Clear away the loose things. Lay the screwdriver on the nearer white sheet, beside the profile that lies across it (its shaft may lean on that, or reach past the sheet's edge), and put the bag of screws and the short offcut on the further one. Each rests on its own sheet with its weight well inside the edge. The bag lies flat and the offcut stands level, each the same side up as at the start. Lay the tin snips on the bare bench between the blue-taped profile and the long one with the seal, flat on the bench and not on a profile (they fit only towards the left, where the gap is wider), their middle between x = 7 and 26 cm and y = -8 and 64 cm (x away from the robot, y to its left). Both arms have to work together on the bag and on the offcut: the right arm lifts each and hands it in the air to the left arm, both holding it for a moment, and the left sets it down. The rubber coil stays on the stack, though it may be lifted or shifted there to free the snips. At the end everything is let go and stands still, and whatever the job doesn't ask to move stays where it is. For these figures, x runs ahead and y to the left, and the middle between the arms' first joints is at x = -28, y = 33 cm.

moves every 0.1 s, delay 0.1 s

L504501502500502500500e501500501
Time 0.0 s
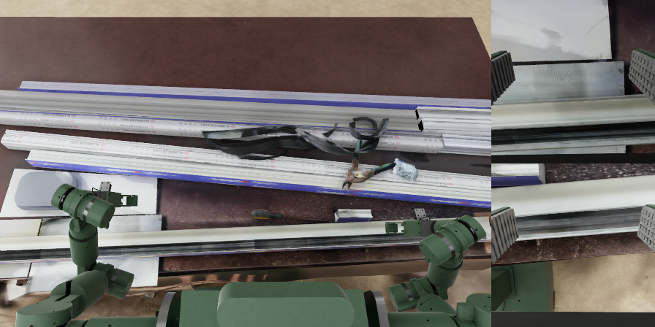C564 R625761323503596529600497498087e631748276 L406758343500595532600499502087e401743286

L515504508499507500500e505499503
L531507515498514500500e510498506
L546510520498520499500e514497508
L560513523498525499500e518496510
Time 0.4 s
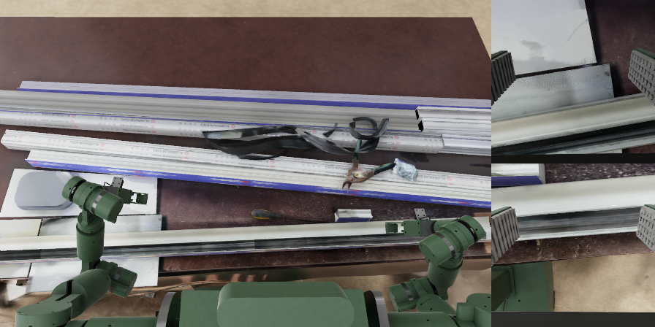C564 R625761323503596529600497498087e631748276 L419761349507595530598499481087e405742288

L572515522499529499500e522494512
L582516518499532499500e524493512
L589517512499533498500e526490514
L593518505499534498500e528489513
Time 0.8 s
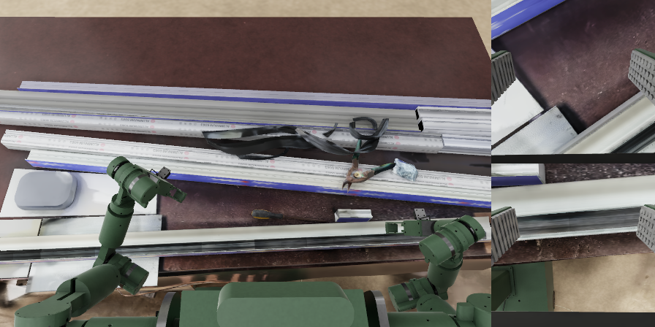C564 R625761323503596529600497498087e631748276 L455769358522595521577496437087e415739293

L594518497500535498500e529487513
L591517490501534497500e529486511
L585517485502532497500e528485510
L577517482502529498500e527485509
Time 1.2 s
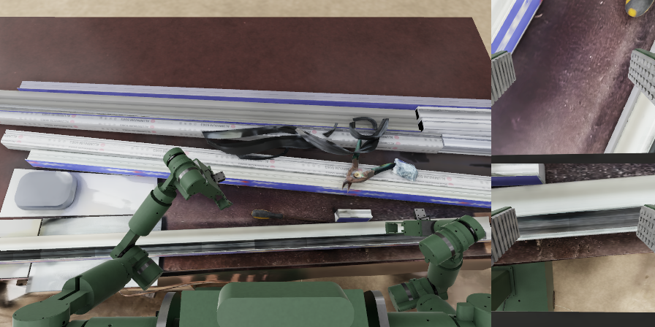C564 R625761323503596529600497498087e631748276 L496777355534594507534495406087e427733298

L567516480502526499500e526484508
L557514480502523498500e523485506
L546512482502519498500e519488504
L535510485503514499500e515490503
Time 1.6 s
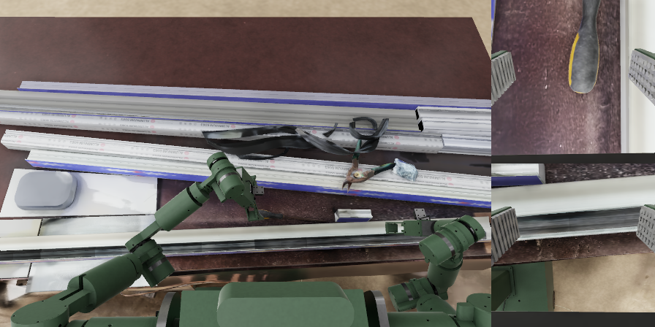C564 R625761323503596529600497498087e631748276 L522784347537593497498498400087e437727301

L524508489502510500500e510492502
L512505494501506500500e507495502
L504501499e502499500
hold
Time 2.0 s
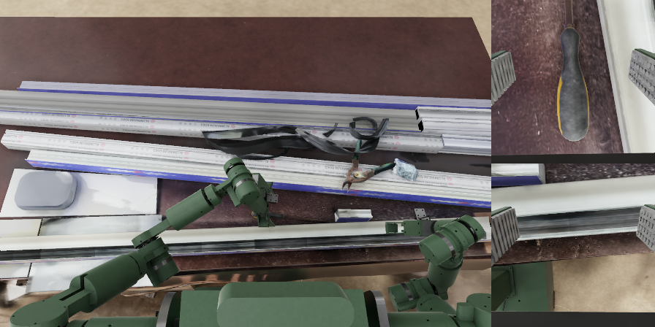C564 R625761323503596529600497498087e631748276 L529786344537593496488500401087e441725302

hold
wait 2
L501503500500498500460
L501507501500496500460
L502509500500498500460
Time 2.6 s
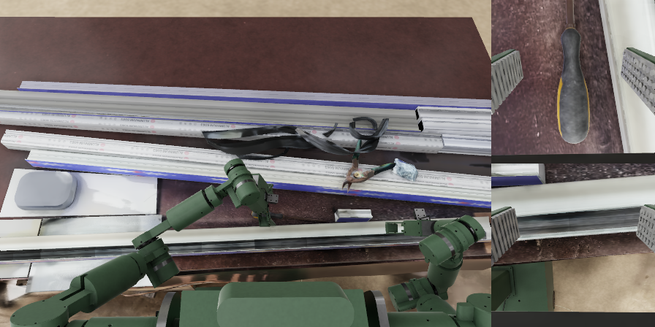C564 R625761323503596529600497498087e631748276 L529787344537593497491500400058e441725301

L503509499500500500475
L504510499500500500495
L504510499
L503507499
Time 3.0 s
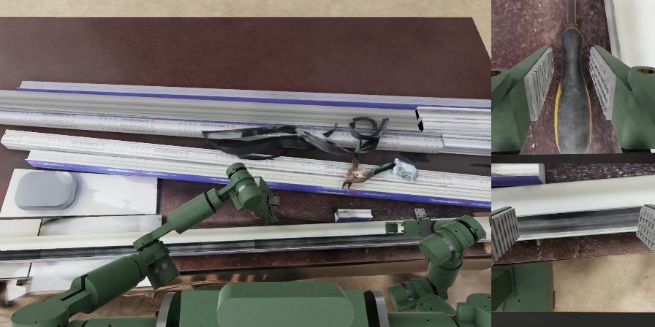C564 R625761323503596529600497498087e631748276 L531792344537593497491501400031e441726300

L502505500
L501502500500500500469
L500500500500500500469
L500500500500500500481
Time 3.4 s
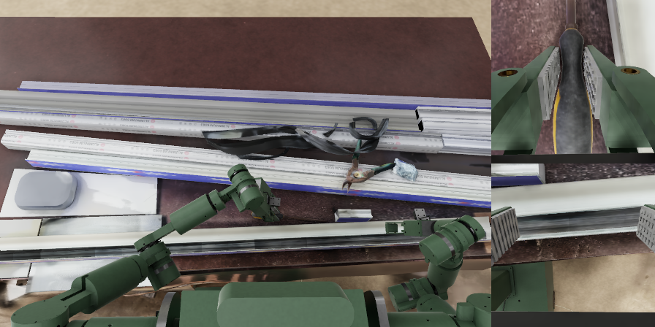C564 R625761323503596529600497498087e631748276 L531793344537593497491501400017e442726300

L500500500500500500484
L500500500500500500484
L500500500500500500484
L496486499
L492472498
L483463500500498500490
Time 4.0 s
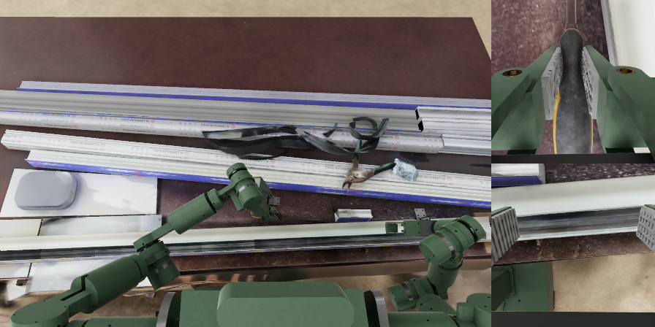C564 R625761323503596529600497498087e631748276 L529787343537593497491500400017e440726301

L474458502500497500490
L467462505500496499490
L461466506500495499490
L460467506500494500490e484503503
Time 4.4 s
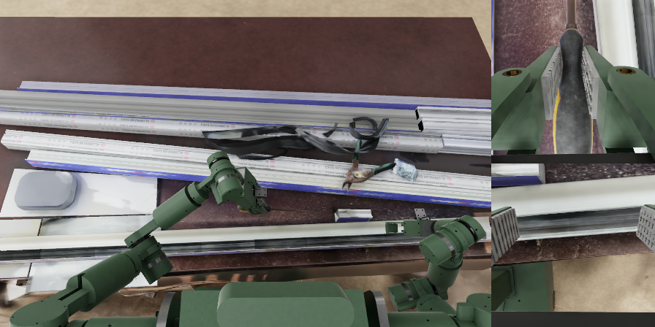C564 R625761323503596529600497498087e631748276 L515770344538593499497500400017e434726303

L460467506500494500490e486501503
L467473505501495499490
L473478505501496499490
L485488503
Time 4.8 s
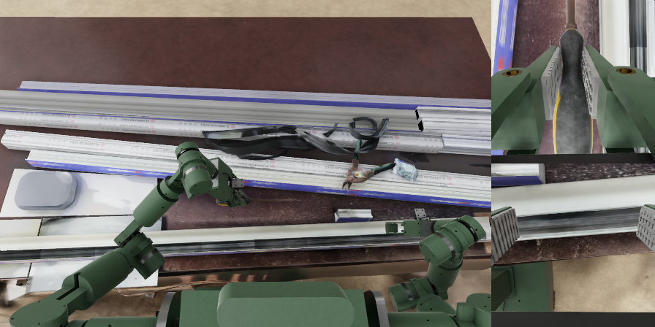C564 R625761323503596529600497498087e631748276 L499758346538592502505500400017e428726305

L497497502
hold
hold
L498501500e500500500
L490503500498500499490e496504498
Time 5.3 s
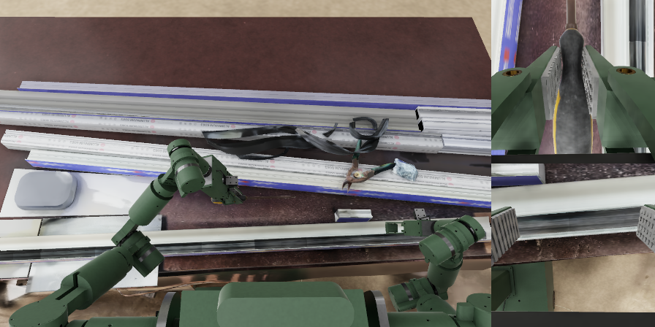C564 R625761323503596529600497498087e631748276 L498757346538592502505500400017e426727305

L480507499496500498490e491509494
L471511498496500497490e486513490
L461514497495500496490e482517487
L452517495495500496490e480519483
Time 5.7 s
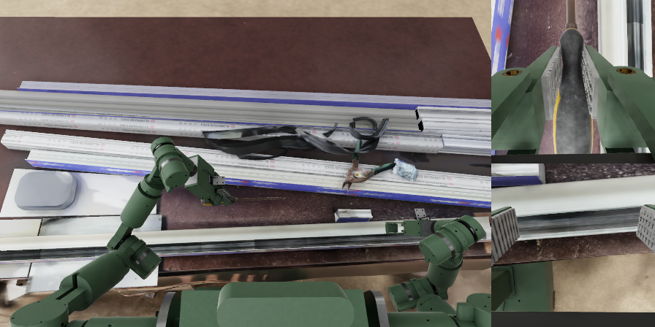C564 R625761323503596529600497498087e631748276 L485761345542590496505494400017e420732300

L445519493495499495490e477521479
L439520489496499495490e474521476
L433521484498499496490e473521472
L429521479499498496490e473520469
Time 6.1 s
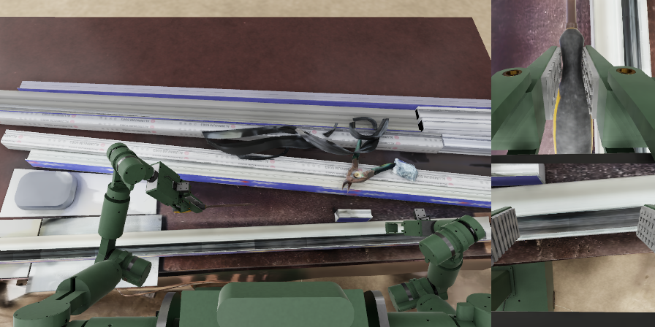C564 R625761323503596529600497498087e631748276 L458770340549587492504488401017e410740290

L426520474500498497490e473517467
L425518469501498499490e473514466
L427514465502498500490e474512466
L430511462503498502490e475509466
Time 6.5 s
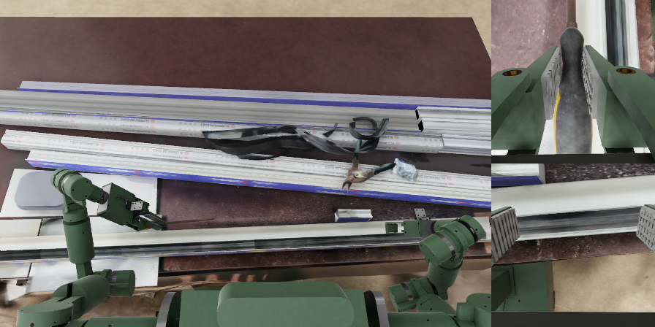C564 R625761323503596529600497498087e631748276 L425777326551586495506490401017e399747275

L434508460503499504490e477507467
L439505458503500505490e479504469
L446502460504500505490e482502471
L453499463503501506490e484501474
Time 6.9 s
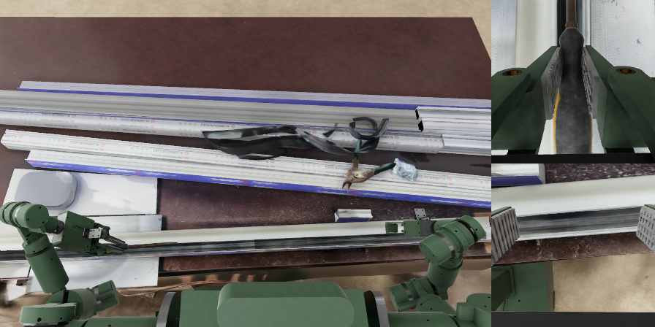C564 R625761323503596529600497498087e631748276 L398779308545589500507496400017e389749262

L461497467502501506490e486499479
L470497473502501505490e490499482
L480497480502501504490e494500487
L489498489e497500493
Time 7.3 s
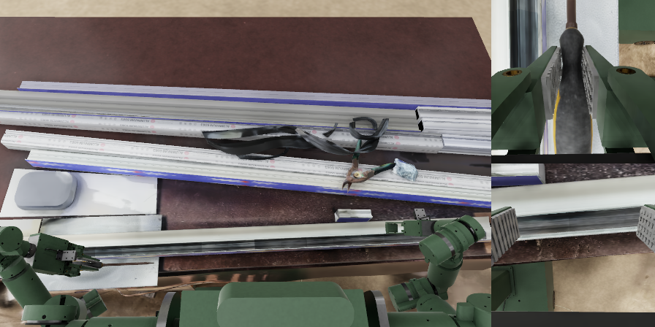C564 R625761323503596529600497498087e631748276 L385778296538592502505500400017e385749254

L496500496e499500497
hold
hold
hold
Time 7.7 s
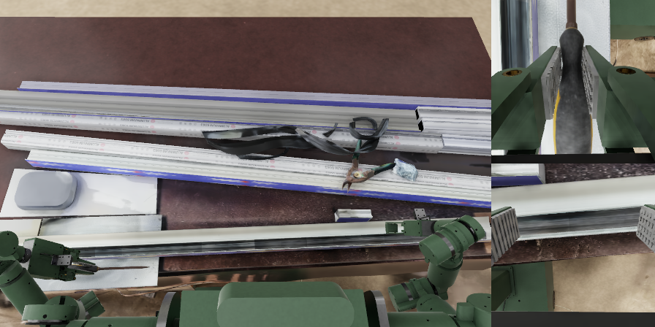C564 R625761323503596529600497498087e631748276 L384778295538593502505500400017e384749252

hold
L499505500
L498510500
L498511499
L499511499e491498480
L499511499e490498479
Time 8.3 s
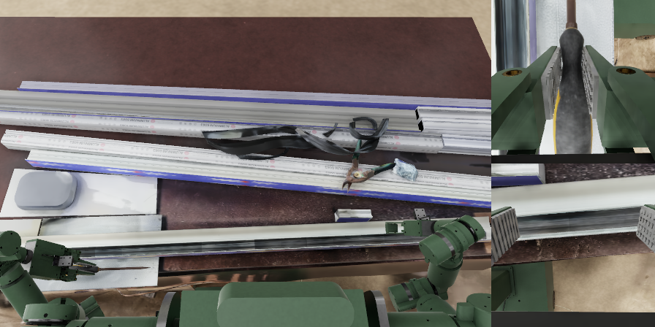C564 R625761323503596529600497498087e631748276 L383782296538592503505501400017e384750248

L497511497
L499511499
L500511499
L502511499
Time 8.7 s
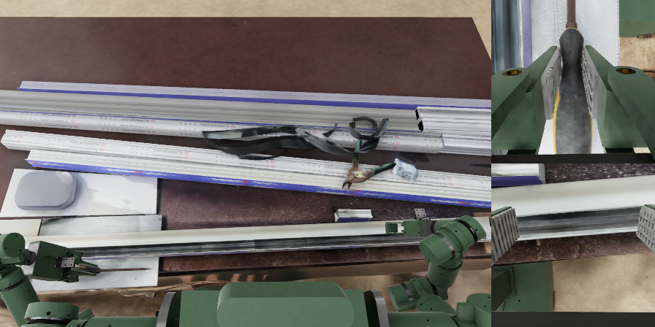C564 R625761323503596529600497498087e631748276 L383787295538593502505500400017e383750243

L503511500
L503508500
L502505499
L501502499500500500524
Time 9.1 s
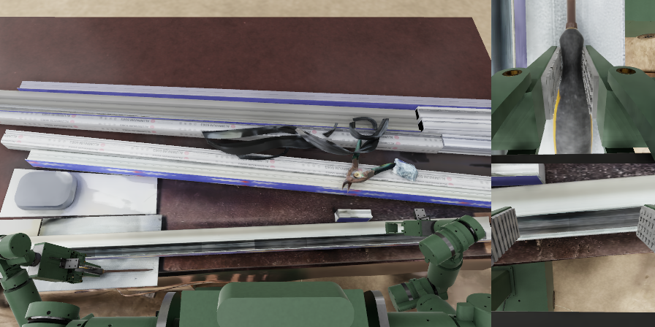C564 R625761323503596529600497498087e631748276 L384791295538593502505500400017e384750241

L500500500500500500524
L500500500500500500521
L500500500500500500506
hold
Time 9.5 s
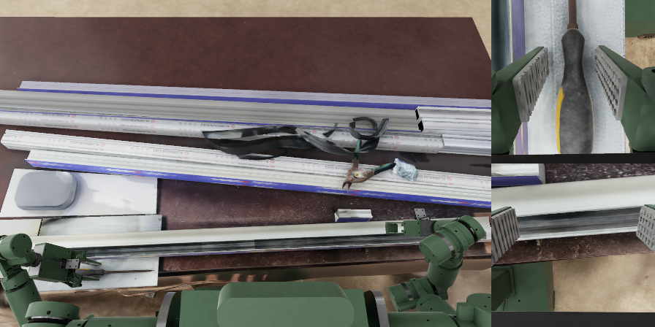C564 R625761323503596529600497498087e631748276 L384791295538593502505500400039e384750240

hold
hold
L497489501
L493478501
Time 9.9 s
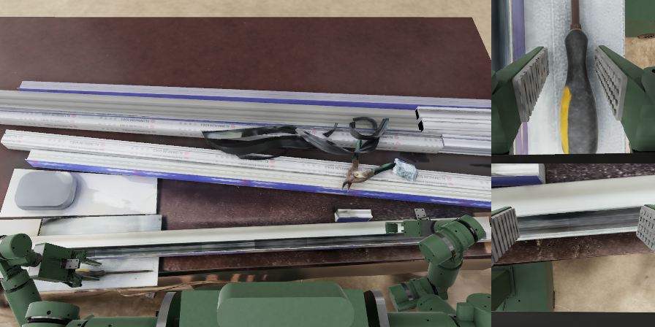C564 R625761323503596529600497498087e631748276 L383789295538592502505500400039e383749243

L497469509500501502540
L503462516500502503540
L508470518501502502536e482489523
L511480518501502502517e482489513
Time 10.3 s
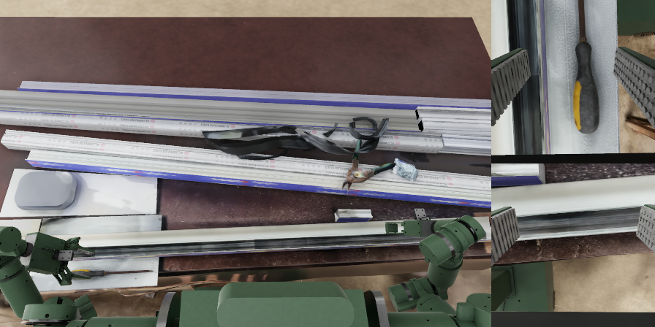C564 R625761323503596529600497498087e631748276 L384775300536593501503500400079e378747253

L506491508500502502506
L501498502
hold
hold
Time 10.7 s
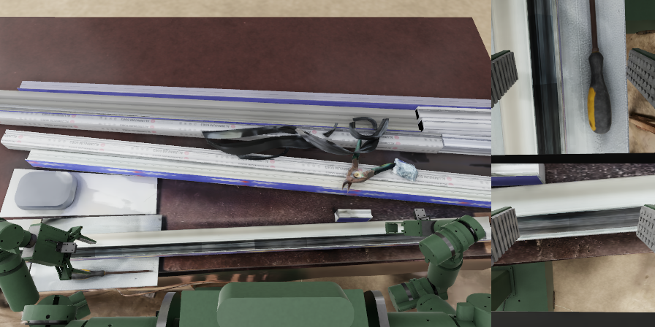C564 R625761323503596529600497498087e630748276 L386773302534594501501500400084e375745255

hold
R499500502500501500500e499500501
R498501507499504501500e498499504
R496503514499508502500e496498507
R494504521499511502500e493497509
R493504526498514502500e491495513
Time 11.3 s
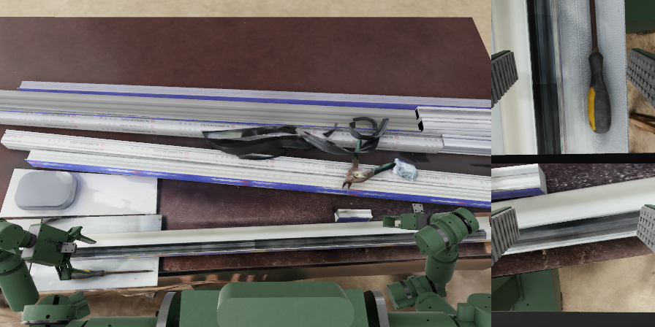C564 R623763329504596527599500487087e629747279 L386773302534594501501500400084e375745255

R493505530498516502500e490493516
R492506534499518502500e489493516
R492507536499520501500e487491518
R494508537499521500500e486489519
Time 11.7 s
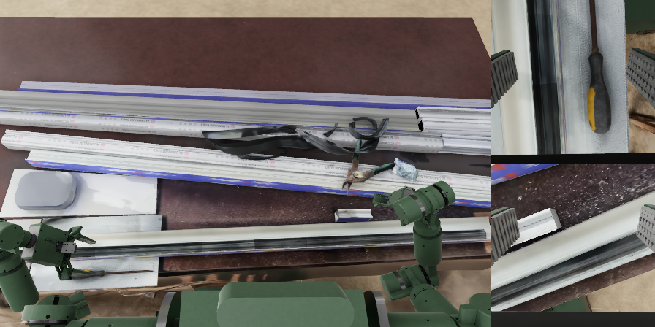C564 R620765343509597523591502459087e624743286 L386773302534594501501500400084e375745255

R495508538499521499500e486488520
R496508538500521498500e485487520
R498507536501521497500e485486518
R500506534502520496500e486486518
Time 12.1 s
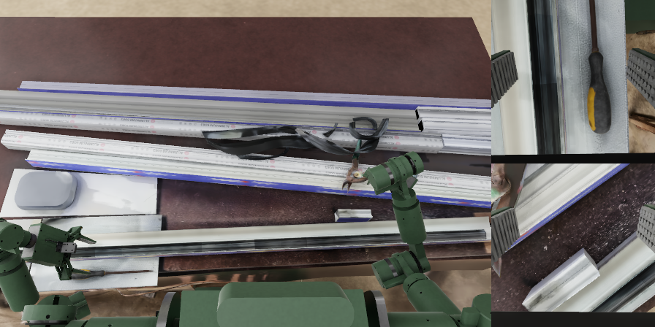C564 R618769360519596519572500431087e617738294 L386773302534594501501500400084e375745255

R501505532503519495500e486485516
R502504528503517494500e486485515
R503502525503515494500e488486514
R504501522503513495500e489487512
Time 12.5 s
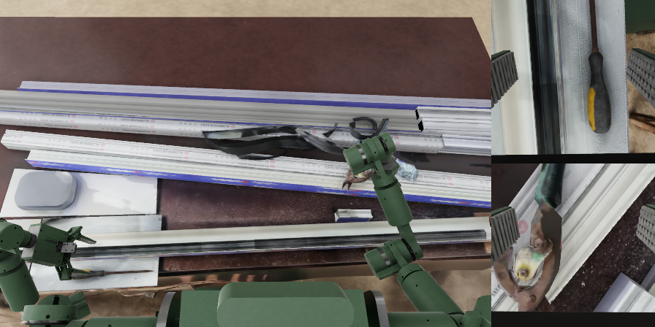C564 R619771374532593517551498414087e612732301 L386773302534594501501500400084e375745255

R505500519503511495500e491489509
R504500514503508496500e493491507
R503499510503506497500e495494504
R501499506501503498500e497496503
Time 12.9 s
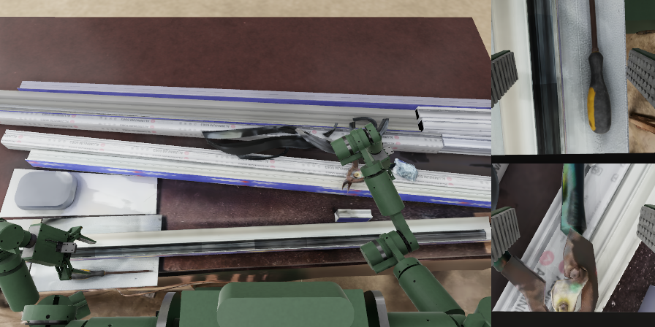C564 R621771380540590516538500408087e608728304 L386773302534594501501500400084e375745255

R500500502e499498501
hold
hold
hold
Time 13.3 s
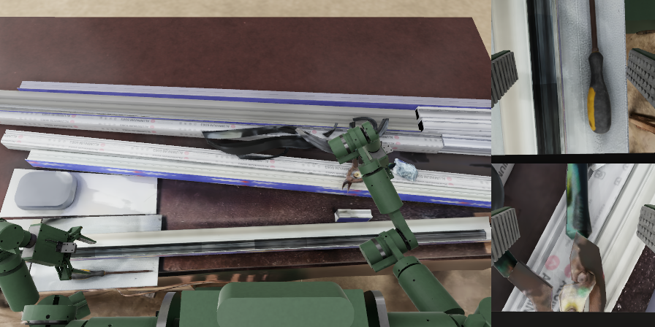C564 R620771381540590516538500407087e608727305 L386773302534594501501500400084e375745255

hold
R501505500500500500460
R502511499500499500460
R504512500500499500467
R505511501500500500487
R505511501500500500505
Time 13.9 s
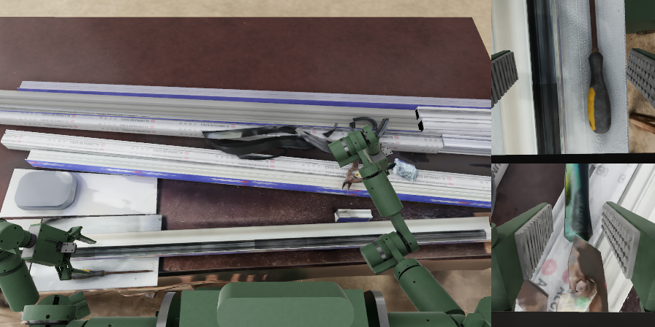C564 R622776381540590517539500408040e609729303 L386773302534594501501500400084e375745255

R505511502500500500505
R504508501
R503505500
R502503500500500500460
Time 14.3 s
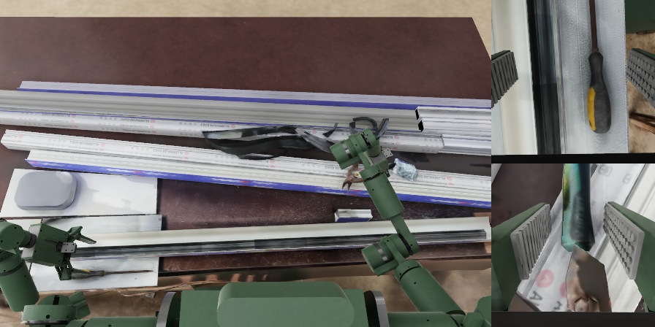C564 R624779382540590517539500408043e610730302 L386773302534594501501500400084e375745255

R500501500500500500460
R500500500500500500469
R500500500500500500475
R500500500500500500475
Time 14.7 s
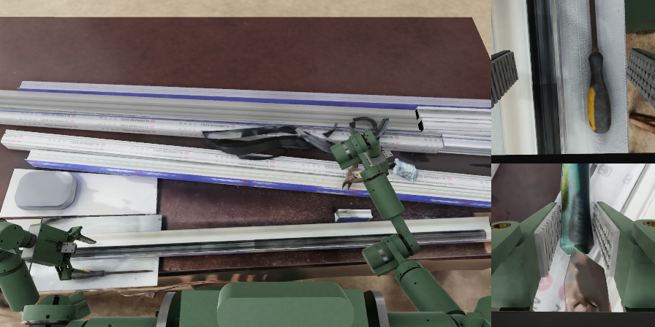C564 R624780382540590517539500408026e610730302 L386773302534594501501500400084e375745255

R500500500500500500475
R500494500
R500489500
R500488501
R500487501
R499489498
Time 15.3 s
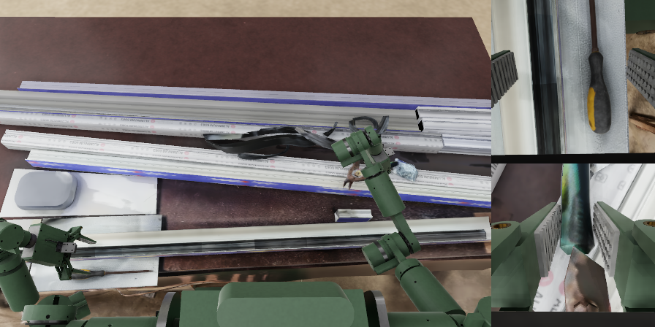C564 R624775381540590516539499408026e610729303 L386773302534594501501500400084e375745255

R498491496
R497494493
R496497490
R496499489
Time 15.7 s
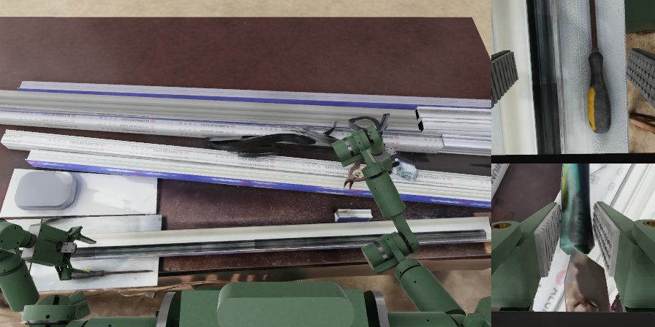C564 R623772378540590517539500408026e609730303 L386773302534594501501500400084e375745255

R496499489
R496498489
R497498489
R497498489
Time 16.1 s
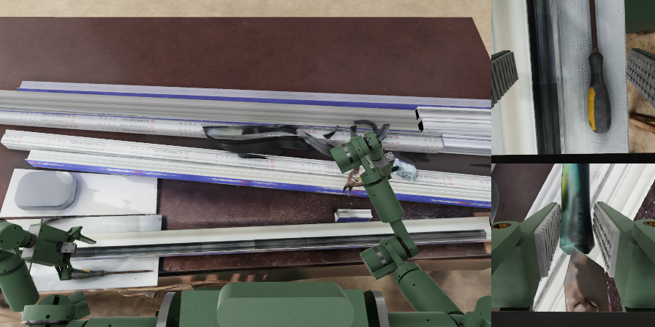C564 R621771373540590517539500408026e609732300 L386773302534594501501500400084e375745255

R496498489
R496499489
R496499489
R496498489
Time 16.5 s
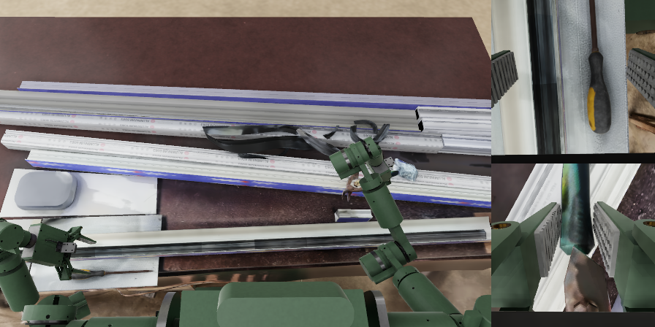C564 R619771368540590517539500408026e608734298 L386773302534594501501500400084e375745255

R496498489
R496497489
R496497489
R494489482
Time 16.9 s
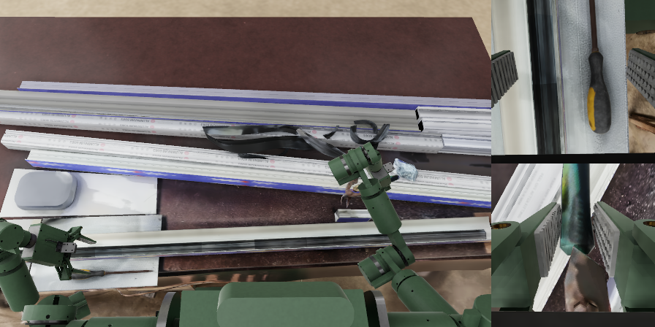C564 R618769363540590517539500408026e607736296 L386773302534594501501500400084e375745255

R492481475
R482473477500497500490
R474466478500494500490
R473470490500491501490
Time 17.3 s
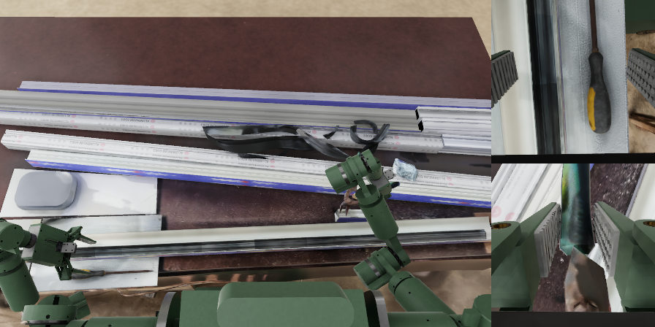C564 R611758352540590518543499410026e603735296 L386773302534594501501500400084e375745255

R473478501500490501490
R486488501501495500490
R497497500
hold
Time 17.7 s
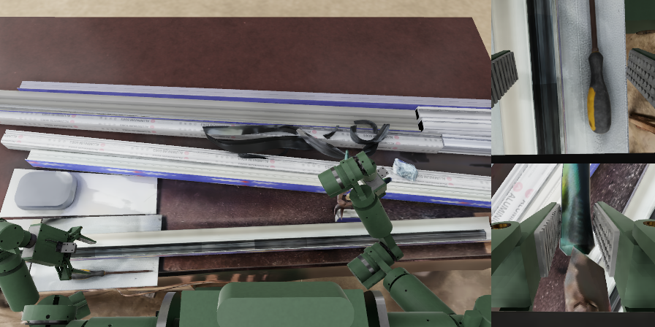C564 R604752352537590522551500414026e598732298 L386773302534594501501500400084e375745255

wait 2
R496500504500498500490e499498501
R485500514500491500490e498496503
R468500525500481499490e495494505
R452500532500474498490e492491506
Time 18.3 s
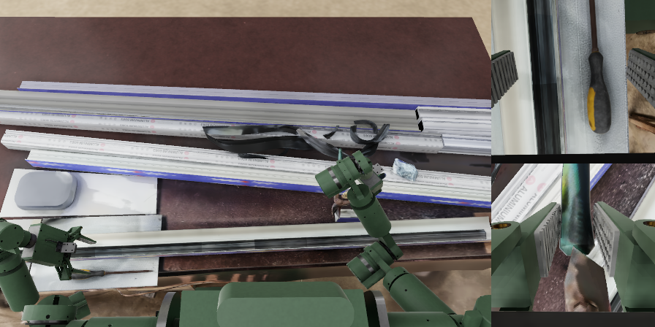C564 R596752358534590527564499423026e597730299 L386773302534594501501500400084e375745255

R437502534500468498490e490488507
R422504533500463498490e489487508
R411508527499460497490e487484509
R404512517498459497490e486483508
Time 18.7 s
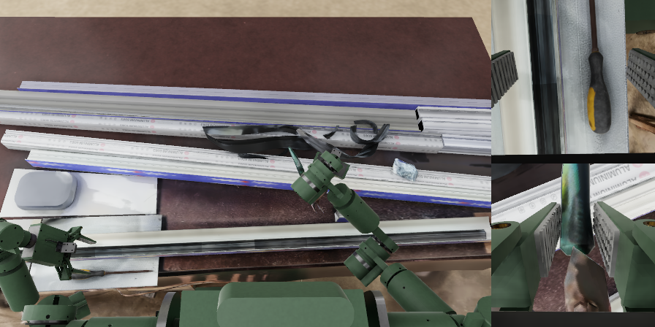C564 R562755372516589541595496470026e592725302 L386773302534594501501500400084e375745255

R402516506498459498490e485482507
R404520496498460498490e486482506
R410522488498463499490e485481506
R419522483498466500490e486482505
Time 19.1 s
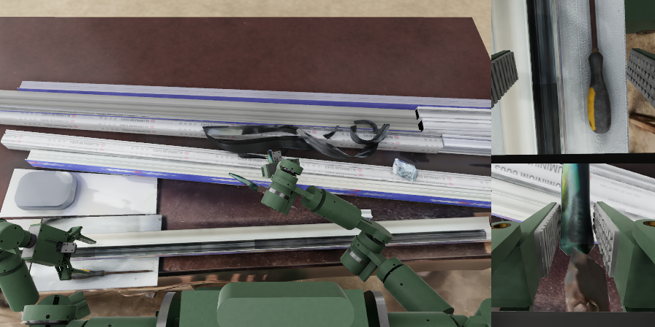C564 R519764371491591541595495532026e586717305 L386773302534594501501500400084e375745255

R429521481498470501490e486482504
R440519481499475501490e486483502
R450516484499479502490e487485501
R459512487500483502490e489487501
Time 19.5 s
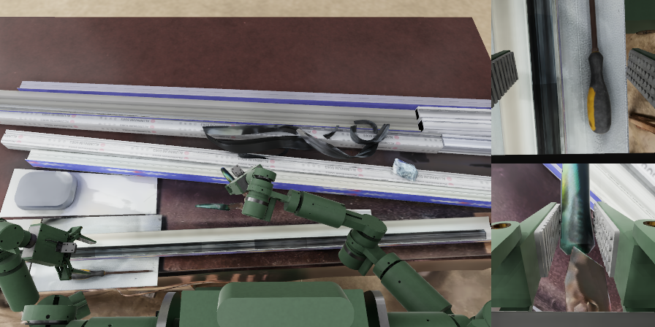C564 R490772362473591531574499568026e580710306 L386773302534594501501500400084e375745255

R470508491501488502490e492490500
R479505495500492502490e495493500
R489503498500495501490e497496500
R497500500e500499500
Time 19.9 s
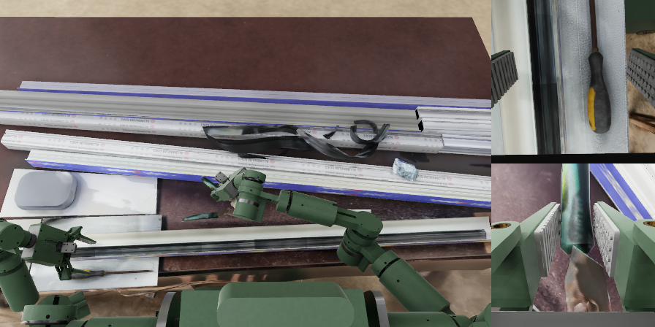C564 R480775360467590527563500577026e577707306 L386773302534594501501500400084e375745255

hold
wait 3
R500505499
R501511499
R502512499
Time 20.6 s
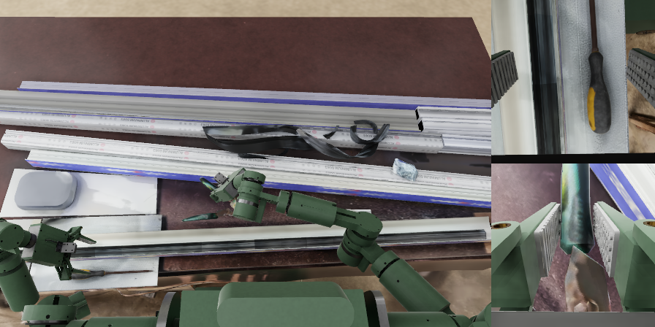C564 R480777359466590527563500578026e577707306 L386773302534594501501500400084e375745255

R502512499
R501512498
R501512498
R502512499
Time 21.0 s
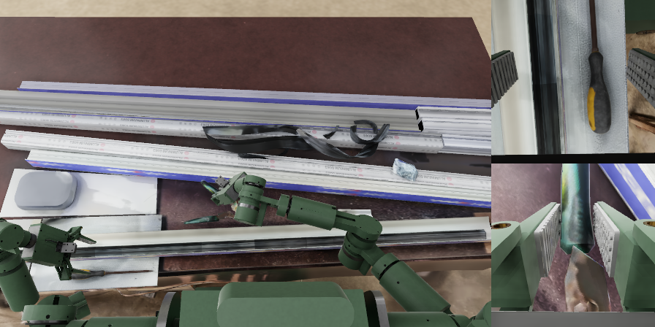C564 R481782359466590527563500578026e578710305 L386773302534594501501500400084e375745255

R502512499
R500512500
R499512500
R498511501
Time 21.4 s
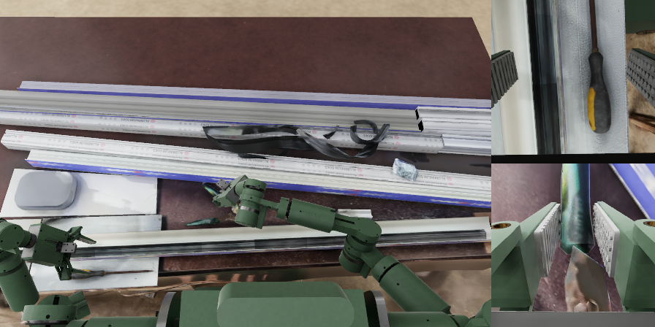C564 R481788359466590527563500577026e578712303 L386773302534594501501500400084e375745255

R497511502
R498508501
R499505501
R499502500500500500521
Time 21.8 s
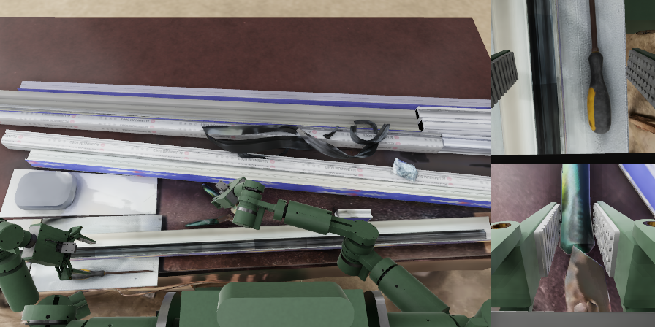C564 R480791360467590527563500577026e576713302 L386773302534594501501500400084e375745255

R499500499500500500521
R500500500500501500519
R500501500500501500507
hold
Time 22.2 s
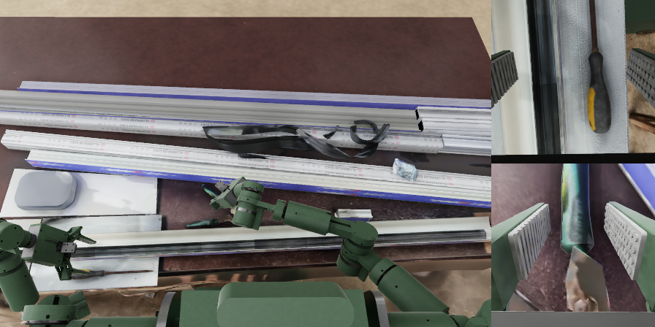C564 R480791360467590528564500577044e576712302 L386773302534594501501500400084e375745255

Re502497503
Re502497503
R506487498
R510474493
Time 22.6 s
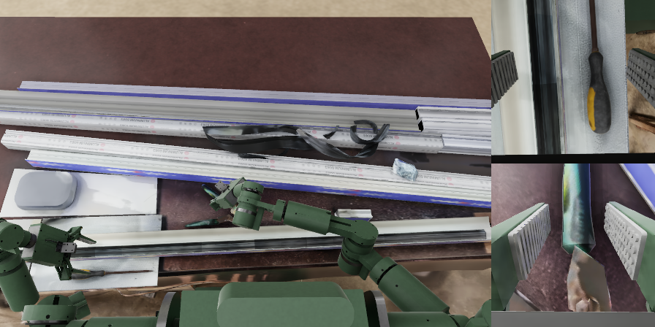C564 R481789359467590528564500577044e579712304 L386773302534594501501500400084e375745255

R516463494500503502540
R521455495501506503540
R523455500501509504530
R524456503500512506511e517510501
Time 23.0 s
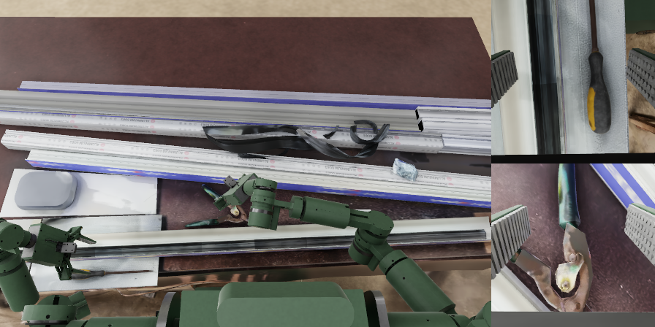C564 R490770357466589532571502571083e588712308 L386773302534594501501500400084e375745255

R525456503501512506500e511513497
R523457500500512506500
R520463501500510504500
R515470501501508504500
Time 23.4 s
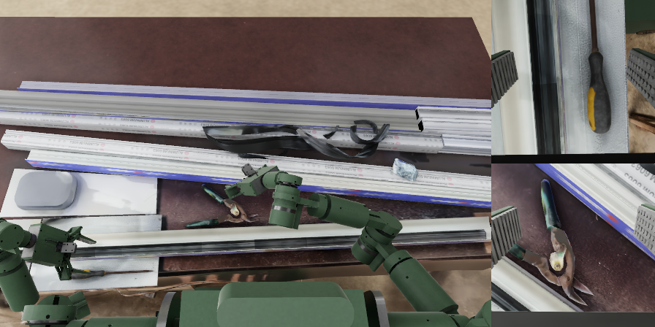C564 R501751359466586539582508556084e593715309 L386773302534594501501500400084e375745255

R507485500501504502500e496506495
R500498498e493507494
R497501495
R498501498
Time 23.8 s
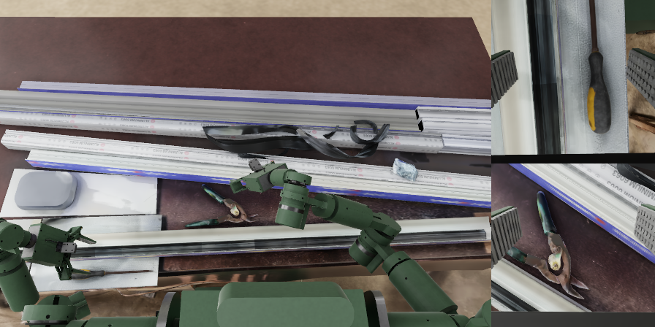C564 R503747360466584541585509553084e592715308 L386773302534594501501500400084e375745255

R498501498
R498501497
hold
hold
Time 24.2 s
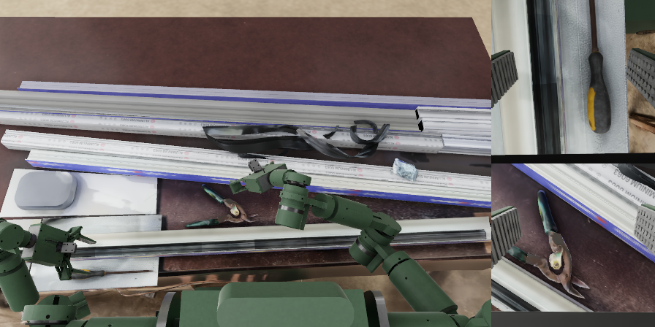C564 R503747359466585541584509553084e593715309 L386773302534594501501500400084e375745255

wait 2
R505499506499502501500e502500501
R519497522498510502500e506500502
R538495542497520504500e510500503
R558494556496528506500e515501504
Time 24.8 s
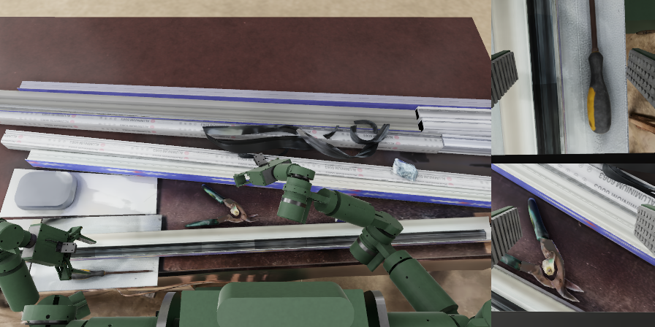C564 R511746369469585544591513538084e595715310 L386773302534594501501500400084e375745255

R578497564495536508500e518501505
R597500565494542509500e521501505
R614505558492546509500e523500505
R624512545491548510500e524500505
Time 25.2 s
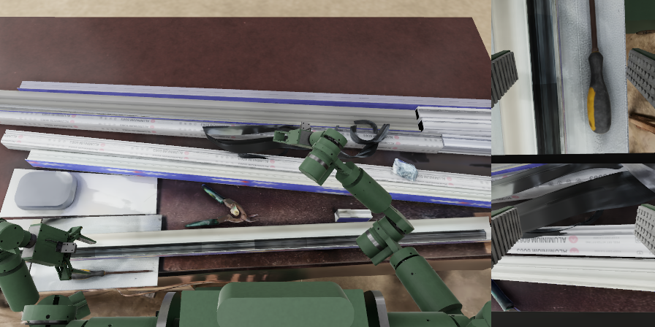C564 R553746398489586549593527474084e604716312 L386773302534594501501500400084e375745255

R629519529490550510500e525501504
R629526511489550510500e525501503
R621530494490548510500e525502501
R609533480489546509500e524502501
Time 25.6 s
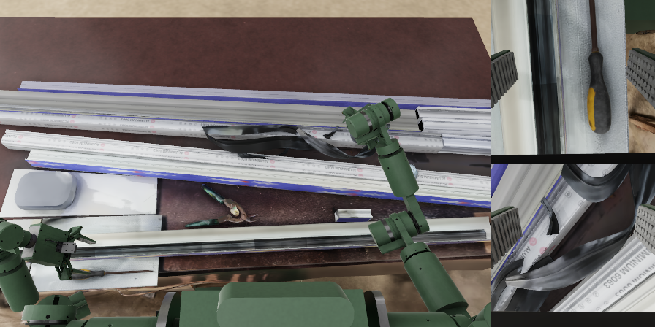C564 R610757404509593535542528414084e614716313 L386773302534594501501500400084e375745255

R593534470488542507500e521499501
R575532464489537506500e519500500
R558528463491531506500e516501499
R542523468492525504500e513501499
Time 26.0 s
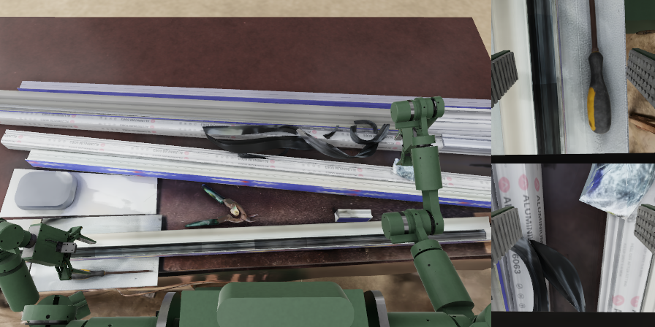C564 R645771390513598512483514402084e623716313 L386773302534594501501500400084e375745255

R527517476494518503500e509499500
R515509486497509502500e505500500
R505503495498503501500e502499500
hold
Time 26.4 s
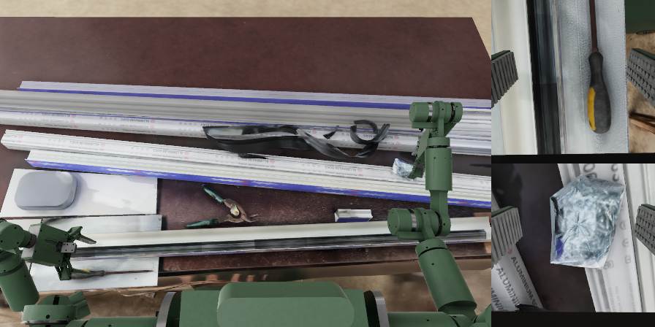C564 R652776383511599503466506406084e626716313 L386773302534594501501500400084e375745255

hold
hold
hold
R499504499500503503500
R499508498499506506500
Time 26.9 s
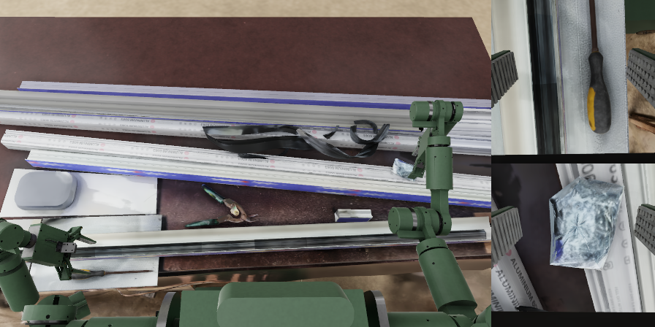C564 R652776383509600503464506407084e627715314 L386773302534594501501500400084e375745255

R500509498498506507500
R500510499499505507500
R500511499499503504500
R500512499499502502500
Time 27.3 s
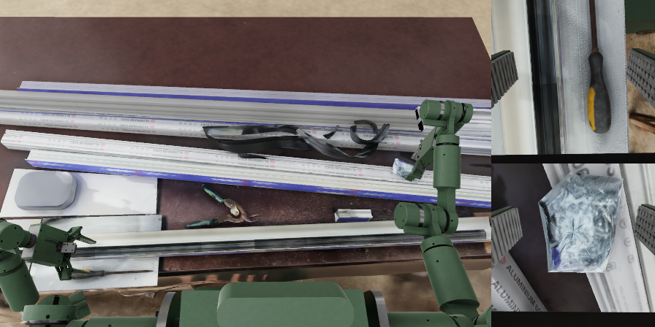C564 R652781382500600500457500410084e629714314 L386773302534594501501500400084e375745255

R500508500
R500505499
R500503500500500500495e506503497
R500501500500500500495e506501497
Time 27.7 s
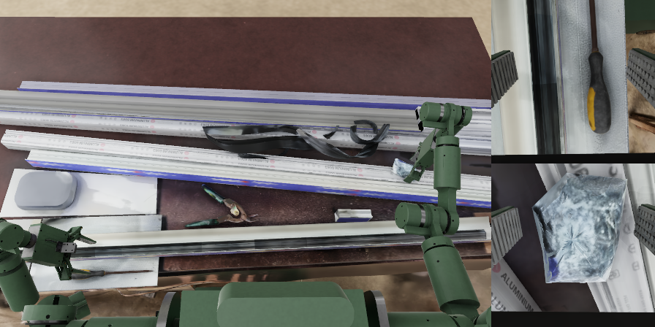C564 R652783383499600500456500410084e630714314 L386773302534594501501500400084e375745255

R502500499500500499495
R500500500500500500493
R500500500500500500493
R500500500500500500493
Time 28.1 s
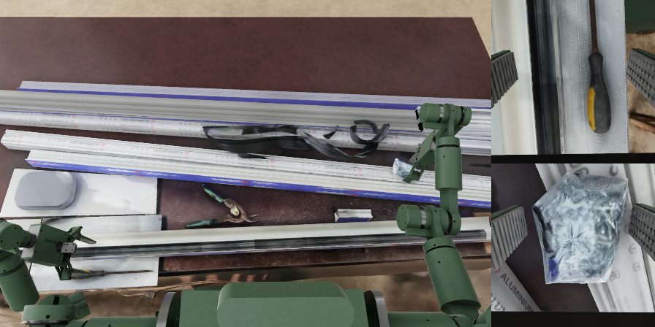C564 R652783383500600500456500410073e631714313 L386773302534594501501500400084e375745255

R500500500500500500493
R500500500500500500493
R500500500500500500493
R500500500500500500493
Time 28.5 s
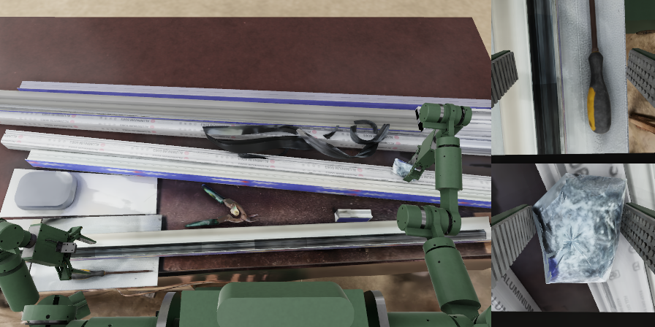C564 R652783382500600500456500410067e631714313 L386773302534594501501500400084e375745255

R500500500500500500495
R500500500500500500495
R498489497502499500506
R496478494505499499500
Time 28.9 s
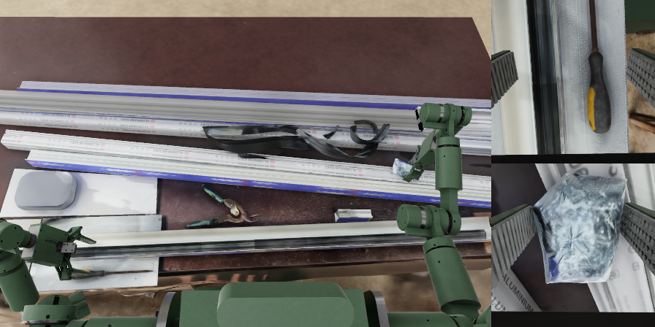C564 R652781382500600501457501410066e631716313 L386773302534594501501500400084e375745255

R489469494507496500500
R483462495508493503500
R480461497508491504500
R478462497507490504500
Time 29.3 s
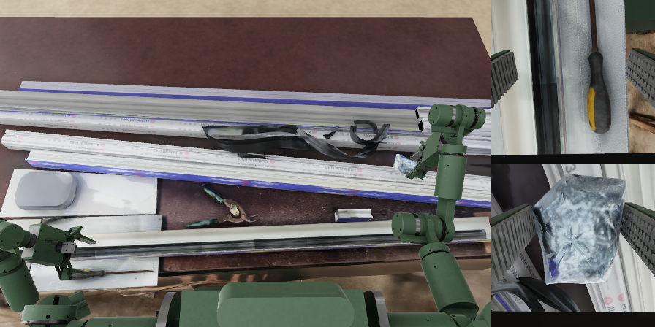C564 R645765379496599512465510407066e629720311 L386773302534594501501500400084e375745255

R481468498506492503500
R486474499505494503500e504498500
R493487500503497502500e506499499
R500498500
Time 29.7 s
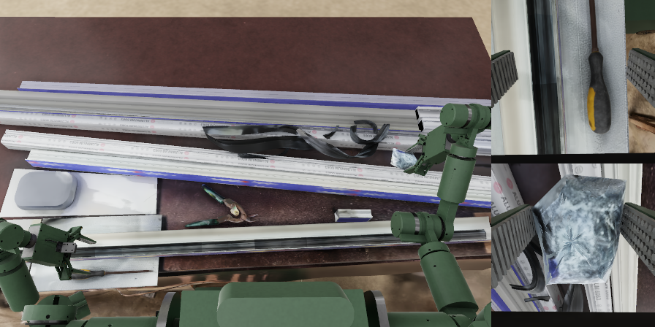C564 R639755378490598518474515405066e629719311 L386773302534594501501500400084e375745255

hold
hold
hold
R486502503500499500500e494501501
R446509509499495502500e478503501
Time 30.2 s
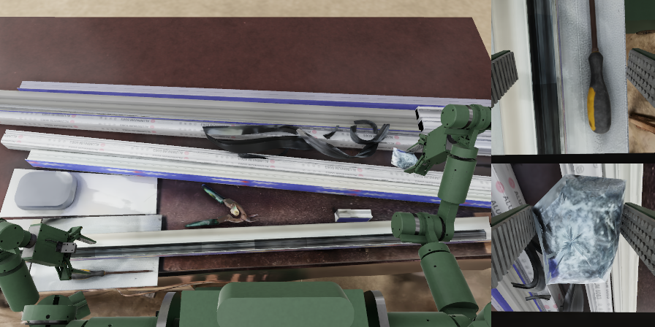C564 R636755379490598518474515405066e625720311 L386773302534594501501500400084e375745255

R397518510497491504500e459506500
R359522500496488505500e445507496
R337520481496487507500e437507490
R334515461494487508500e435504485
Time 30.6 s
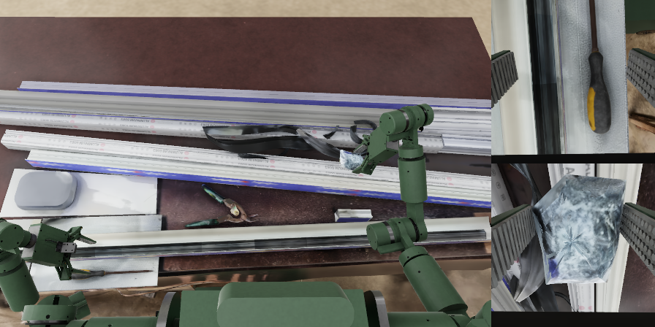C564 R578763377479597511488509401066e606722308 L386773302534594501501500400084e375745255

R350509447494488508500e441500482
R383503446495491507500e454500482
R432500463496495504500e473498488
R477499486e490499496
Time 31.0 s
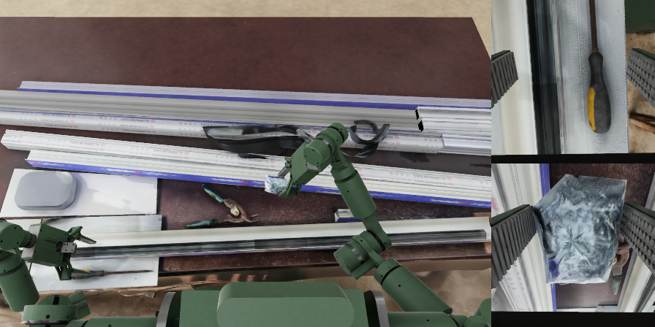C564 R528765357469595500501500400066e587722302 L386773302534594501501500400084e375745255

R496500498
hold
hold
hold
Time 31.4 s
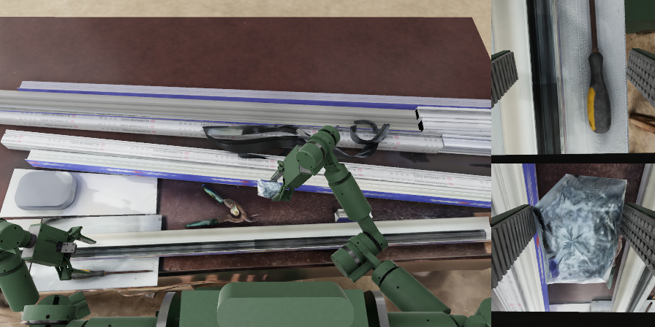C564 R527765356469595499501500400066e585722302 L386773302534594501501500400084e376745256

L504501503500499499500e502501502
L515504512499498496500e508502508
L529507523497497492500e515504517
L544508533496496489500e522505526
L559508542494496488500e529504532
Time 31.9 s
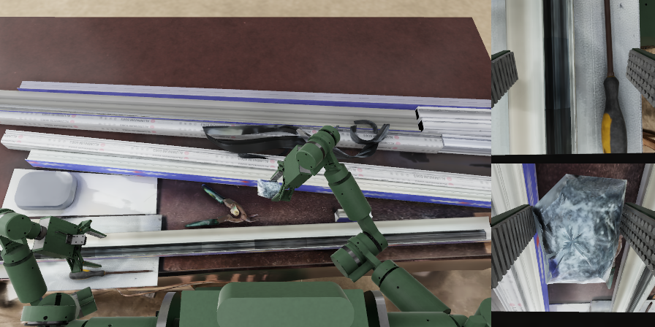C564 R527765356469595499501500400066e585722302 L398776312544590499506496400084e382746263

L572505547493496488500e536501539
L584500549492498489500e542497543
L594495548492501492500e546490547
L600489545493502496500e550483547
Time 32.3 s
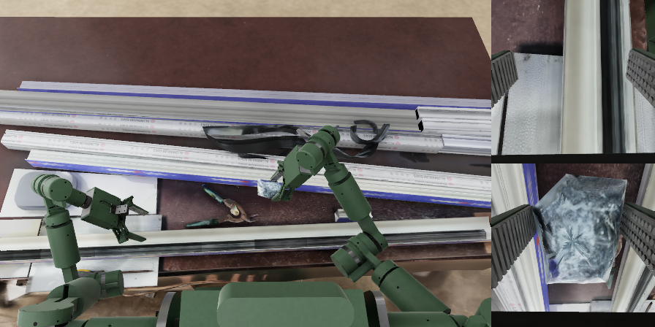C564 R527765356469595499501500400066e585722302 L435777333558581490508482402084e399744281

L604483539494503500500e552476546
L603478532497505504500e553469544
L597474526501506507500e553463538
L589472520505505509500e551460532
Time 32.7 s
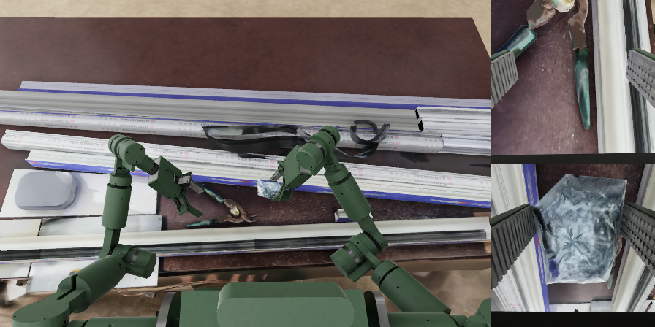C564 R527765356469595499501500400066e585722302 L479768349553583482504477403084e421732299

L579472515507504511500e547459524
L567473512509503511500e543459518
L554475510511502510500e536463511
L542478508510501508500e529469507
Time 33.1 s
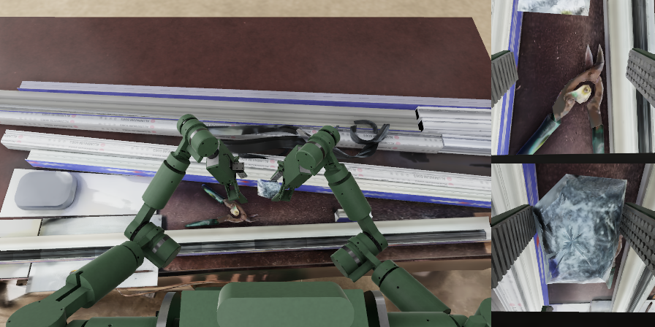C564 R527765356469595499501500400066e585722302 L510757355538592492502491400084e440715308

L529483506508500506500e521477503
L516490503505500504500e512487501
L505496501e504496500
hold
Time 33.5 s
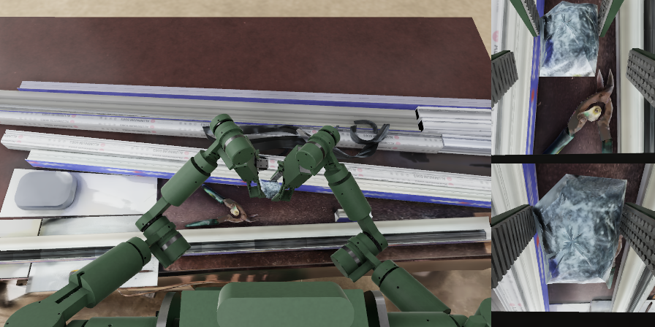C564 R527765356469595499501500400066e585722302 L518752357532595500502499400084e447708310

hold
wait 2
L501505501500501499500
L503510501500501498500
L502511500
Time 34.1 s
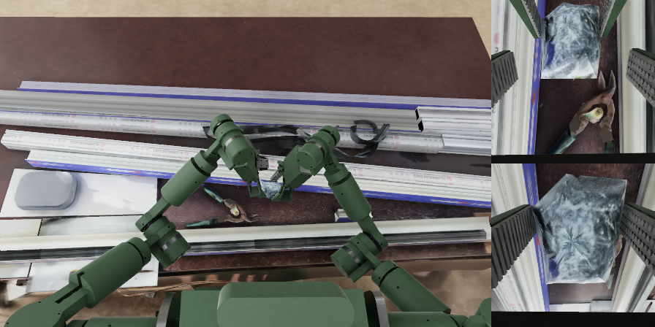C564 R527765356469595499501500400066e585722302 L518754357533594499502499400084e446708310

L502511500500501499500e489504503
L503512500e488503504
Re508500503 L501511501500500499500
Re509500504 L503511500
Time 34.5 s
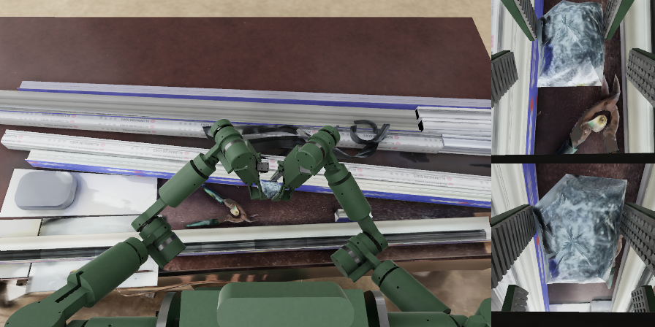C564 R526765356469595499501499400066e585722302 L520759357535594499501499400084e443710310

R502500500 L503511500
L502508500
L502505499
L501503499500500500495e495497504
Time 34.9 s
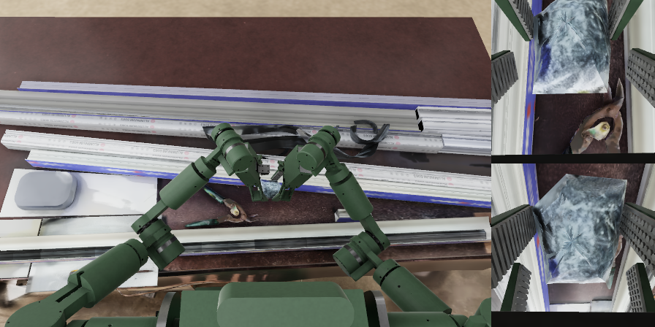C564 R527765356469595499501500400066e587722302 L521763357535594499501499400084e443712310

L500501500500500500495e494497505
L499500501500500500495
L500500500500500500493
L500500500500500500493
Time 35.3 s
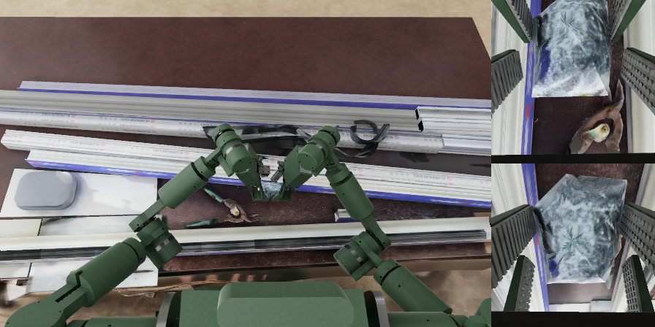C564 R527765356469595499501500400066e587722303 L521763357535594499501499400077e442712310

L500500500500500500493
L500500500500500500493
L500500500500500500493
L500500500500500500493
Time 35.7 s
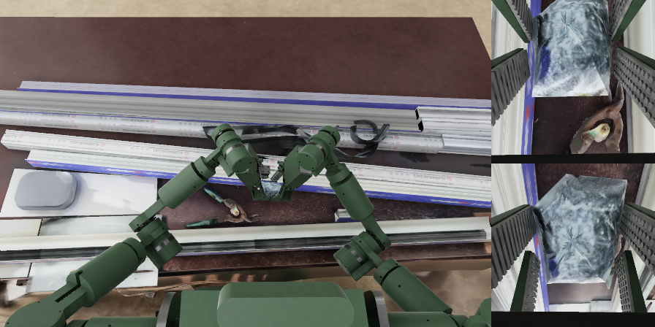C564 R527765356469595499501500400066e587722303 L521763357535594499501499400064e442712310

L500500500500500500493
L500500500500500500495
L500500500500500500493
L500500500500500500506
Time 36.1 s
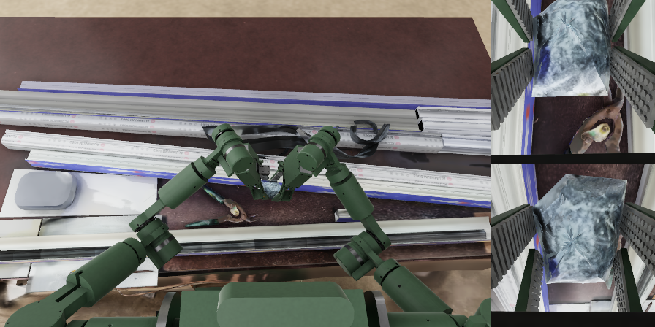C564 R527765356469595499501500400066e587722303 L521763357535594499501499400062e442712310

hold
hold
hold
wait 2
R500500500500500500520
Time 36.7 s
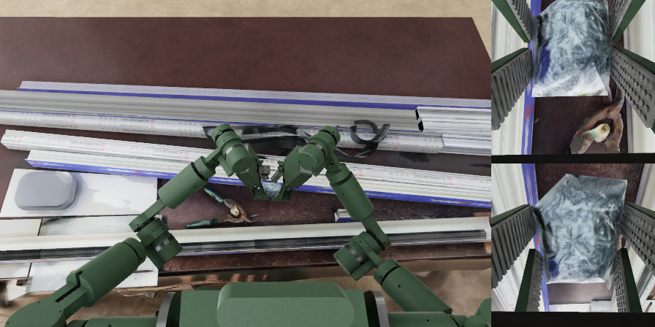C564 R527765356469595499501500400066e587722303 L521763357535594499501499400062e442712310

R500500500500500500520
R500500500500500500516
R500500500500500500506
hold
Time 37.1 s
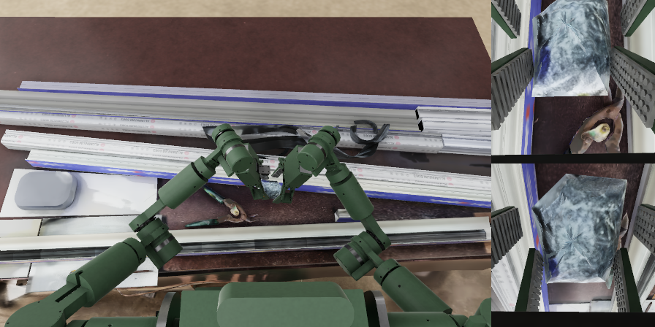C564 R527765356469595499501500400084e588722303 L521763357535594499501499400062e441712310

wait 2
R511491503 L489491501500497498500
R522481505 L478481502501493496500
R531473507 L469474502502489494500
R537468508 L463469502502487492500
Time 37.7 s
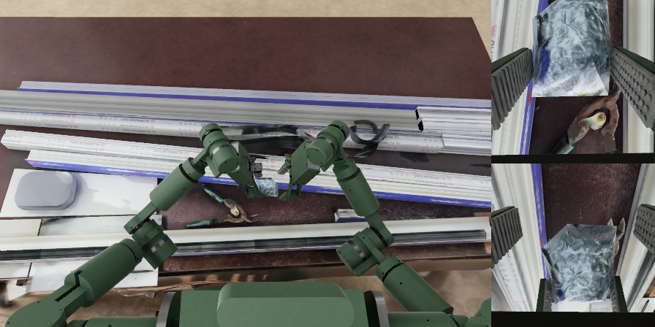C564 R536758358469595499501499400084e591720306 L512755357540591505511500401062e435717309

R532472508 L467474502502489493500
R526477507 L473479502502491495500
R514488504 L487489501501496497500
R503498501 L498498500
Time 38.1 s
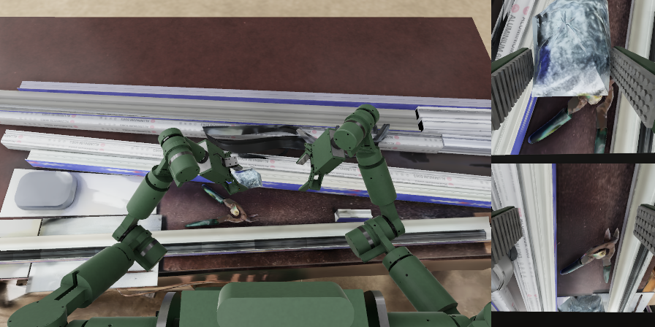C564 R546748360469595499501500400084e596716310 L501746358546588512524501403062e428723307

hold
hold
hold
L495504502e497501500
L481516506497499500500e487506498
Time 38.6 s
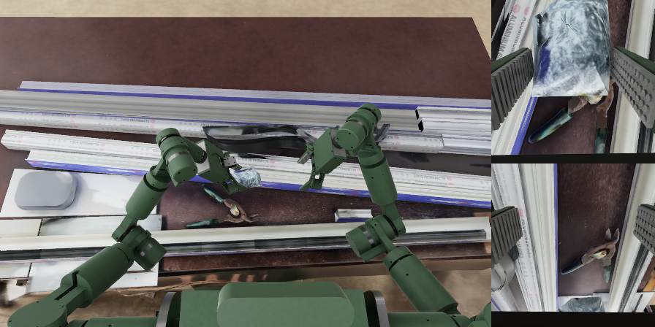C564 R547748360469595499501500400084e596716311 L500747358547588512523501403062e425724307

L462531510494499500500e475511496
L443543513492498500500e464515492
L426550513491497499500e455516488
L413551510492496497500e447516482
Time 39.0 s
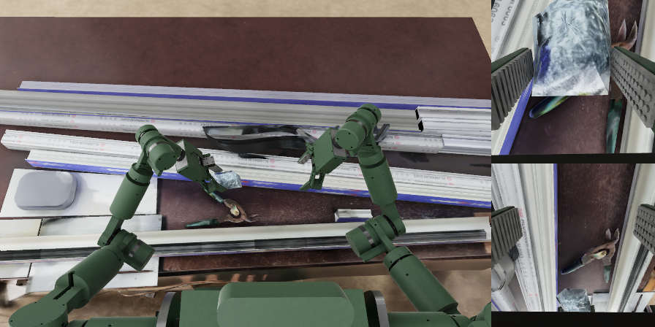C564 R547749360469595499501500400084e596716311 L476764363548588503525490404062e411729303

L402548507493494496500e443514477
L394541504496493495500e441509474
L389532502500491495500e441504470
L388521499503491496500e444499468
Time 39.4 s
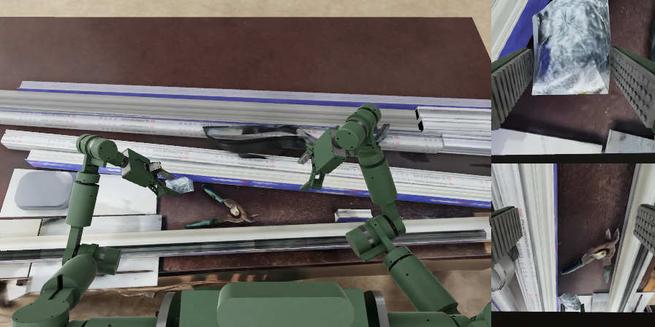C564 R547749360469595499501500400084e596716311 L430782365554584504534483408062e387733292

L391509497506491497500e448493469
L398499497509491498500e454490470
L410491496510493499500e462488473
L427487496509494501500e470488479
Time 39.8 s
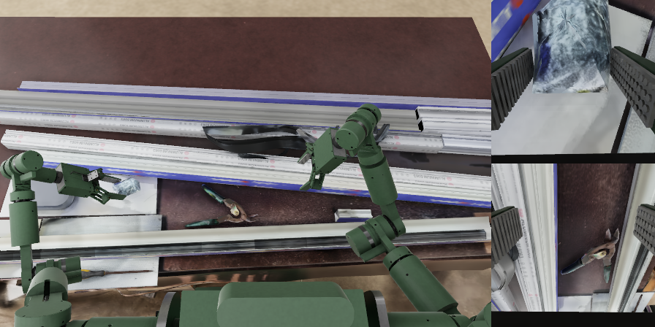C564 R547749360469595499501500400084e596716311 L386782364556580522544493411062e367730280

L446487497507495502500e479490484
L469492498504498501500e488494491
L489497499e496498497
hold
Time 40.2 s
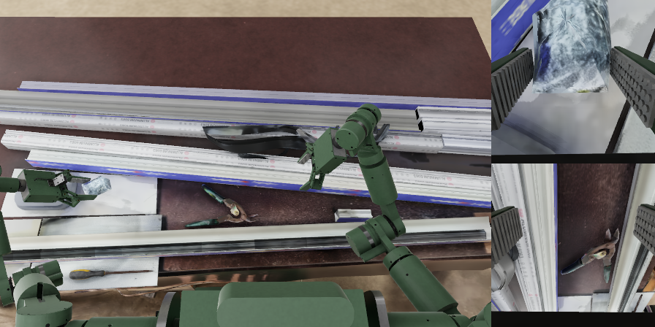C564 R547749360469595499501500400084e596716311 L371778363554579530548500412062e360727274

hold
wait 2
L499505500
L498509499
L498511498
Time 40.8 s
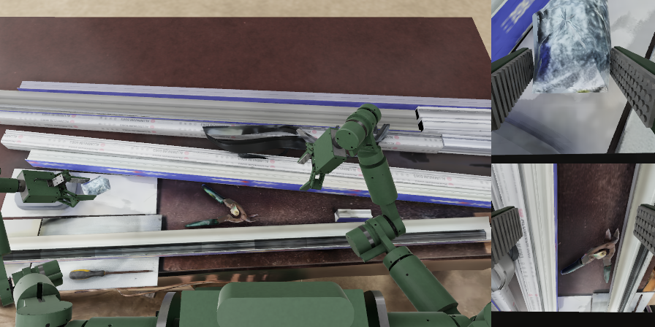C564 R547749360469595499501500400084e596716311 L370780363554579530548500412062e360727274

L498511498
L498510498
L497511498
L498511499
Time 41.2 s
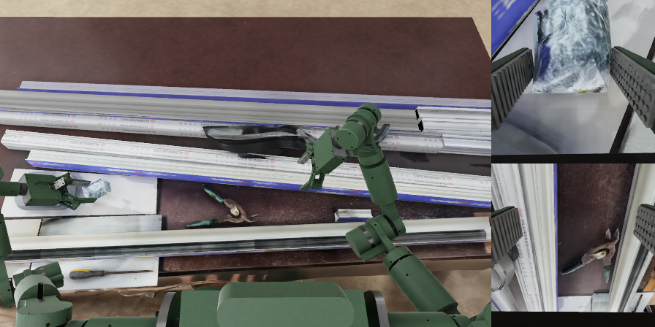C564 R547749360469595499501500400084e596716311 L369785362554579530548500412062e361728273

L499511499
L500511499
L501511500
L503510502
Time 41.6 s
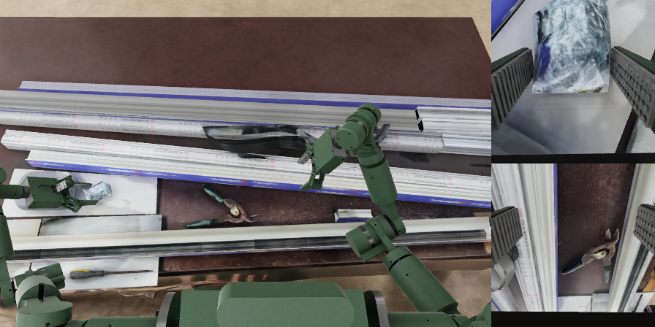C564 R547749360469595499501500400084e596716311 L369790362554579530548500412062e361729273

L505509502
L504507502
L503505501
L502502500500500500524
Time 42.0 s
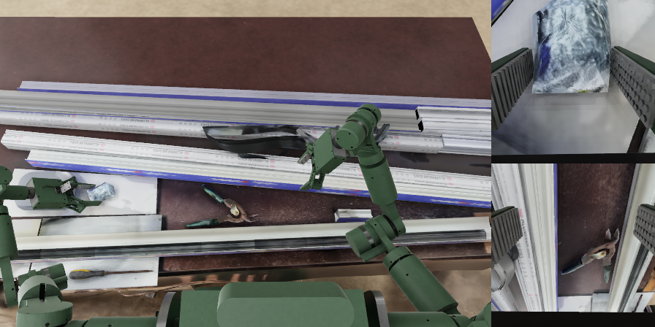C564 R547749360469595499501500400084e596716311 L370793363554579530548500412062e362729273

L500500500500500500524
L500500500500499500519
L500500500500500500506
hold
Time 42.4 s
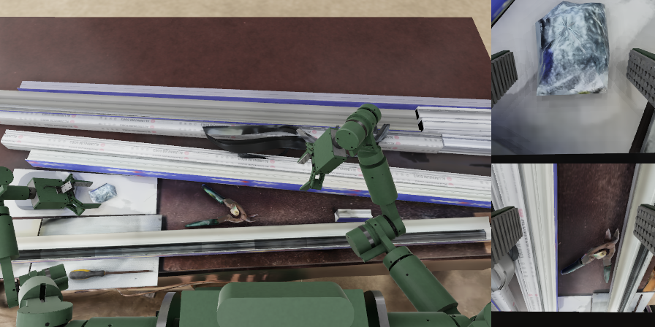C564 R547749360469595499501500400084e596716311 L371793363554579530548500412085e362730273

hold
hold
L495490496
L489480493
L498469492499504503500
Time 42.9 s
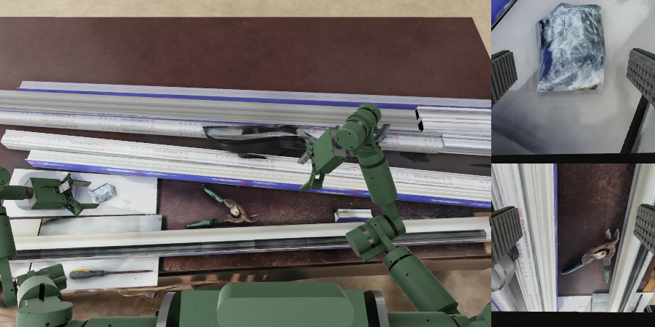C564 R547749360469595499501500400084e596716311 L368789361554579529548500412085e361728273

L509460492499508505500
L522464495499510506500
L533470498499511507500
L530476500499510506500
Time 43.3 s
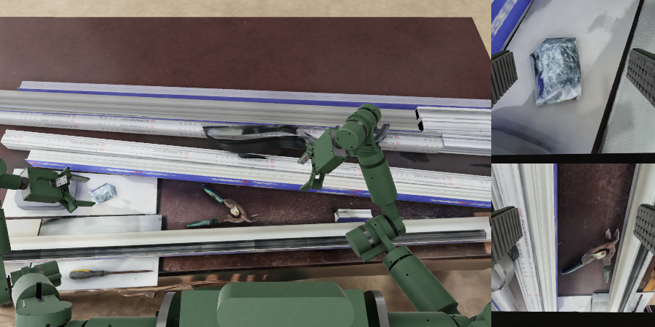C564 R547749360469595499501500400084e596716311 L378773358550584520534502406085e360725276

L523481500499508505500
L512490501500504503500
L502498501
hold
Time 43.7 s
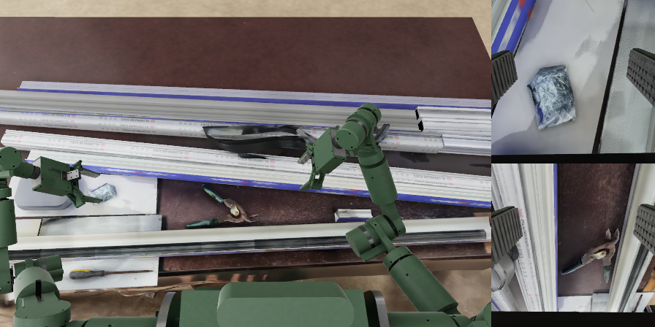C564 R547749360469595499501500400084e597717310 L384768358547587516527502404085e360723280

hold
R512508500500500498500e505506498
R543528497501502493500e520522490
R575550488502503487500e536539479
R594560474500502483500e545546468
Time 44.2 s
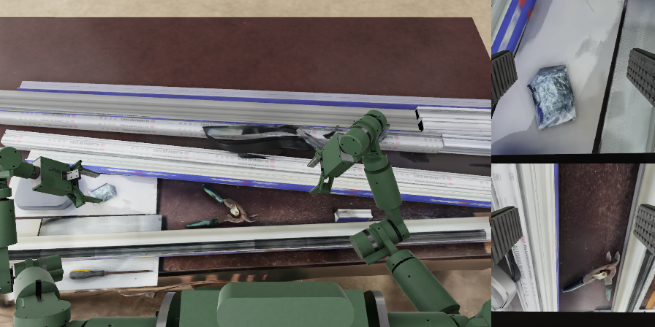C564 R565760358480598502499502400084e605725305 L384768358547587516527502404085e360723280

R596557461499500481500e547543462
R580544459498498483500e540534463
R549526471498498490500e525519475
R518509489499500497500e510507490
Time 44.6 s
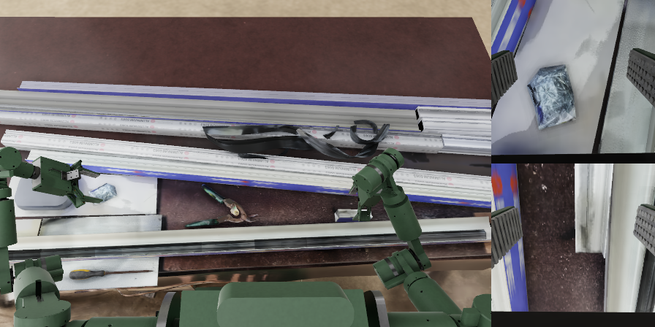C564 R599779343503600500501500400084e620738293 L384768358547587516527502404085e360723280

R503501498
hold
hold
hold
R498501500500500504460
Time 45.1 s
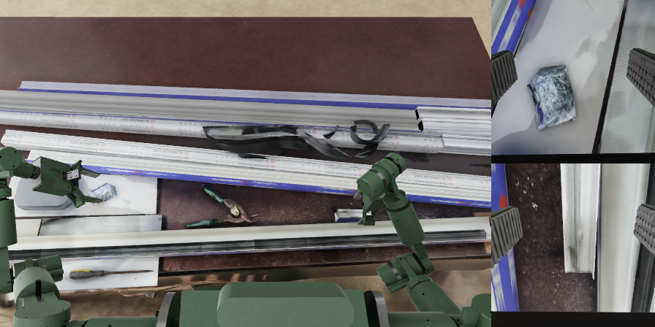C564 R599780343503600500500500400084e622740291 L384768358547587516527502404085e360723280

R497502499500500509460
R497503498500500511469
R497504499500501511489
R498507499500501506506
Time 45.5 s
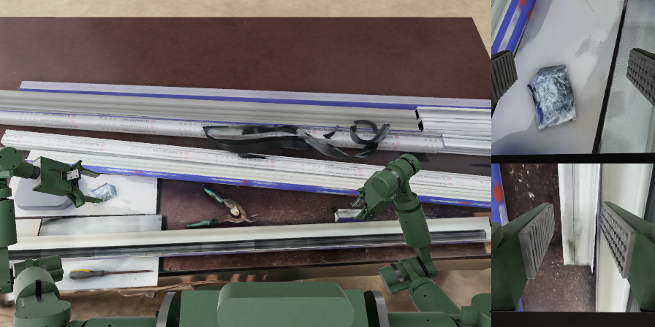C564 R598781343487599500500500400039e624742289 L384768358547587516527502404085e360723280

R499510499500500502505
R499512500
R499512500
R499508499
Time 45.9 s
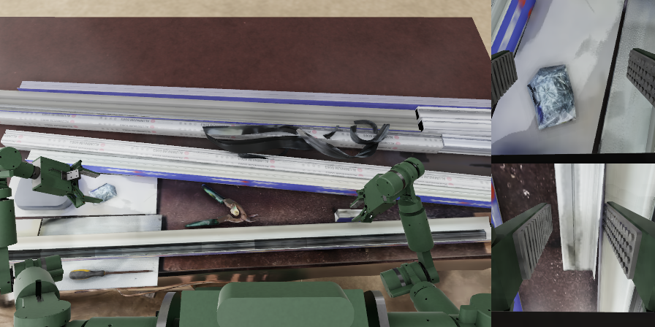C564 R597786343485599500500500400041e625744286 L384768358547587516527502404085e360723280

R499505499
R500503500500500500460
R500501500500500500460
R500500500500499499470
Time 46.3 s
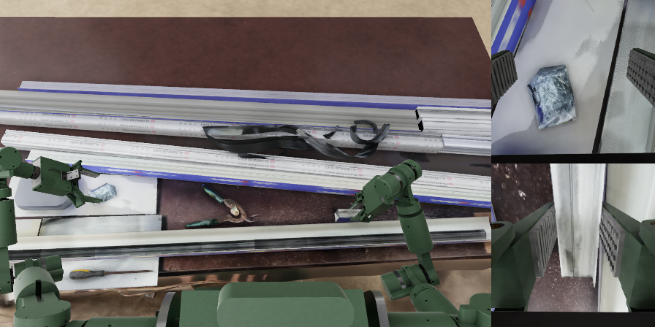C564 R597787342485599500500500400029e625744285 L384768358547587516527502404085e360723280

R500500500500500499472
R500500500500500500471
R500500500500500500471
R495489502
R489478504
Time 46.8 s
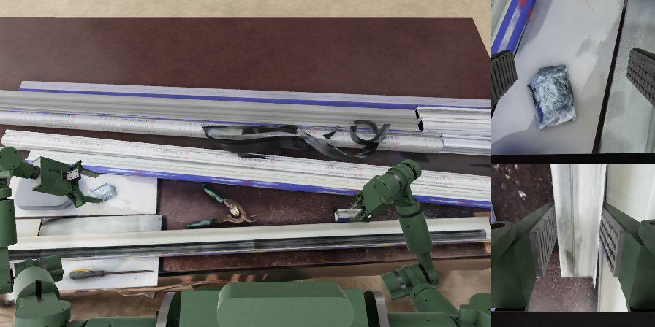C564 R596785342486599499500499400030e624743287 L384768358547587516527502404085e360723280

R487475506
R487475506
R493486504
R498497502
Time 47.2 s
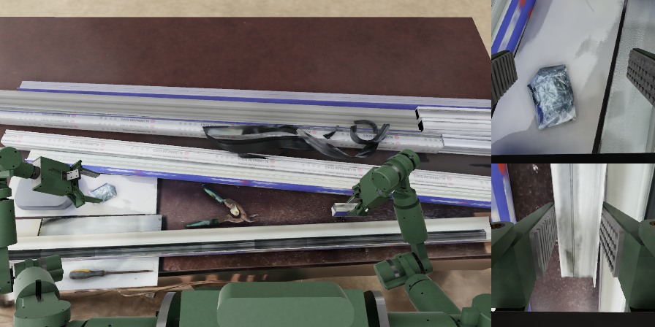C564 R591776345486599500500500400030e620740292 L384768358547587516527502404085e360723280

hold
hold
R485497505500500502490e494497504
R447491517501499506490e478488515
R406483525501498509490e461477525
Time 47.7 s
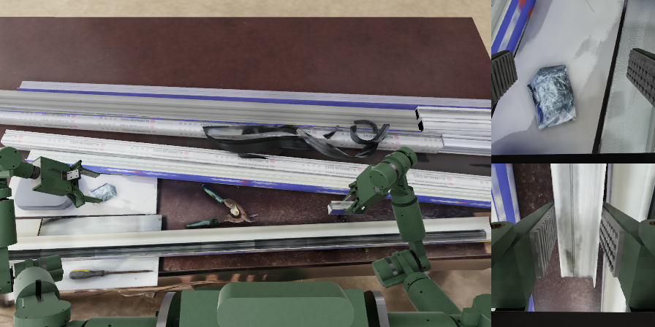C564 R580774348481598500500500400030e614736296 L384768358547587516527502404085e360723280

R384475522500498509490e451467528
R384471513500499508490e449463524
R404474503500500506490e456467516
R442483498e473477509
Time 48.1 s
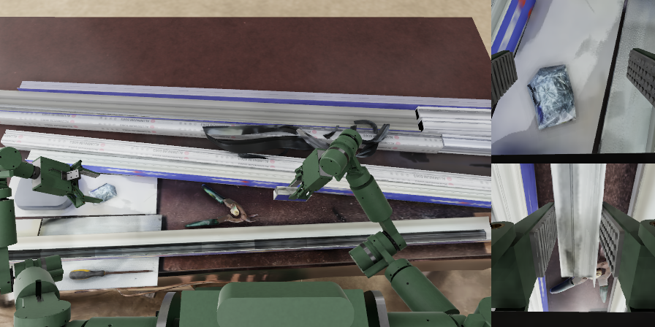C564 R532763354469595500501500400030e598725304 L384768358547587516527502404085e360723280

R479493499e490490504
R497499500
hold
hold
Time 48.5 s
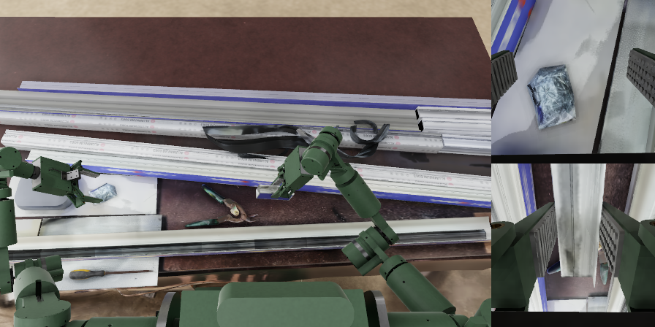C564 R527762353469595500501500400030e593721306 L384768358547587516527502404085e362724281

hold
L507502501499500499500e503502502
L526508504496500498500e512505509
L551515507494501497500e524509518
L574517509492503497500e536511526
L593514508491505498500e546508533
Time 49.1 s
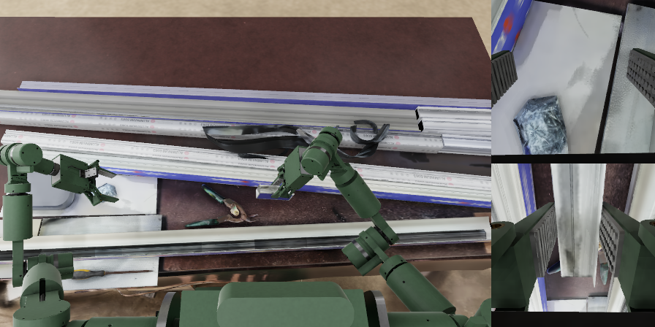C564 R527762353469595500501500400030e593721306 L405774361550586506526492404085e372726288

L609507507492507500500e556505536
L619498504494508502500e564498538
L623486499497509504500e569491535
L621476493501510506500e573484531
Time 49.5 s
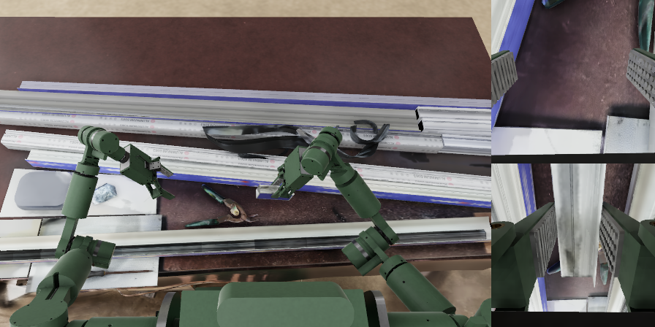C564 R527762353469595500501500400030e593721306 L456774363547588492515483403085e397726302

L614468489505509507500e572478525
L604463486508508506500e567474518
L589462484510507505500e559473511
L571464484510505504500e549475506
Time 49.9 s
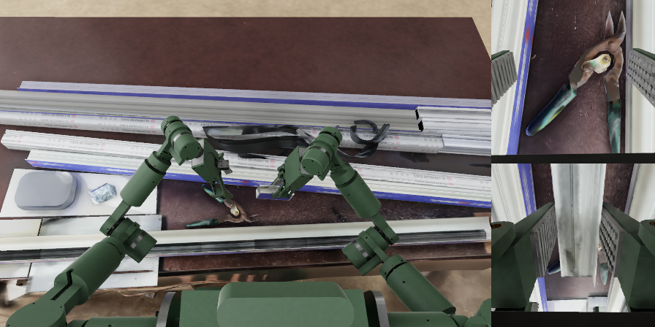C564 R527762353469595500501500400030e593721306 L501759357537593497505495400085e425717312

L552471486508504503500e536479502
L529483491505502502500e521487501
L510494497e507496500
L502499500
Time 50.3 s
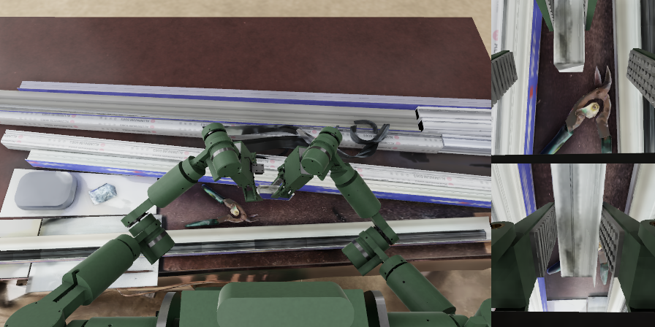C564 R527762353469595500501500400030e593721306 L516751354534594503501503400085e437710313

hold
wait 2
R500500500500500500505 L501505500499500499495
L503509501499500499495
L503511501499500500489
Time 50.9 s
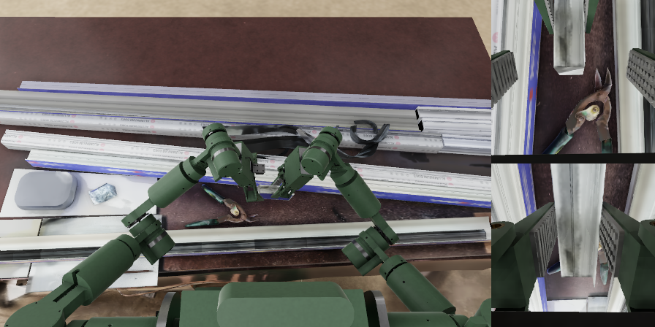C564 R527762353469595500501500400030e593721306 L516753354535594503501502400080e437711312

L503511501499500500489
L503511501500500500489
L504511501500500500489
L504511500499501500489
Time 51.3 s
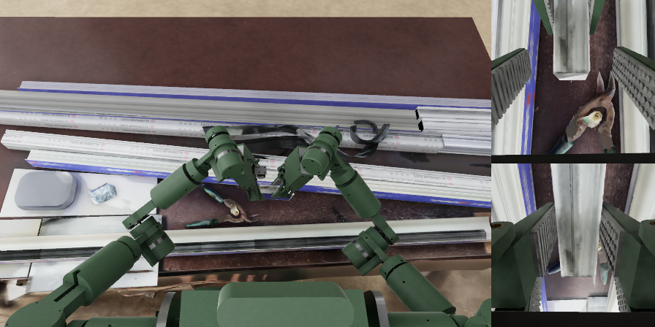C564 R527762353469595500501500400030e593721306 L518758355535594502502502400063e437712312

L503511500499501500489
L503508500500500500492
L502505500
L501503500500500500489
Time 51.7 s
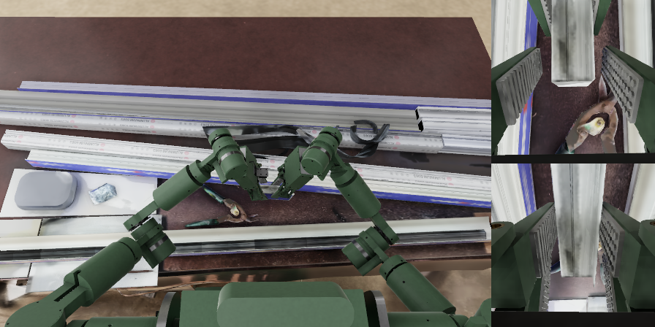C564 R527762353469595500501500400030e593721306 L519761355535594502501501400049e438713311

L500501499500500500489
L500500499500500500489
L500500500500500500489
L500500500500500500489
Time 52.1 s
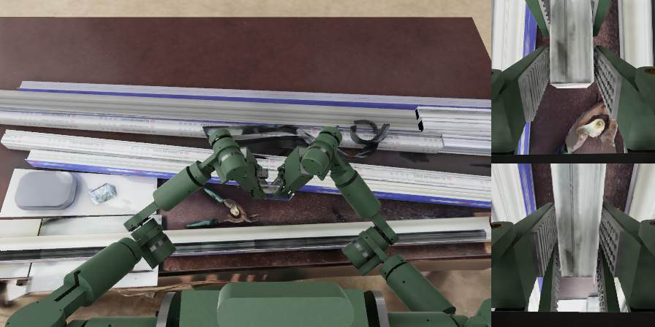C564 R527762353469595500501500400030e593721306 L519762355535594502501501400031e438713311

L500500500500500500489
L500500500500500500495
L500500500500500500495
L500500500500500500495
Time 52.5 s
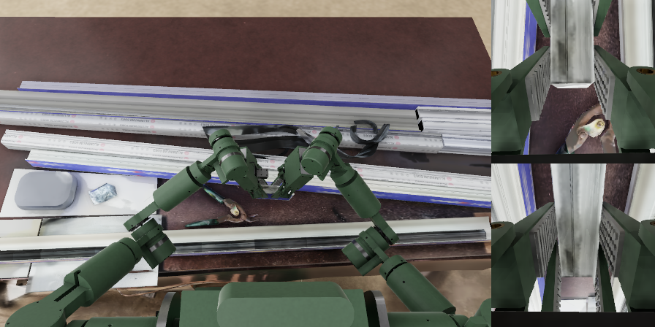C564 R527762353469595500501500400030e593721306 L519762355535594502501501400030e438713311

L500500500500500500505
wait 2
R500500500500500500527
R500500500500500500527
R500500500500500500521
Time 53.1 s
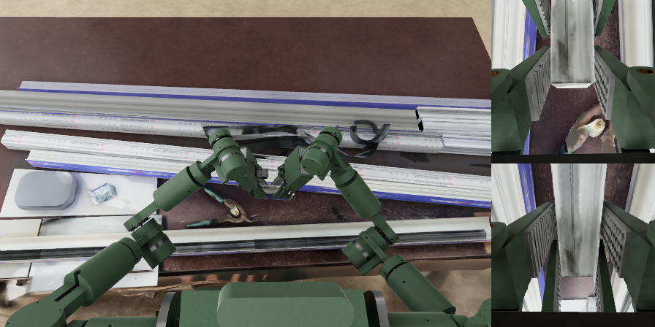C564 R527762353469595500501500400051e593721306 L519762355535594502501501400030e438713311

R500500500500500500505
hold
hold
hold
R511490503500500500530 L489490501500496498500
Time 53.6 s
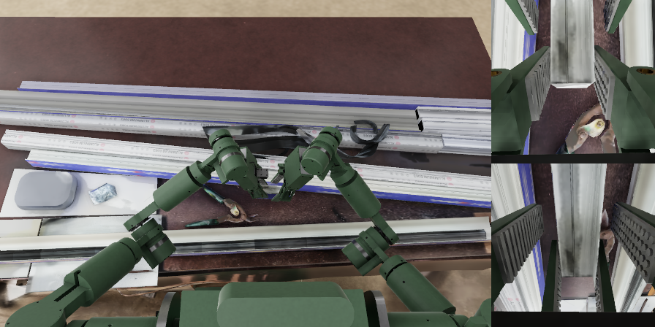C564 R527762353469595500501500400055e594720307 L519762355535594502501501400030e436714311

R522481505500500500530 L478481502500493495500
R531473507500500500522 L469475503500491492500
R537468508500500500506e511489511 L462469503500489491500
R532472508e508489509 L467473503501490492500
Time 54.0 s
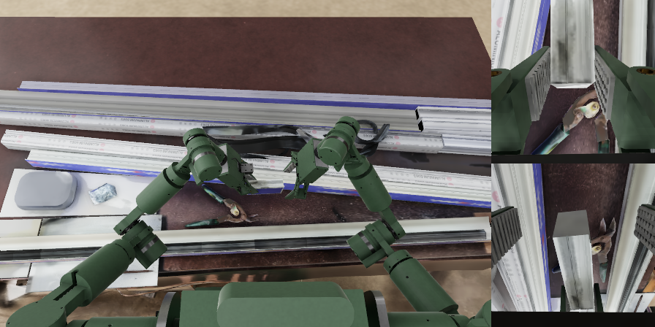C564 R540751356469595499501500400084e597717310 L506750355544589507515501401030e428719310

R525477506 L474478502501492493500
R513488504 L487489501500496497500
R502497502 L498498501
hold
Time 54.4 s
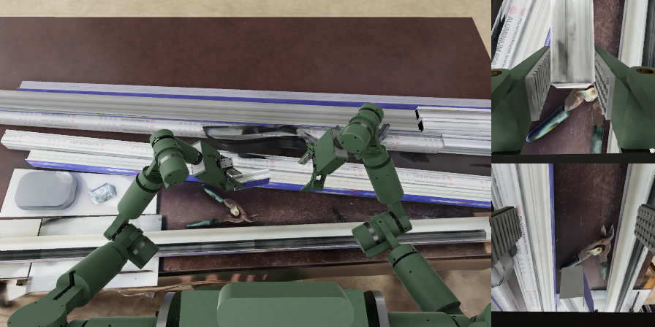C564 R547745358469595500501500400084e600714312 L499745356549587511522500402030e422723308

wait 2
L495503502e497502499
L481512507498500501500e489505497
L464523512497500501500e480508496
L447530516497500501500e471512492
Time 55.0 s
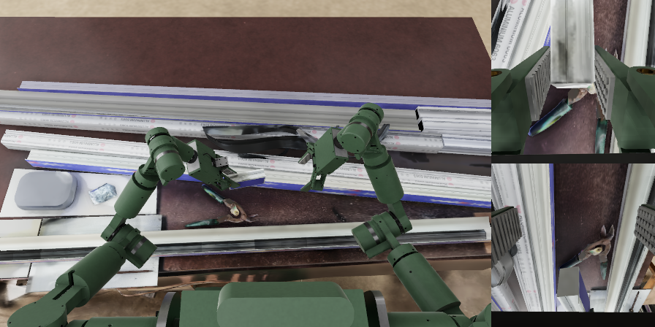C564 R547745358469595500501500400084e600714312 L491750359548587509521498402030e417725307

L432536517496500502500e465512490
L421538515496499501500e459511487
L413537511497499500500e455511483
L408534506e455508481
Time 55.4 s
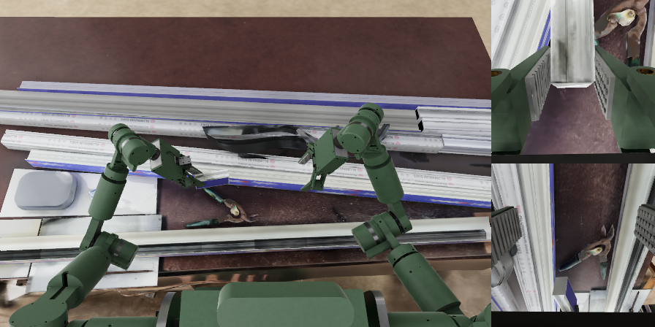C564 R547745358469595500501500400084e600714312 L457766365547588505521494402030e400729301

L407528502499499499500e456505479
L409522498501499499500e458502479
L415515495503499499500e462500478
L425509493503499499500e467498480
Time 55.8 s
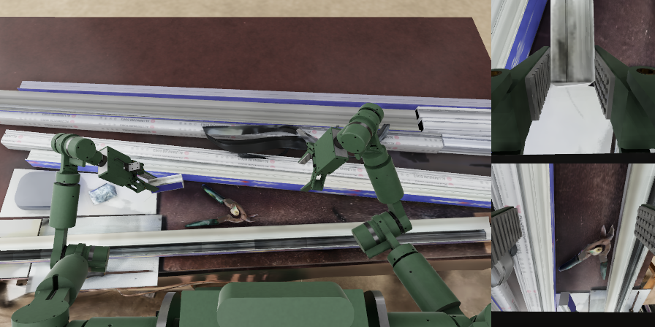C564 R547745358469595500501500400084e600714312 L417775364549587507522495402030e383731292

L439504493504499500500e474497484
L455502494503499500500e481498487
L474501496502500500500e489498493
L491500499e496499497
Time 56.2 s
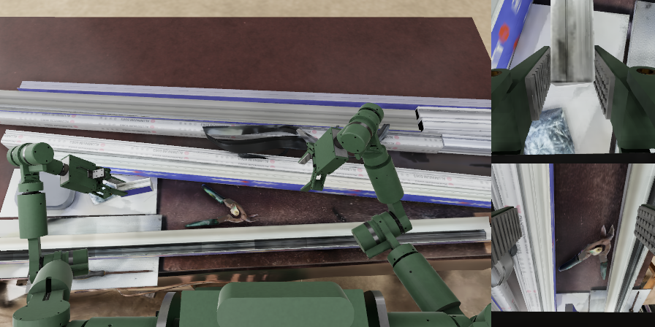C564 R547745358469595500501500400084e600714312 L397777362549587511522500403030e374730287

hold
hold
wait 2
L499504499
L498509499
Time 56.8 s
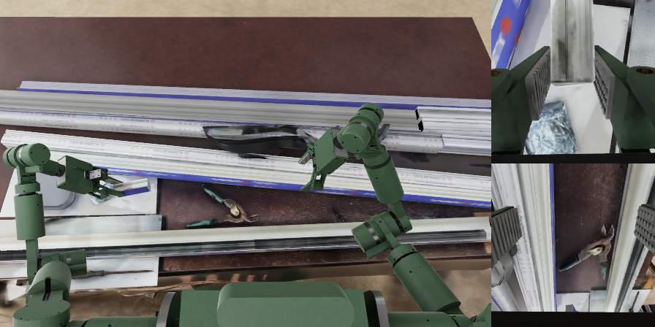C564 R547745358469595500501500400084e600714312 L397777362549587511522500403030e373730286

L497510499
L497510499
L498510500
L499510500
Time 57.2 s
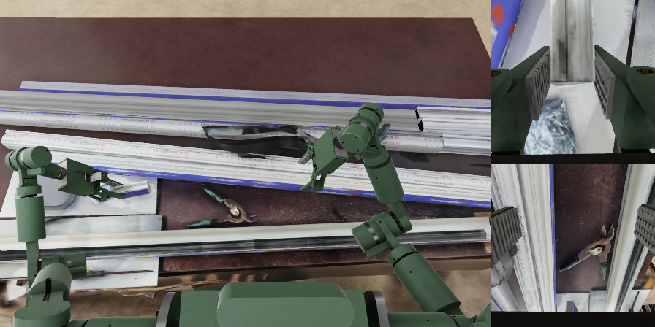C564 R547745358469595500501500400084e600714312 L395782361549587511522500403030e373731284

L502510500
L504509500
L503507500
L502505500
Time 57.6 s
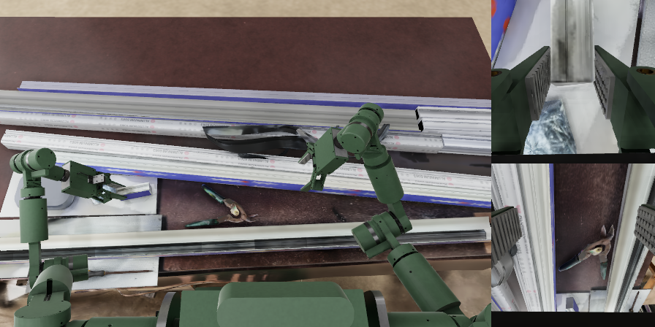C564 R547745358469595500501500400084e600714312 L396785362549587511522500403030e374732284

L501502500500500500527
L500500500500500500527
L500500500500500500521
L500500500500500500505
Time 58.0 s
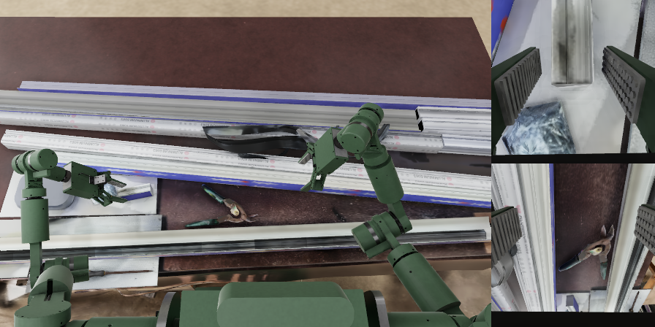C564 R547745358469595500501500400084e600714312 L397786362549587511522500403056e374732284

hold
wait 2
L494488499
L488475497
L487462498500499500530
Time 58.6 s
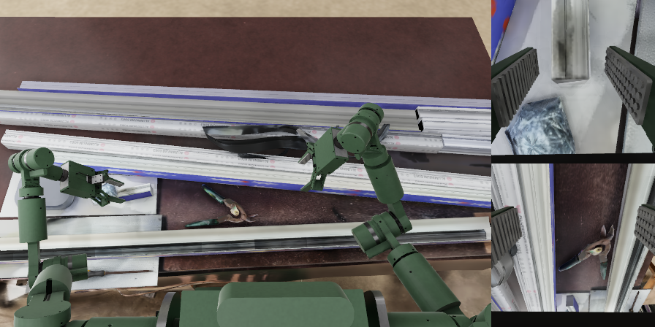C564 R547745358469595500501500400084e600714312 L394781361549587511522500402056e372730285

L488453499500499500530
L493458501500500500522
L497466502500500500506
L499482501
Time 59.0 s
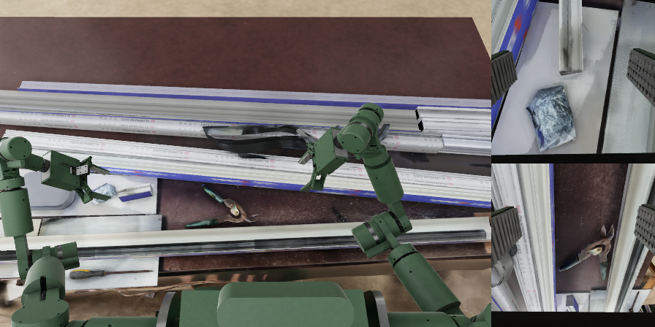C564 R547745358469595500501500400084e600714312 L391763360549587511523499403085e369724289

L500496501
hold
hold
hold
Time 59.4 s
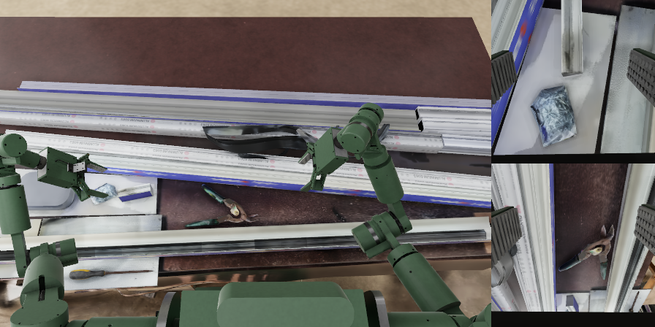C564 R547745358469595500501500400084e600714312 L391762360549587511523500403085e369723290

hold
hold
hold
hold
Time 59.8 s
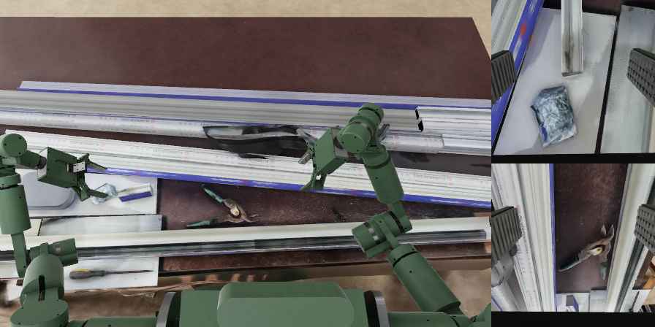C564 R547745358469595500501500400084e600714312 L391762360549587511523499403085e369723290

hold
hold
hold
hold
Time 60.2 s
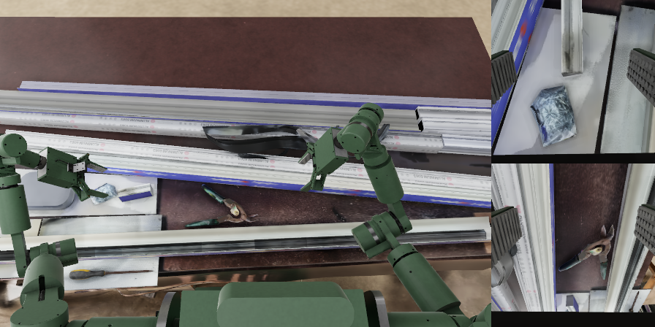C564 R547745358469595500501500400084e600714312 L391762360549587511523499403085e369723290

hold
hold
hold
hold
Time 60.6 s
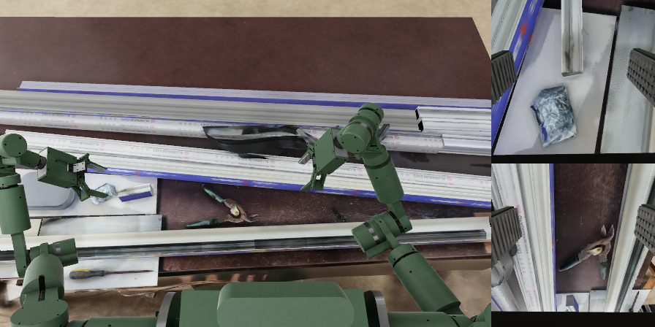C564 R547745358469595500501500400084e600714312 L391762360549587511523499403085e369723290

done
